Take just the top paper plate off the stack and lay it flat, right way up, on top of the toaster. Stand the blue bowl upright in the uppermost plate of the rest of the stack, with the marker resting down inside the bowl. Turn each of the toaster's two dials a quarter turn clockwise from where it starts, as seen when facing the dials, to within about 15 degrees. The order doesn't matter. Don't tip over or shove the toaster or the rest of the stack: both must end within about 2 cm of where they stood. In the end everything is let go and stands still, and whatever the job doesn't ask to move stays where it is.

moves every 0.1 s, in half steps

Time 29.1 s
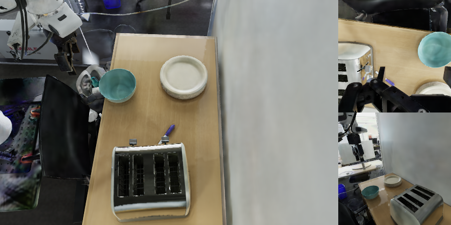C564 R427666374502600492492508599088e311578350

R521516512501498498500
R544532525503494495500
R576560545502490492500
R600580560502486490500
R614594567502484490500
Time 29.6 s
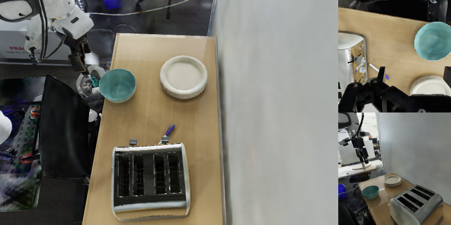C564 R437674380508600494488507599088e320577352

R626596570502482490500
R632594571502482490500
R636592573503482488500
R638590573503482488500
R638590573503482488500
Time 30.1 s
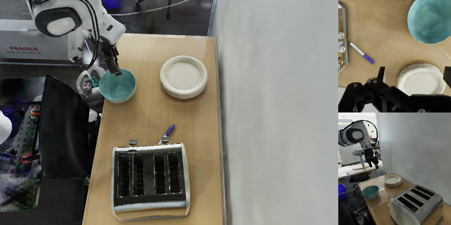C564 R457692392516599498478505597088e344580355

R639590576503482488500
R641592577503484488500
R641592577502484486500
R642594578502484486500
R643594576502484486500
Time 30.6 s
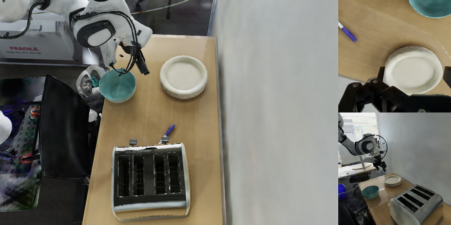C564 R479709405523597503468505595088e368592360

R643594576504486486500
R646594575503484484500
R649594574503484484500
R637586566501484483500
R627576559501484485500
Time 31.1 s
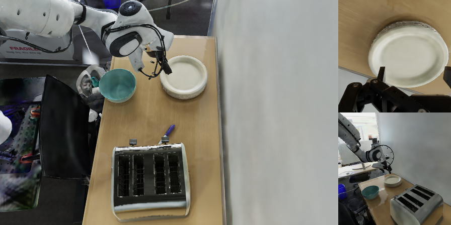C564 R499725418530595509461504592088e386610366

R602556546500486487500
R583538535498488490500
R560518522497492492500
R542506513498494495500
R530498507498496495500
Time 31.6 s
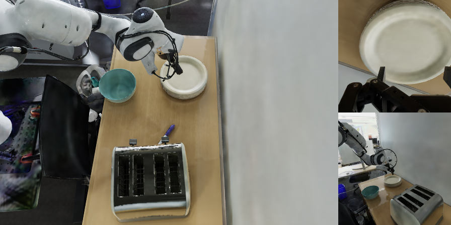C564 R509732422533594511458504591088e393621368

R520496505497496496500
R516496503497496496500
R514496502496496498500
R512500503
R508502502
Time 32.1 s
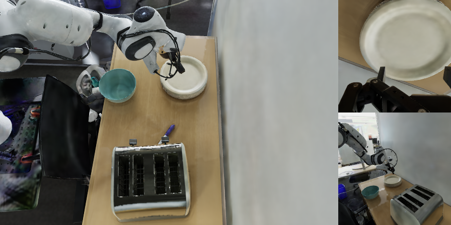C564 R511732423534593511456505590088e394623369

R504502500
hold
hold
hold
hold
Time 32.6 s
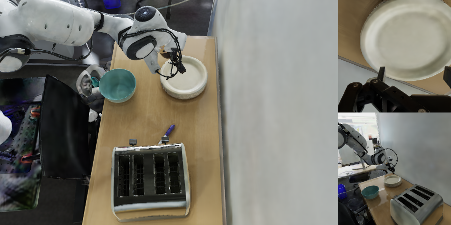C564 R512732423534593510456506590088e394624369

hold
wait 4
R513510482500500500460
R530520463500500500460
R557536436501500498460
R578550417503500499460
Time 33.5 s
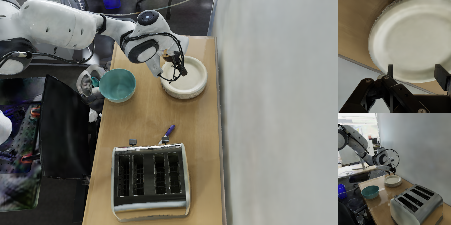C564 R515734417534594509456508589061e396626368

R592560406503500499460
R601564408504500500460
R590566430506500501460
R578568451509500500463
R553560481512502499472
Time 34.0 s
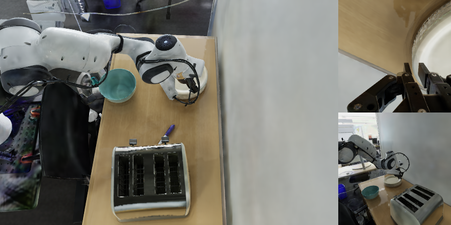C564 R529745399534594506456510589014e402641362

R535550501512502499481
R521536512509502500491
R516522514509500500500
R514508513509500500500
R510502511509500500500
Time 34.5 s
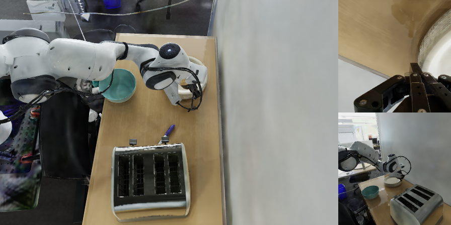C564 R531751399535594507456509589001e403650362

R508500511509502500499
R507500510508502502499
R505502509508502502499
R505502509508502502499
R504502506506500501499
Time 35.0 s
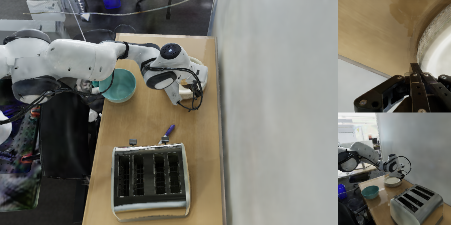C564 R532751400534593509456507589001e403651362

R504502502
hold
hold
hold
hold
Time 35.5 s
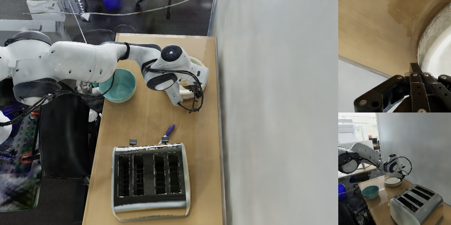C564 R533751400534593511456506590001e404652361

hold
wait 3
R498500499500500500540
R498500499500500500540
R498500499500500500540
R498500499500500500531
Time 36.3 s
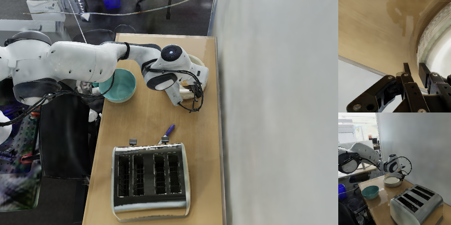C564 R533751400534593511456506590025e404652361

R496502505500500500522
R494502508500500500513
R492504512500500500505
R491506514
R489506515
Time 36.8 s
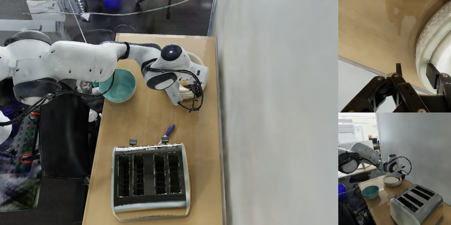C564 R532751401534593511455506589043e404652362

R489508515
R490508511
R492506507
R496504505
R496504503
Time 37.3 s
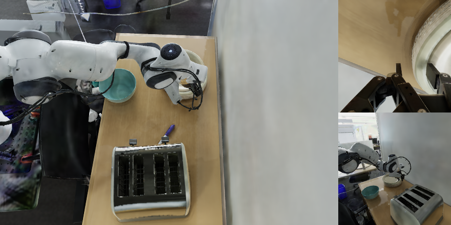C564 R532752402534594511455506589044e403652362

R496502503
R496502503
R496502503
hold
hold
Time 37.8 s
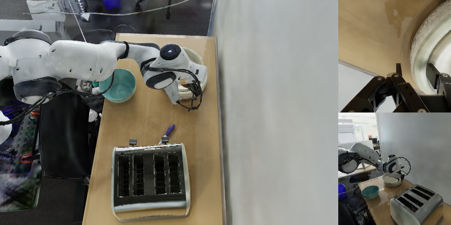C564 R531753403534593512455505589044e403652362

hold
R500496496
R500496496
R500496496
R499496497
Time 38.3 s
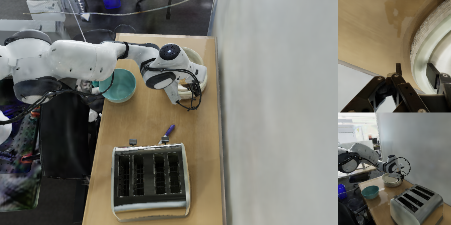C564 R531753403534593511456506590044e403652362

R499496497
hold
hold
hold
hold
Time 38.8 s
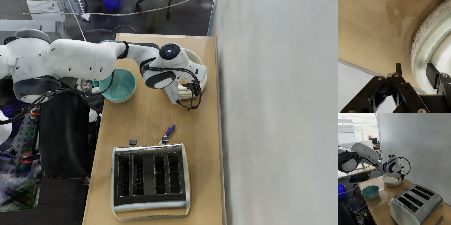C564 R531752403534593511456506590044e403651363

hold
R495472506498500499495
R491442514498500499495
R471412537488498497500
R450394559477496493500
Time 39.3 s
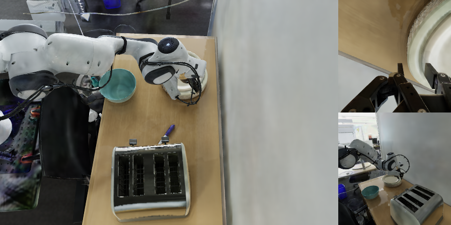C564 R530745405536593509456508589039e402646365

R422418583461492488500
R400448596450488485500
R388476602442486482500
R387490599441486479500
R391494597441486479500
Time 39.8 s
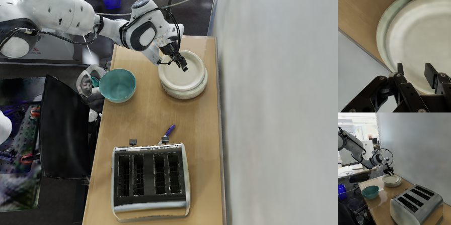C564 R514736425547587482452541577039e390630385

R395492592441486479500
R399490592439486480500
R402488596439484480500
R407490600440484478500
R411498604438484477500
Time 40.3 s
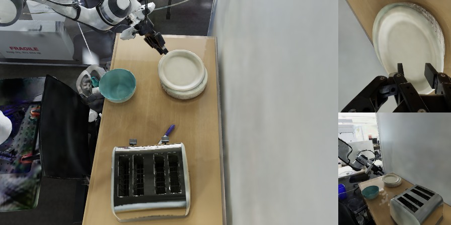C564 R493733443559568457454572551039e374630406

R436536585449486481500
R463570569461488484500
R503592537476492489500
R532600511487494494500
R554574494493496497500
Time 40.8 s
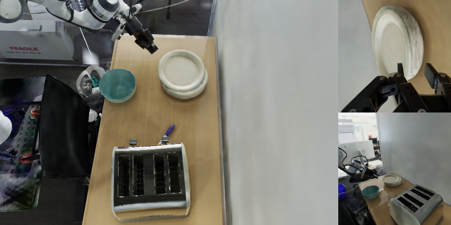C564 R484742450565554447458584534039e368640415

R562550489496496498500
R564530490
R561522493500494500500
R554520499499492502500
R546524502498492504500
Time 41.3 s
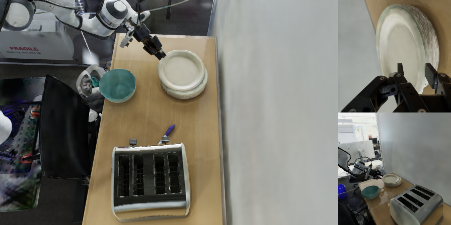C564 R494744443566553446460585535039e372646413

R533526509498490504500
R527528513498490504500
R520526518497490505500
R514526522497492505500
R511526523497492505500
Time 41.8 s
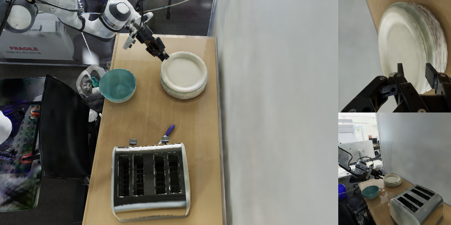C564 R497744441566553446461585535039e374647412

R509526524497492505500
R510526522497492505500
R510526522497492505500
R508524521498494504500
R510514522
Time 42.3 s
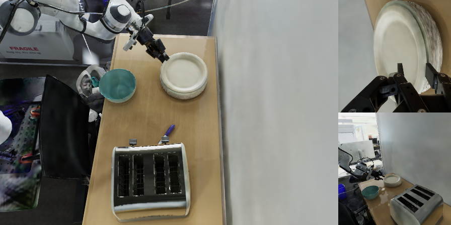C564 R497748442566553447458585532039e375649412

R509500519
R507490514
R503488508
R499490502
R495496497
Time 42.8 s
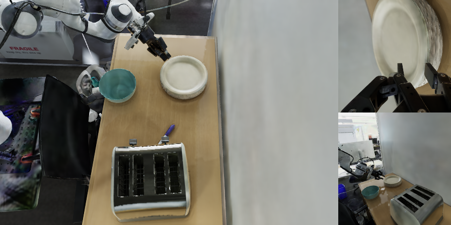C564 R499747445567553449458585532039e376652411

R494498495
R494498495
R495498496
R495498496
R497498496
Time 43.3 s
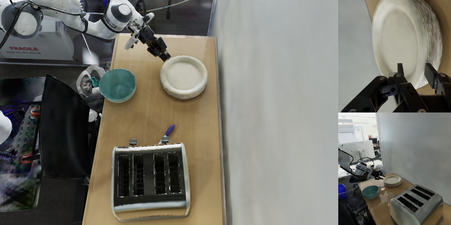C564 R498747444567553448458585532039e376652411

R496498498
R496498498
R496498498
R496498498
R496498498
R496498498
R496498498
R498498499
R497496501
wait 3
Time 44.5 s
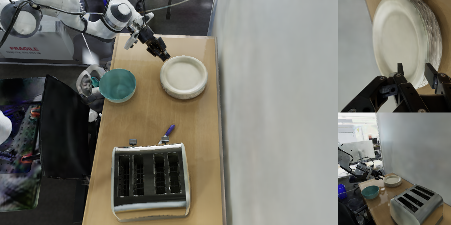C564 R498747444567553448457585532039e375651411

hold
hold
hold
R498470504503500499462
R495440506503500499462
R515428478517504506464
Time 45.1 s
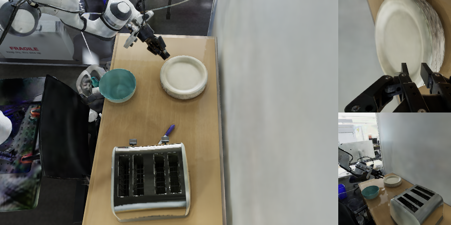C564 R498743445567553448458585533022e376648410

R533428449534508512474
R554458417551510519483
R567488395561514526493
R573510386566514529500
R573520391566514529500
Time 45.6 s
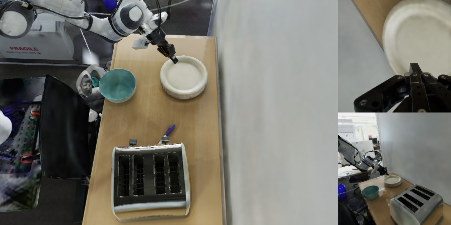C564 R510736429557573462455567559000e384634397

R574522400566512529500
R574520409565512526499
R577516412566512524499
R584514411565512522499
R585510423558510518499
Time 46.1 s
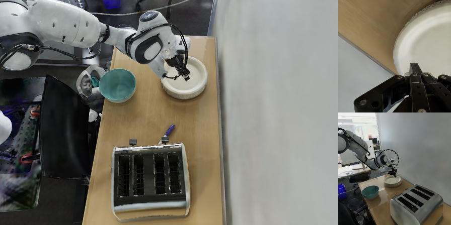C564 R521739409540591490454530584000e396633374

R585512432553508514499
R573520453540506508499
R557526467532506508499
R542526486520504505499
R531522499512502503499
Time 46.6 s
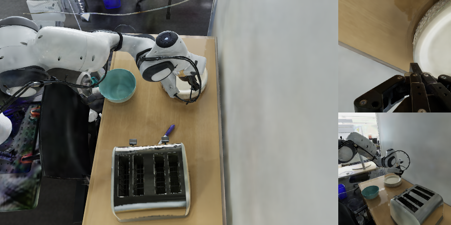C564 R529739400535594508456509590000e401638360

R525518503506500501499
R522516499
R520514494
R519514491
R522510490
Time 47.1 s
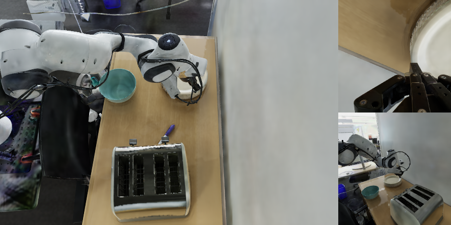C564 R529741401533594510456506589000e402641360

R524500491
R523490493
R516484494
R510486498
R502490501
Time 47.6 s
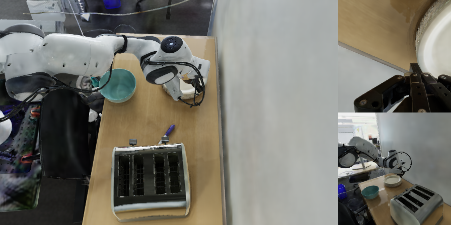C564 R533741400534593510456506590000e403644360

R497498501
R495502502
R496502500
R496502498
R496500498
R496500498
R496500498
R496500498
R496500498
R496500498
R496506498
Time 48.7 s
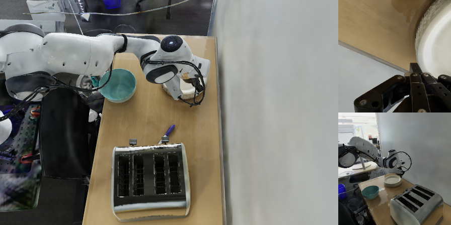C564 R533741400534593510456507589000e403645361

R496514498
R498524499
R500532500
R504538502
R505542503
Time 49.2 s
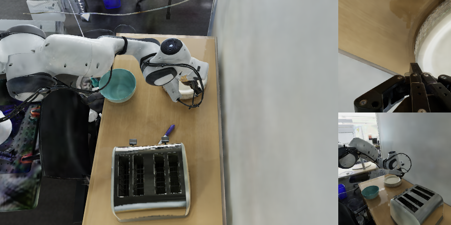C564 R531746400532594509456506589000e403646361

R512538503
R515532505503500495499
R520522505503500493499
R522514506503500493499
R522508506502500492499
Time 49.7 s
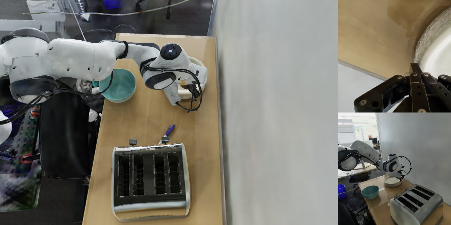C564 R530751399532594510456506590000e403649361

R522502506501500494499
R520500505501500494499
R519500507501500494499
R517500506501500494499
R515502505
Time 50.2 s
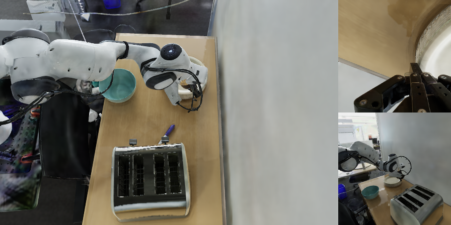C564 R531751400533594510456506590000e403650361

R512502503
R508502502
R504500500
hold
hold
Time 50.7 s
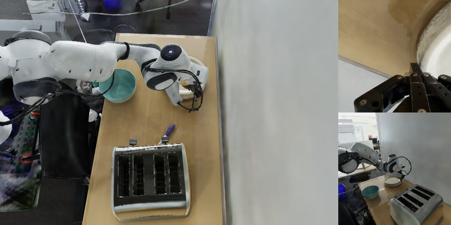C564 R533751400535593510456506590000e404652362

hold
hold
hold
R496500498500500500540
R496500498500500500540
R496500498500500500540
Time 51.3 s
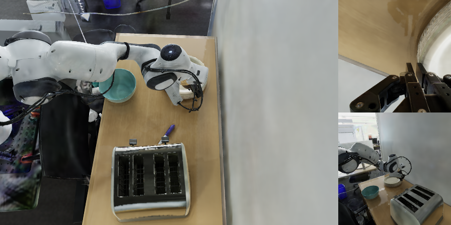C564 R533751400535593510456507590016e404652362

R496500498499500502531
R494502504499500502522
R492504507499500502514
R490506511499500502505
R488508512
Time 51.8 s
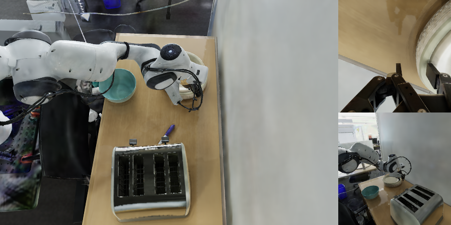C564 R533751401535593510456507590044e403652362

R488508512
R487508514
R487506514
R487506514
R488504512
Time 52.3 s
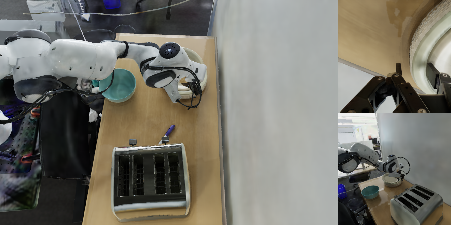C564 R531752404535593511455506589044e403652363

R489502510
R491500505
R493500501
R494498499
R495498497
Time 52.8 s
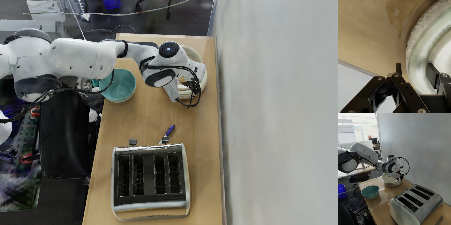C564 R531753405535593511456506589044e403652364

R494498499
R494498499
R494496499
R496496498
R498496499
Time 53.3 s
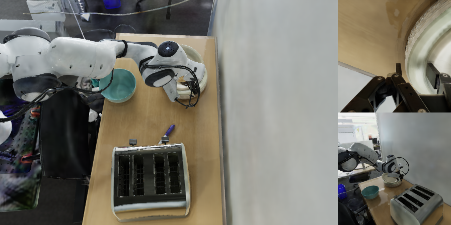C564 R530753405535593510456506590044e403651364

hold
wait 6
R499500502
R497500505
R496496509
R495490511
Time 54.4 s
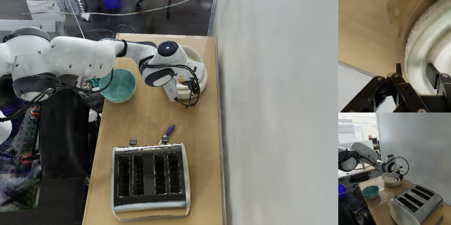C564 R530752405534593510456507590044e403650364

R490466517
R487442523
R483426527
R480418528
R476432522
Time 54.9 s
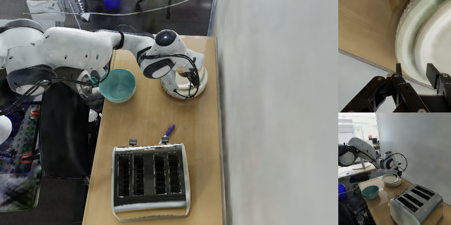C564 R529742410536593511456507590044e402644365

R476450513
R480474504
R485490499
R488498497
R490500498
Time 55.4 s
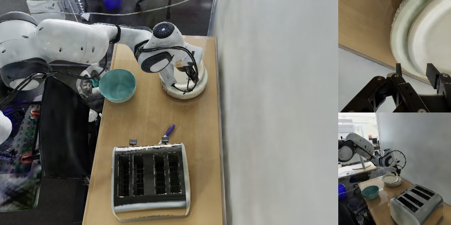C564 R527738412535593510456507590044e401638365

R493500497
R496496498
R498496499
R498496499
hold
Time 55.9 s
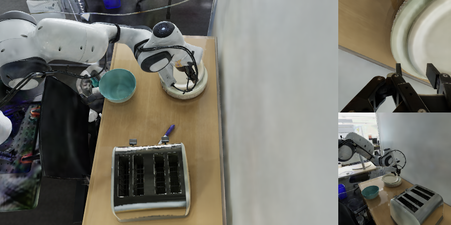C564 R527737411534593510456507590044e400638366

hold
hold
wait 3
R485498517491496496500
R468496536481494493500
R443492564465490486500
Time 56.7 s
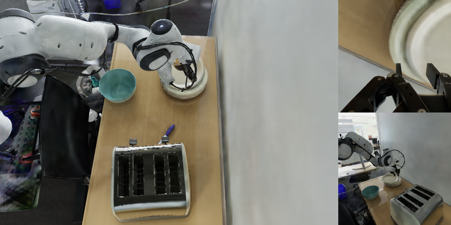C564 R524738413535594505455512588044e399636369

R423488588452488480500
R411484600447486477500
R406480602445484476500
R405480595443484476500
R407482585442486477500
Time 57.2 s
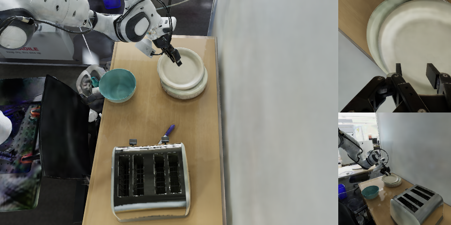C564 R508736432548585477452547574044e387629390

R410482584442486477500
R413484587442484477500
R415488593442484477500
R419494597442482477495
R439530584450484479500
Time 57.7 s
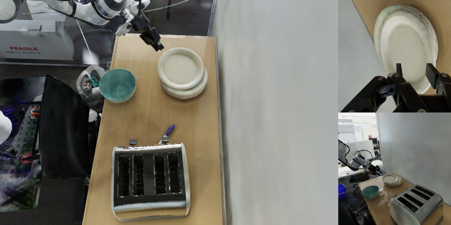C564 R488732447560565453454576546040e372630408

R463562575459486483500
R494582550475488488500
R517590530486492491500
R529574518492494494500
R529556518495494496500
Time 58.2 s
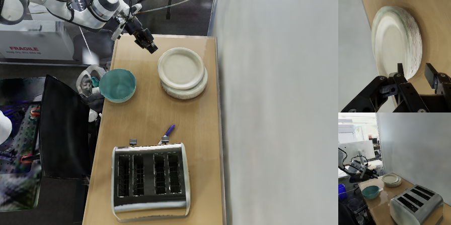C564 R484742451565554447458584533039e368642415

R522536524499494497500
R516524527
R512518526
R509518524
R508520521
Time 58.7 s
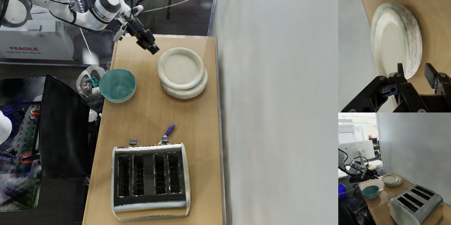C564 R485744452566553447458585533039e369645415

R508522521
R506520520
R507514519
R505508513
R503500508
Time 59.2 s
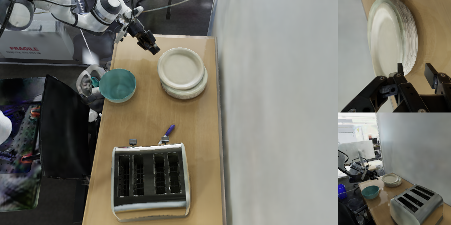C564 R486747454567553448458585532039e369648416

R501496503
R500496500
R498496499
R496498498
R495498497
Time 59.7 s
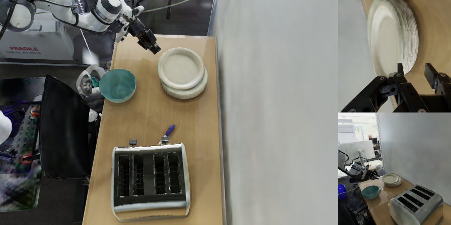C564 R487746455567553448458585532039e370649415

R495498497
R495498497
R497498496
R497498496
R497498496
R504498491
R511498485
R524500476
R534500470
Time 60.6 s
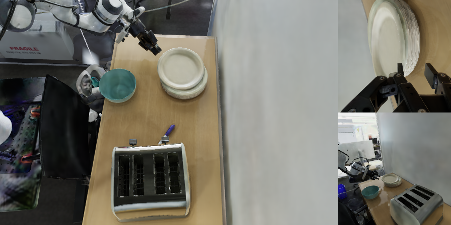C564 R488746452567553448458585532039e371649415

R542500467
R548500469
R546502477
R543502483
R535502492
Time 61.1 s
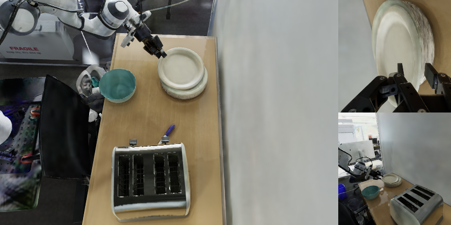C564 R494746445565554446457584533039e374649412

R529502500
R522504506502496496500
R517504510502494496500
R515504511502494496500
R515506511502494496500
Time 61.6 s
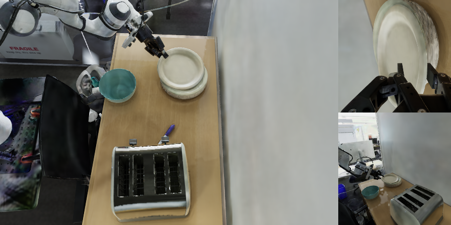C564 R495746444565554447457584533039e375649411

R515506511
R514506509
R512504508
R508504506
R506502505
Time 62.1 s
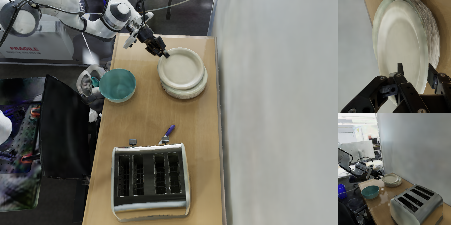C564 R497747445567554448457584532039e375650411

R502502505
hold
hold
hold
hold
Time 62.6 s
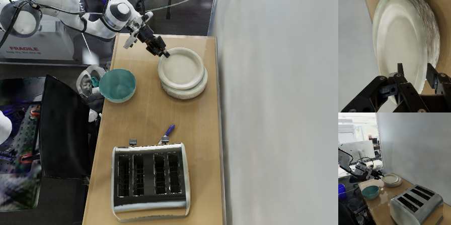C564 R497747446568553449457585532039e375651412

R499498497
R499498497
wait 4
R497500496500502500461
R497500496500502500461
R497500496500502500464
R497500496500502500473
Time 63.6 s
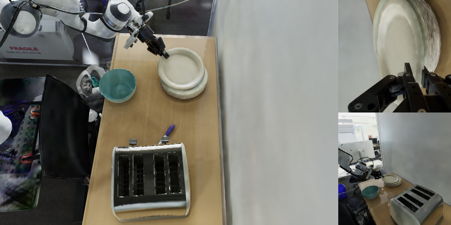C564 R497747446568553449458585532012e375651412

R497500496500502500482
R496500498499502502491
R498500499499502502492
R497500501499500502492
R499476502498500499492
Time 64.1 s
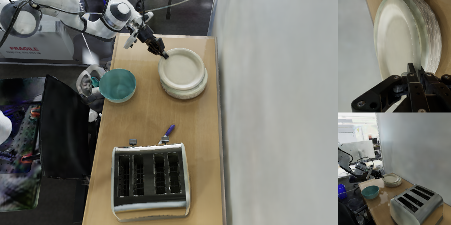C564 R497746445567553448458585532007e375650412

R498454504495500496492
R497414501493500492492
R498382499489500486492
R493364468486504487492
R484362435486508487492
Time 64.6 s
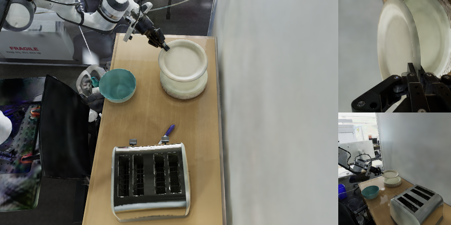C564 R499731446570545444465589529007e372644413

R474386386488514492492
R465408349491520496492
R458426326495524497492
R453434317496524498492
R448436319496524498492
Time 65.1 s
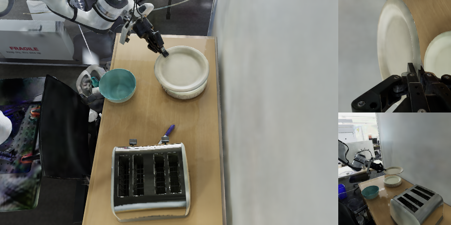C564 R497715420563538432474592528007e369627409

R443436321496524500492
R442442323497524501492
R441448324498524499492
R444462323500524500492
R444472322502524501492
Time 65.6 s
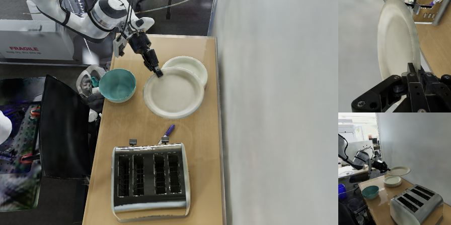C564 R492705387550535421481594529007e367614402

R447486321503524504492
R450492320504522502492
R453498321504522502492
R456504325505520503493
R456508329507520503492
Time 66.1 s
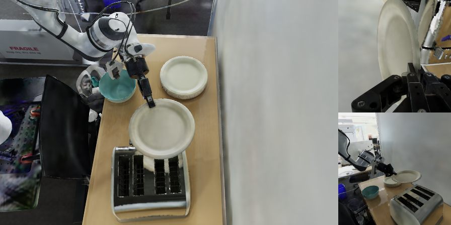C564 R485703353534533412487594530007e369607393

R458510330508520502492
R461520343508518502492
R465530353508516502493
R472548403508508502492
R482564445506502501493
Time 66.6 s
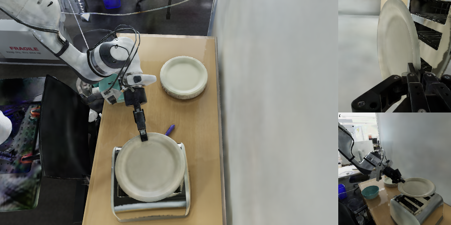C564 R480706325522535409491594533007e374606386

R491566482
R496564500
R500554504
R502544501
R505528498
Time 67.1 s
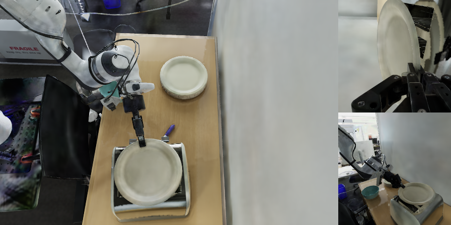C564 R478715324521534409491594533007e376610387

R508518497
R509512500
R509512500504496500493
R507512499504496500493
R506510496
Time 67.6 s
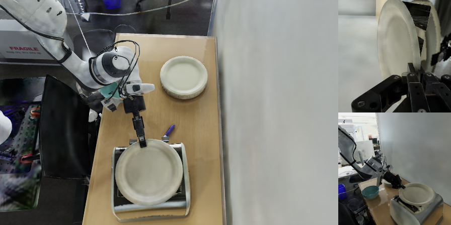C564 R478716324522535409491594534007e377610387

R504506497
R503504499
hold
hold
hold
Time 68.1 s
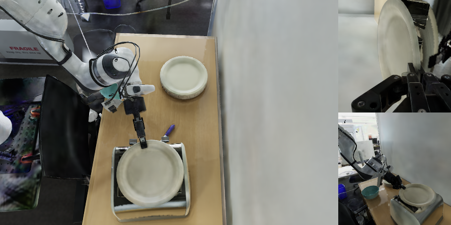C564 R479717324523536410490593535007e377610387

hold
hold
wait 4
R498498499500500500518
R498498499500500500518
R498498499500500500517
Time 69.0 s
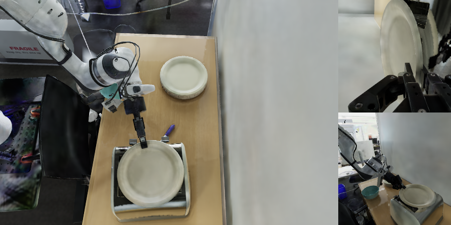C564 R479717324523536410490593535020e377610387

R498498499500500500508
R493494514
R490490531
R483484556
R475478577
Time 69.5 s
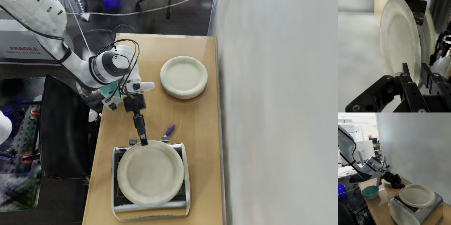C564 R479716328525536410490593534024e376609387

R473476591505500504500
R472478597509498509500
R485490579521492521500
R499500559530484534500
R510508540540480543500
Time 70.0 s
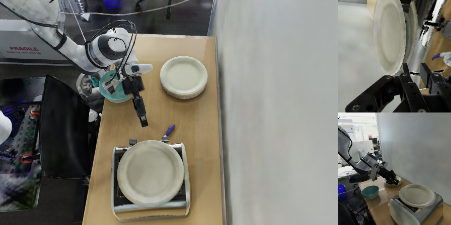C564 R479714344528545415481589540024e372605386

R517516530545476545500
R521524525547474546500
R524530529547472546500
R525542532547470546500
R528550535545470545500
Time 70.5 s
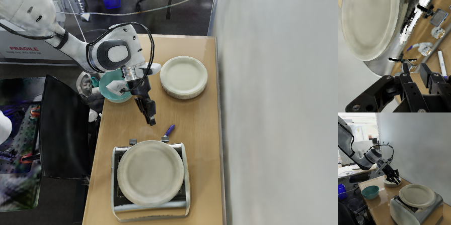C564 R485719348524573436451566557024e375600374

R530560534546470544500
R534568531544468543500
R539580529544468543500
R543592527542468542500
R544592525539470538500
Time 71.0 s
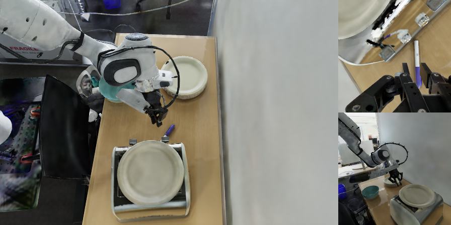C564 R489728351512592462427534559024e382604363

R540588523535474534500
R531572523527480528500
R524558524521484521500
R516540523513490515500
R508528521508494511500
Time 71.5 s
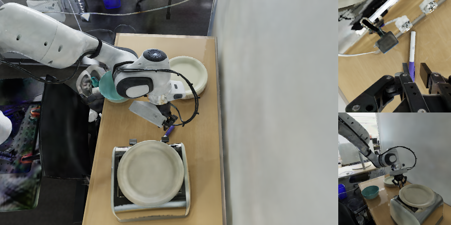C564 R494737352505597475418518555024e390612356

R502520519507496510500
R498518519506496507500
R497518516506498507500
R496518514506498507500
R498516510504498506500
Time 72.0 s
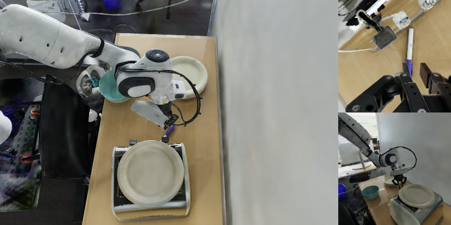C564 R494738354503597477417515554024e391614356

R499512506
R501506503
hold
hold
hold
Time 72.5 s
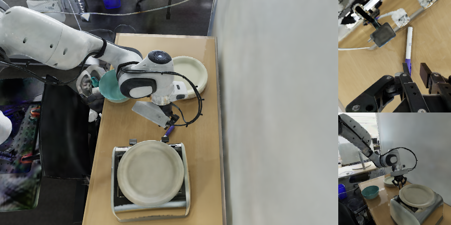C564 R495740354501598478417513554024e392615356

hold
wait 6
R499522497498502510507
R499546497494502517507
R508580497492504527505
R519612498488504534500
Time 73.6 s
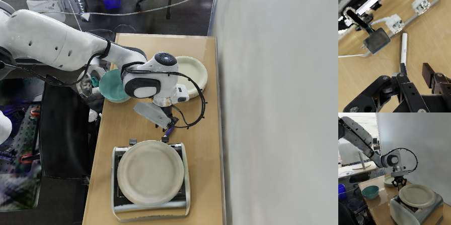C564 R492744353491596475417506555032e394620357

R522618495489502528500
R526616492492500518500
R524594491496500509500
R519568489
R519540489
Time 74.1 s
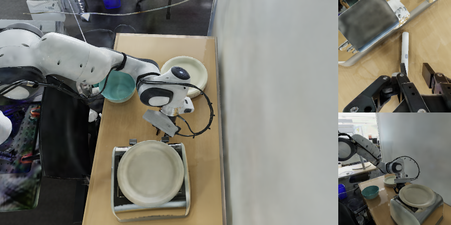C564 R492762352479594472417498555032e402639358

R517522488
R513510491
R511506494
R511506496
R509506495
R509508495
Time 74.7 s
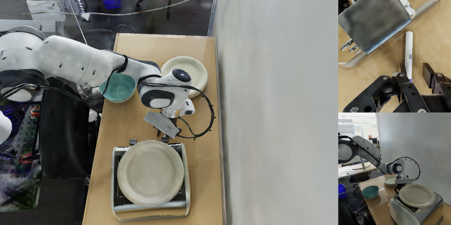C564 R493763351480594472417498556032e402641358

R509508495
R506508496
R506506496
R504502497
hold
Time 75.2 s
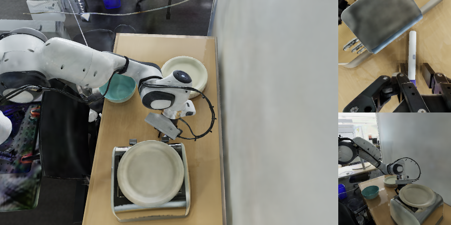C564 R494764351480594472417499556032e403643358

hold
hold
hold
hold
hold
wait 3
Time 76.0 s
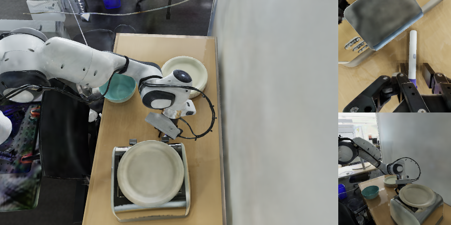C564 R494764351480594472417499555032e403643358

R497500501500500500468
R497500501500500500468
R497500501500500500471
R497500501500500500480
R497500501500500500489
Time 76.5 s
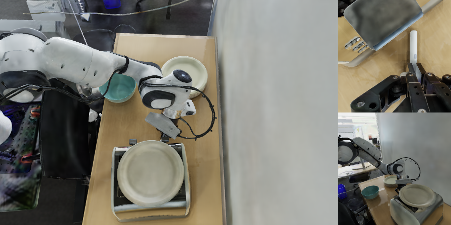C564 R494764351480594472417499555010e403643358

R497500501500500500490
R491476520500500500490
R484452539
R470414568
R458380591
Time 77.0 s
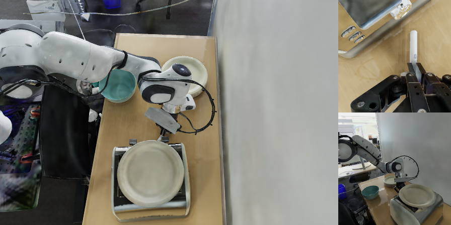C564 R493759356481594471416499554010e401639360

R439366606500500500490
R425366613500498500490
R393402611500488500490
R368438606498478499490
R350470598498468499490
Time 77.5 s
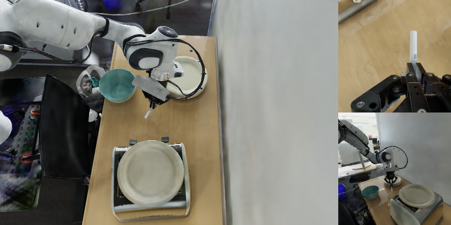C564 R480741379482594471412497547010e392620368

R346488593497462496490
R347492592498460495490
R349488591498460495490
R354484591499458493490
R356482590500458491490
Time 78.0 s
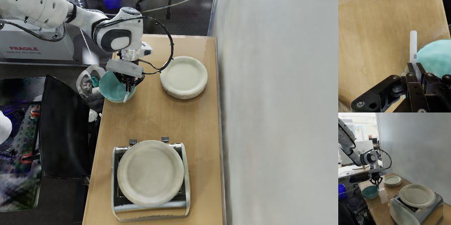C564 R454742400488594467403496523010e381606374

R390506565500466491490
R421532542500476491490
R461554517500486491490
R488568503501494494490
R503566499501498494490
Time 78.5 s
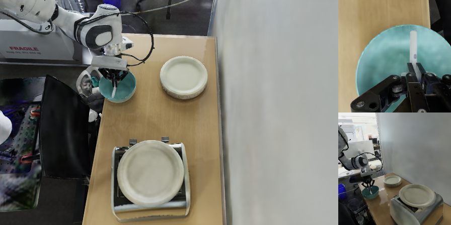C564 R439748407493594465401497510010e376603377

R511564501501498494490
R514552504501498494490
R516538508502498492490
R519522511502500492490
R521512512502500492490
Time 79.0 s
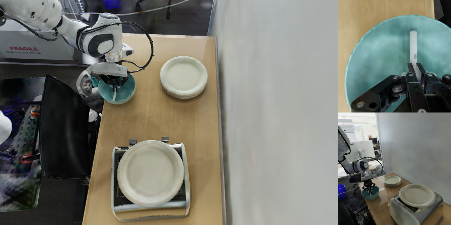C564 R439756406493594466401496510010e379607378

R519506511502498492490
R519506511501498494490
R517506510501498494490
R517506510501498494490
R515506511
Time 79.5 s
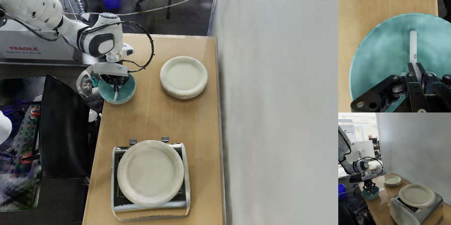C564 R440756406495594466400498510010e380607378

R509506509
R504504506
R500502504
hold
hold
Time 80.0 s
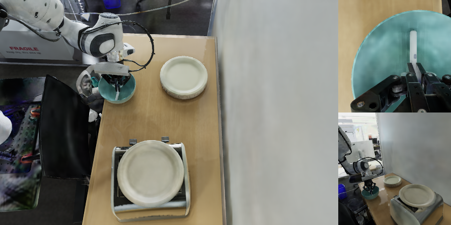C564 R441757407496594466400499509010e380608379

hold
hold
hold
hold
hold
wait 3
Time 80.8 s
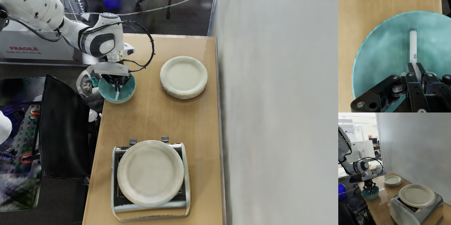C564 R441757407496594466400499510010e380608379

R498498499500500500530
R498498499500500500530
R498498499500500500529
R498498499500500500520
R494472499500500500511
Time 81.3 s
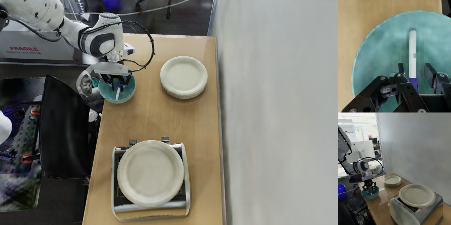C564 R441757407496594466400499510038e380608378

R488444501
R468410503506500496500
R444382502512500493500
R412400503525498485500
R390428504537498478500
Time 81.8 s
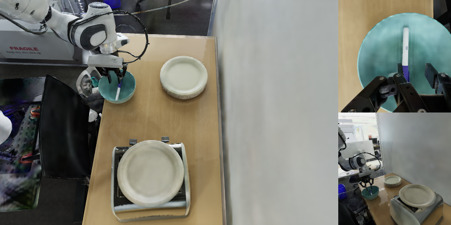C564 R438744411503596474400505508039e373599374

R374468501545498475500
R368492494548498474500
R402520487534500480500
R437538484521502488500
R472540489511502494500
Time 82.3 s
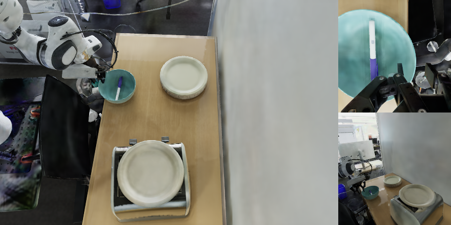C564 R421746411516599497402516508039e364591370

R496542498506502496500
R505536503
R508532502
R511522505
R513512506
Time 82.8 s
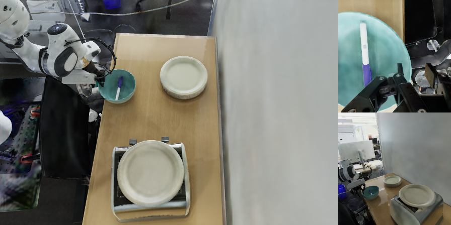C564 R419751411516599499402516509039e366593373

R513506506
R512504503
R510504502
R510504502
R508504502
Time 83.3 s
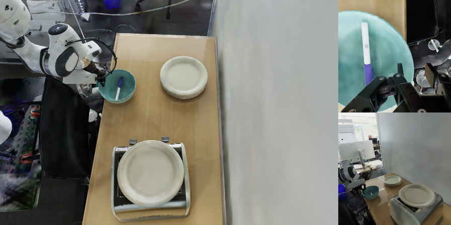C564 R420752411517599498402517509039e367594373

R505504503
hold
hold
hold
hold
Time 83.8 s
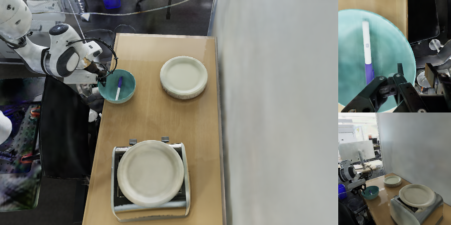C564 R421752412517599498402517509039e367595374

hold
R498498499500500500460
R498498499500500500460
R498498499500500500463
R498498499500500500473
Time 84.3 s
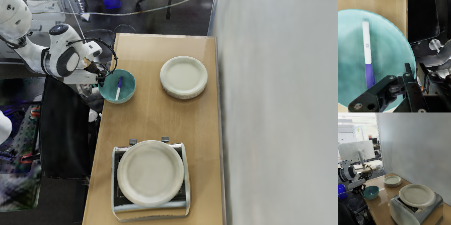C564 R421752412517599498402517509013e367595374

R498498499500500500482
R498498499500500500491
hold
hold
R514470502
R531442505
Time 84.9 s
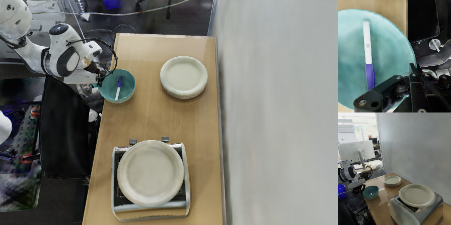C564 R421752412517599499402517510002e367594373

R559400510
R583368510
R615380514
R636406520
R651450527496496503498
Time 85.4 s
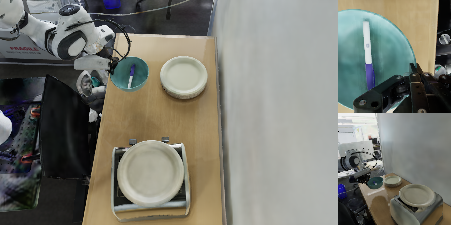C564 R441733415520598499403520511002e364590366

R658486534497496505498
R666510542498496508498
R671524549500498509498
R678528555502498510498
R681526556504498511498
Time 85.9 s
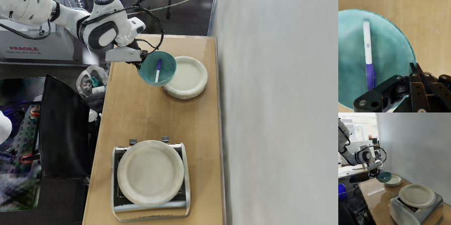C564 R471730420521598496403521511002e377601368

R677526556504496511498
R675530556505496509498
R630550548505496509498
R590570540505496509498
R547576531505496509498
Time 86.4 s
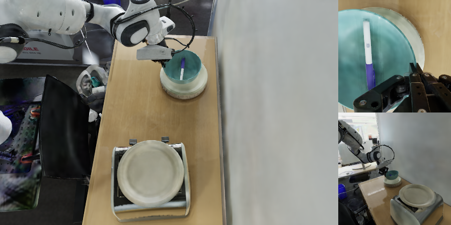C564 R495736425520598496403520511002e391620372

R523568526505496509498
R512548521506496507498
R508528517504496506498
R507512514505496504498
R505504513505496504498
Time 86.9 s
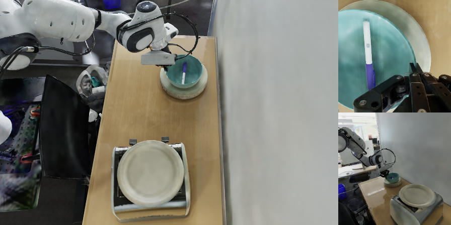C564 R497744427519598496402519511002e394627374

R503502512503496504498
R503504512503496504498
R501504512502496505498
R501504512502496505498
R500504509502496505498
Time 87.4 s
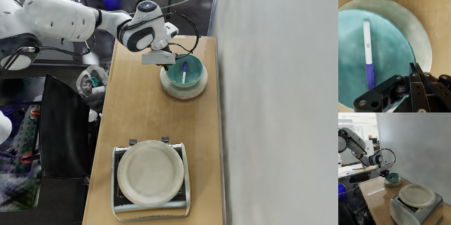C564 R497744428518598497402519510002e395628374

R499502506
R498502504
R496502503
R496504503
R496504503
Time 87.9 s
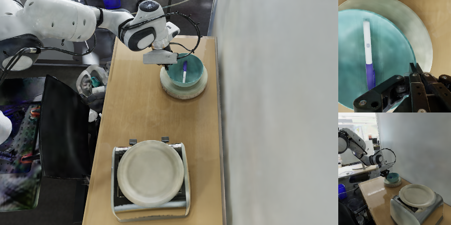C564 R498744428517598497402517509002e395629374

R496504500
R496504500
R496504500
R496502500
R496502500
R496502500
R496502498502500501540
R496502498502500501540
R498502499500500500540
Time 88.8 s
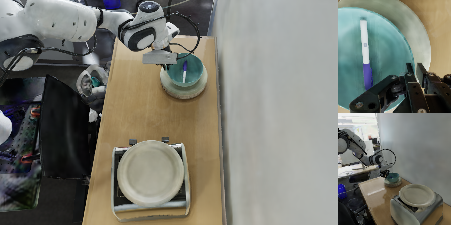C564 R497745429516599498402516509018e395629374

R502496496501500498531
R500468496501500498522
R497442496501500498513
R488410479496498500500
R474386461491498505500
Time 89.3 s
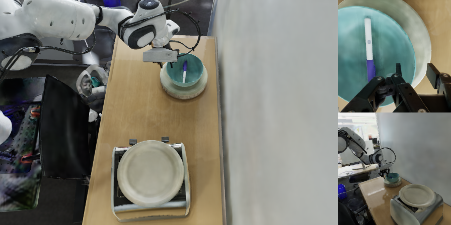C564 R498740429516599498402517509044e394627373

R460406406477492516500
R449434359464488525500
R446466327457484531500
R451484312452482531500
R457496310448480531500
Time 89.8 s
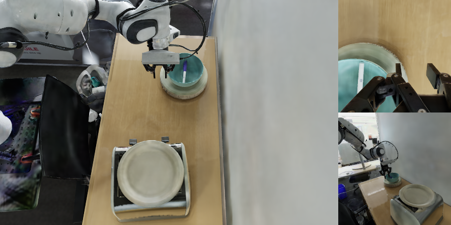C564 R490731404499597477400499499044e392619369

R461500314446478530500
R466506327444478531500
R472514339443476533500
R480526354441476532500
R489534367441476532500
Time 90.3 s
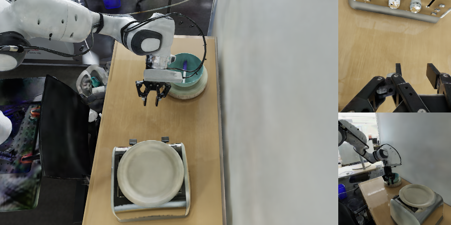C564 R480734372482582446404473489044e394623369

R498540377439476531500
R503540384439476531500
R510536399445478527500
R515528412451480524500
R520516434462484515500
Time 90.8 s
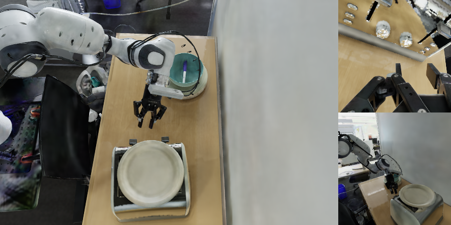C564 R475744353475557422415449489044e398638374

R524504449469486510500
R525490470479490503500
R527482484485494499500
R527478490489496495500
R526478492492496494500
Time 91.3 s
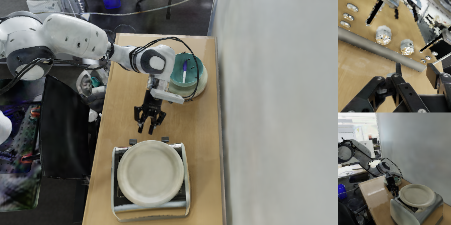C564 R475746349475550417418444491044e399644376

R524480491492496494500
R522482490491496496500
R519486493493496497500
R512492497495498497500
R507498499
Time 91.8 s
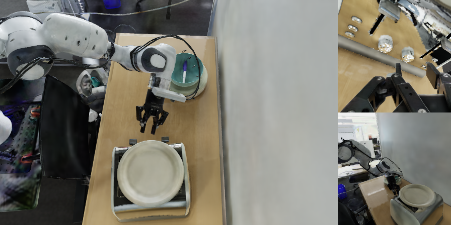C564 R478743348478547415417445491044e399645376

hold
hold
hold
hold
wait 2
R488512492494494504500
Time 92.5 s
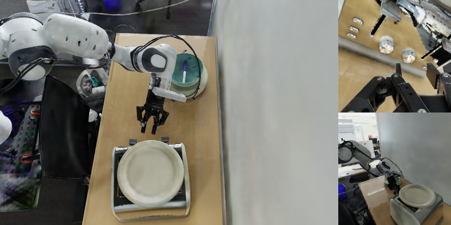C564 R479743348478547414417445492044e399646377

R479526484488490507500
R470540475481486511500
R463548470477482511500
R468542474480484510500
R474532481484488506500
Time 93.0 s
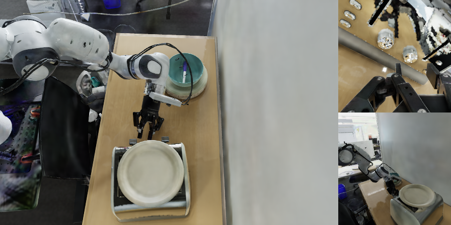C564 R474750343482535408422438492044e399650379

R484518482491492500500
R493506477
R496502467
R497504459
R495506458
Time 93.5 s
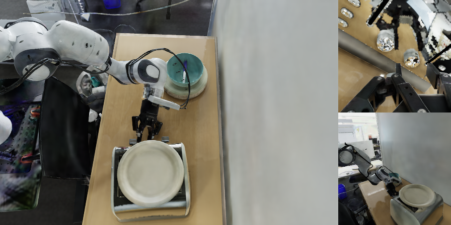C564 R474751339484530406423437493044e399652379

R495508460506500496500
R492506470506500496500
R492504479506500496500
R491502487506500496500
R490500493506500496500
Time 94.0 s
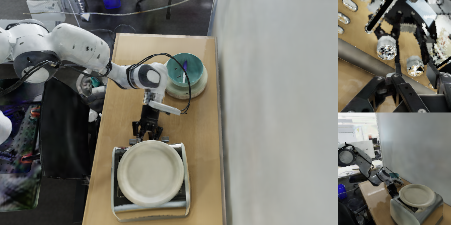C564 R474752334484530406423437493044e399652377

R491500496506500496500
R491500496506498496500
R491500496506498496500
R489500495506500496500
R486500496
R485502495
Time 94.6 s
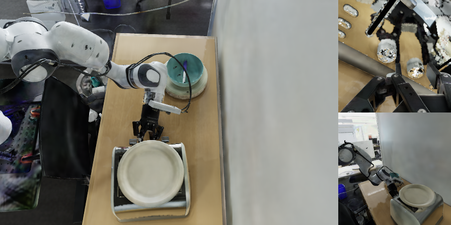C564 R475751334485532406421439491044e399649377

R482506496
R486510498
R491510500
R496506503
hold
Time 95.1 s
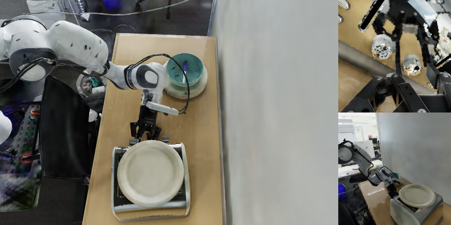C564 R473752334485533407422438491044e399648376

hold
hold
R504500500
R504500500
R504500500
R504500500
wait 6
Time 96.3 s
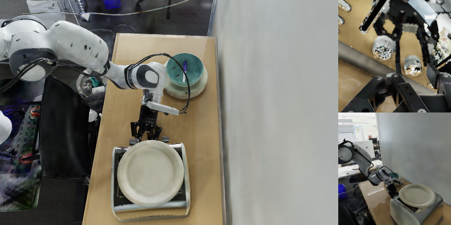C564 R473752334485533407421439491044e399648376

R500502500499500502460
R500502500499500502460
R500500500499500502460
R500500500499500502468
R500500500499500502473
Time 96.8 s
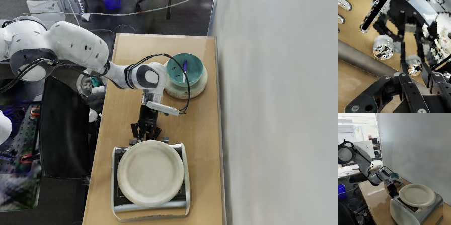C564 R473752334485533407422439491026e399648376

R500500500499500502473
R501500498500500496473
R500500496501500489490
R500500496501500478490
R502500496502502468490
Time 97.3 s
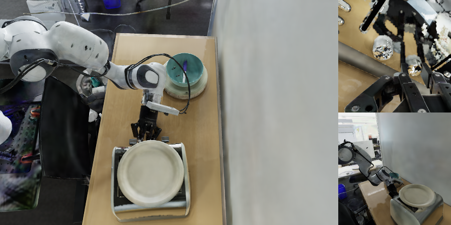C564 R473752334485533407420441492027e399648376

R502500496502500457490
R502500496504500449490
R502500496507498443490
R502500496507498442490
R502500496508498440490
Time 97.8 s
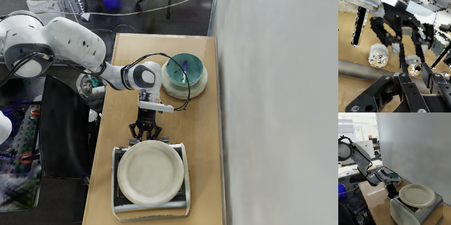C564 R473752334491535407406466496027e398643377

R502500496510496441490
R502500496510496441490
R502500496510496441490
R502500496509496443490
R502500496509494443490
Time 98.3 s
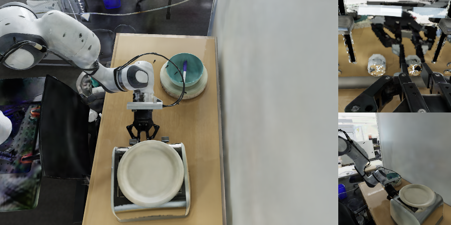C564 R474753334502537407400500497027e396637379

R504498497509494443490
R504498497509494443490
R504498497509496443490
R504498497511496443490
R504498495510496445490
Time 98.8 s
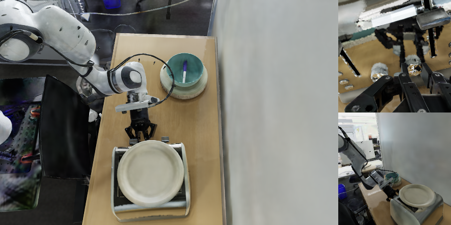C564 R474753334514535407406533499026e394634382

R504498495510494445490
R504498495510494445490
R504498495510494445490
R504496495510494445490
R504496495510496445490
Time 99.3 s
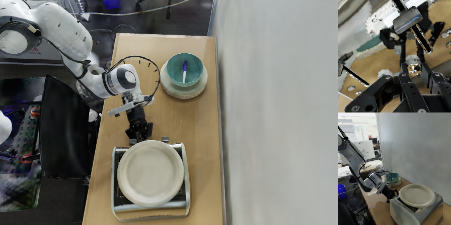C564 R475753334524530408422563500026e392633386

R503496495510496451490
R503496495507496457490
R503496495506496472490
R502496496506494483490
R502496496504494491490
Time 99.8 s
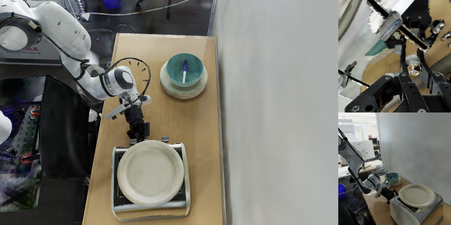C564 R475753334530526408436577501026e390634388

R502496496505494494490
R502496496504494495490
R502496496504494495490
R502496496504494497490
R502496496
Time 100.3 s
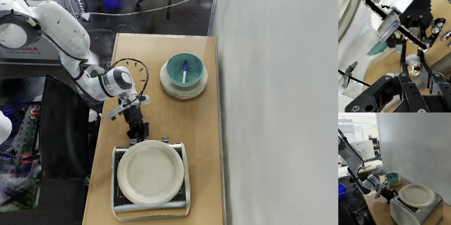C564 R475753334532526409438579501026e390634389

R502496496
R502496496
R502496496
R502496496
R502496496
R502496496504500502520
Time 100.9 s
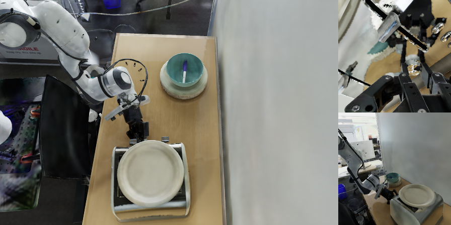C564 R475753334533526409438579500026e389633390

R502496496504500502520
R502496496504500502520
R495496496502502501513
R490496513
R486498529
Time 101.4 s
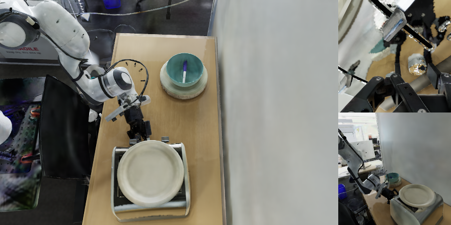C564 R476752334534527410438579500046e389633389

R490498546502504514500
R493496558501502527500
R498496547498502546500
R503494532497502558500
R506498511497504567500
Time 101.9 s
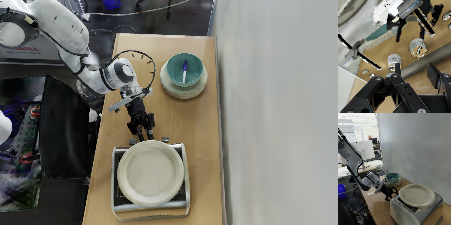C564 R478752343532533411424565497046e389632389

R509502500499504572500
R510504498500504575500
R509506500500504575500
R507508503500502575500
R507512508499502577500
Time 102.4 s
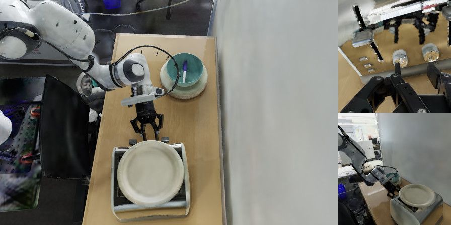C564 R482749342517543411404526494046e393632381

R507518510499502577500
R508524511499502577500
R510528511499502577500
R510532511499500577500
R509532513500502571500
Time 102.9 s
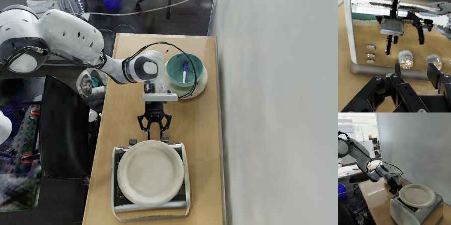C564 R486748342501544410402482490046e397640377

R507534514502504563500
R501534516503506550500
R497534516504506539500
R492532507503506526500
R488530497505508518500
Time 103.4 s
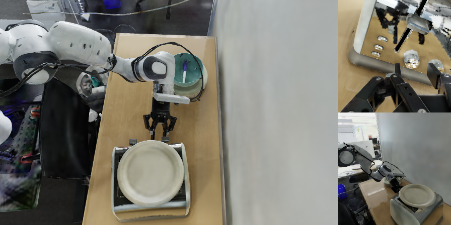C564 R489749342492542410409460489046e400652376

R485528484505508513500
R483524474504508511500
R484522473505508509500
R485522475505506509500
R485522484505504509500
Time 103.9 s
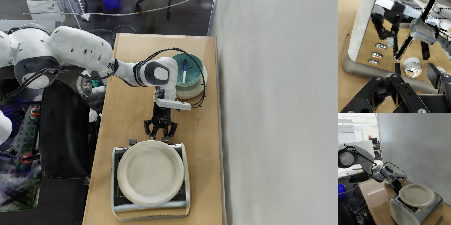C564 R489750336489542410409458491046e401653374

R486522491503504508500
R485522499504502506500
R485520504504502506500
R486520507504502506500
R484520506503502508500
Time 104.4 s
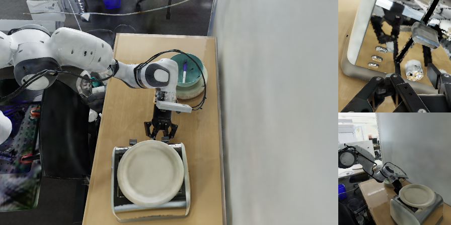C564 R489750334489543410409458491046e401653373

R484520506503502508500
R484520506503502508500
R484518506502502505500
R489514506
R493508506
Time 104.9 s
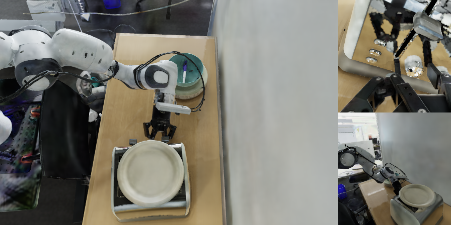C564 R488752334488543411411456491046e401654373

R497502505
R500498504
R500496504
R501496503
R502496501
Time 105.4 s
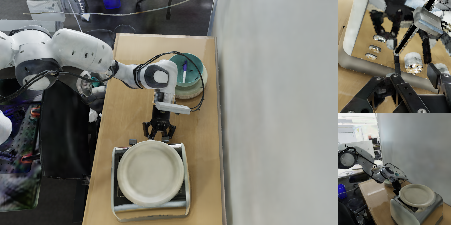C564 R487753335487543411411456491046e401654373

R500496500
R501496498
hold
hold
hold
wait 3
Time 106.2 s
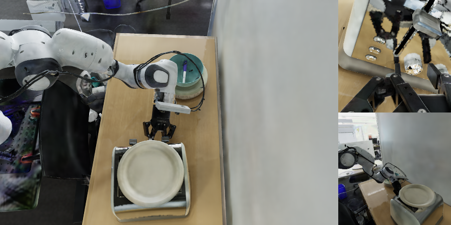C564 R487752335487543411411456491046e401654373

R500500500500500500460
R500500500500500500460
R500500500500500500460
R500500500500500500466
R500500500500500500473
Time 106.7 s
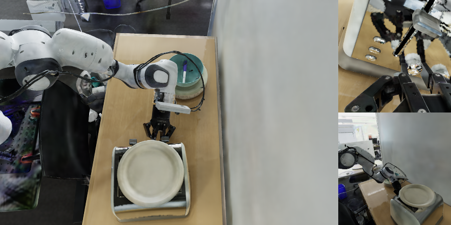C564 R487752335487543411411456491027e401654373

R500500500500500500473
R501500498500502496473
R500500496502502490490
R502500496502502481490
R502500496503502470490
R502502496503502460490
R502502496505500452490
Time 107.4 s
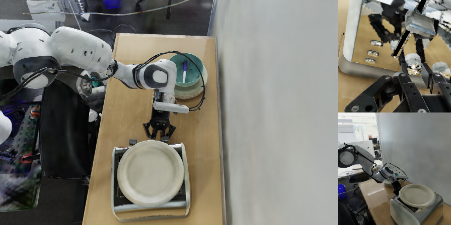C564 R487753335489545411406466494027e401651373

R502500496505500447490
R502500496506498445490
R502500496506496445490
R502500496506496445490
R502500496506496445490
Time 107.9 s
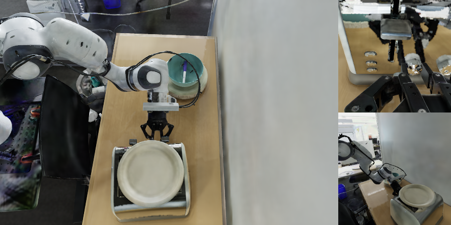C564 R488753335501547412400496497027e399642375

R504500497504496444490
R504500497505496447490
R504500497505494447490
R504500497505494447490
R504498497505494447490
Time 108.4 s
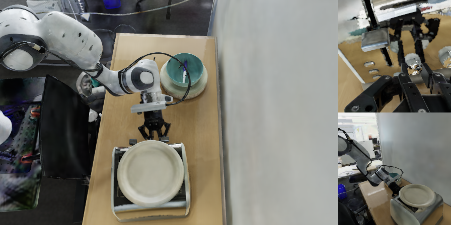C564 R488753335514545412404528499027e397637378

R504498497505494447490
R504498497507494448490
R504498497506494450490
R504498497506492450490
R504498497506492450490
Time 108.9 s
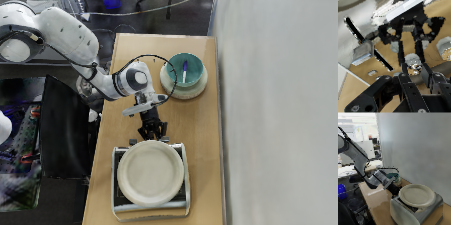C564 R489753335526539412418557501027e394636382

R504498497506492450490
R504498497505492452490
R502496496505494452490
R502496496503494451490
R502496496503494451490
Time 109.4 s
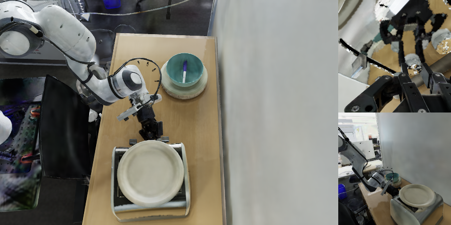C564 R489753335536532412439579504027e393636386

R502496496502494457490
R502496496500494462490
R502496496500494476490
R502498496498494486490
R502498496499494493490
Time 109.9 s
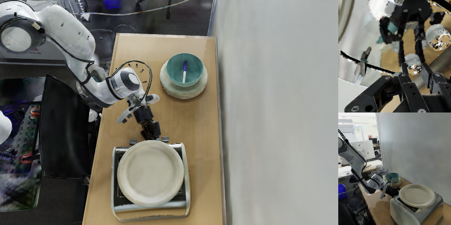C564 R489752335540526412454589505027e391639389

R502498496497494496490
R502498496497494496490
R502498496497494496490
R502498496496494498490
R502498496498494499490
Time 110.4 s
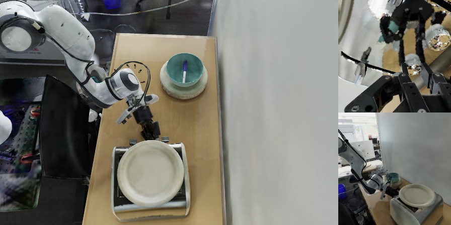C564 R489752335542525413456590504027e391639389

R502498496
R502498496
R502498496
R502498496
R502498496
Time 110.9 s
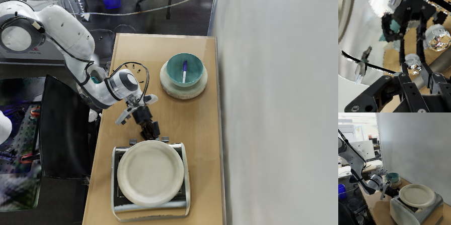C564 R489752335544524413456590503027e391639390

R502498496502500501515
R502498496502500501515
R502498496502500501515
R498502499502502501508
R490506511
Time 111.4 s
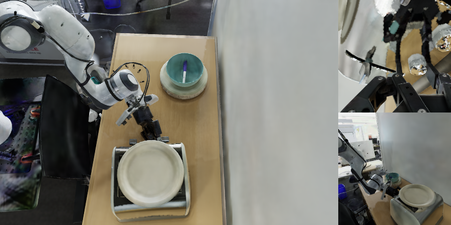C564 R490751335545523414456590501042e391638390

R490506522
R488498545
R486488567
R487464575
R483442574503506504500
R483440556502506505500
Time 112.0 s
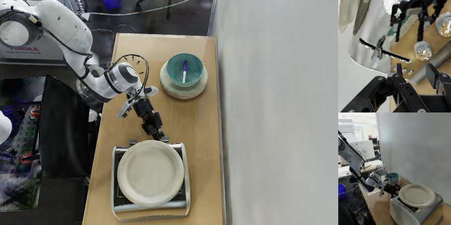C564 R492746344547522415458591501042e389636392

R478450538504508506500
R471472520503508508500
R466490511503508508500
R465502508501508507500
R467506509501508507500
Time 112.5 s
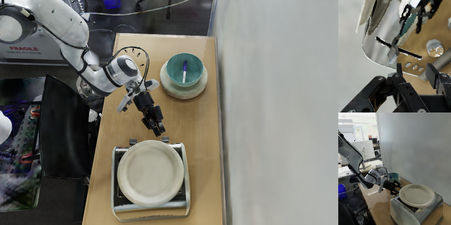C564 R492741346547523414458591501042e387632392

R471506511501506507500
R473504511502506505500
R477502511502506505500
R484498506
R492498503
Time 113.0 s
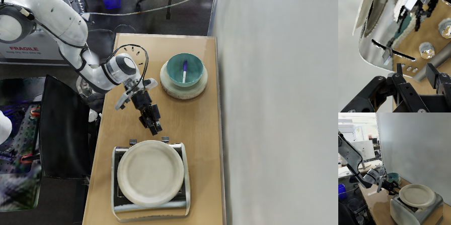C564 R489741347544525413455589503042e387631392

hold
hold
hold
R502502496
hold
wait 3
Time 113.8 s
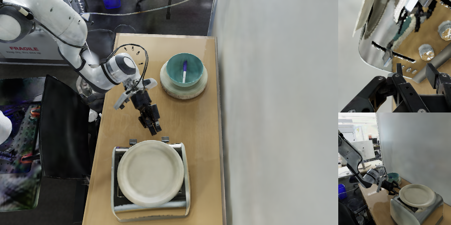C564 R488741347543525413455589503042e386630392

hold
R504502502
R504502502
R504502502
R504502502
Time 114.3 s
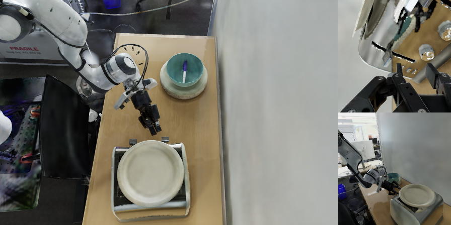C564 R488741347543525413455589503042e387630392

R504502502
R504502502
R504502502
R504502502
R504502502
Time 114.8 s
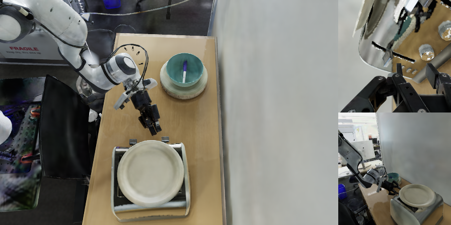C564 R488741347543525413455589503042e387630392

R504502502
done
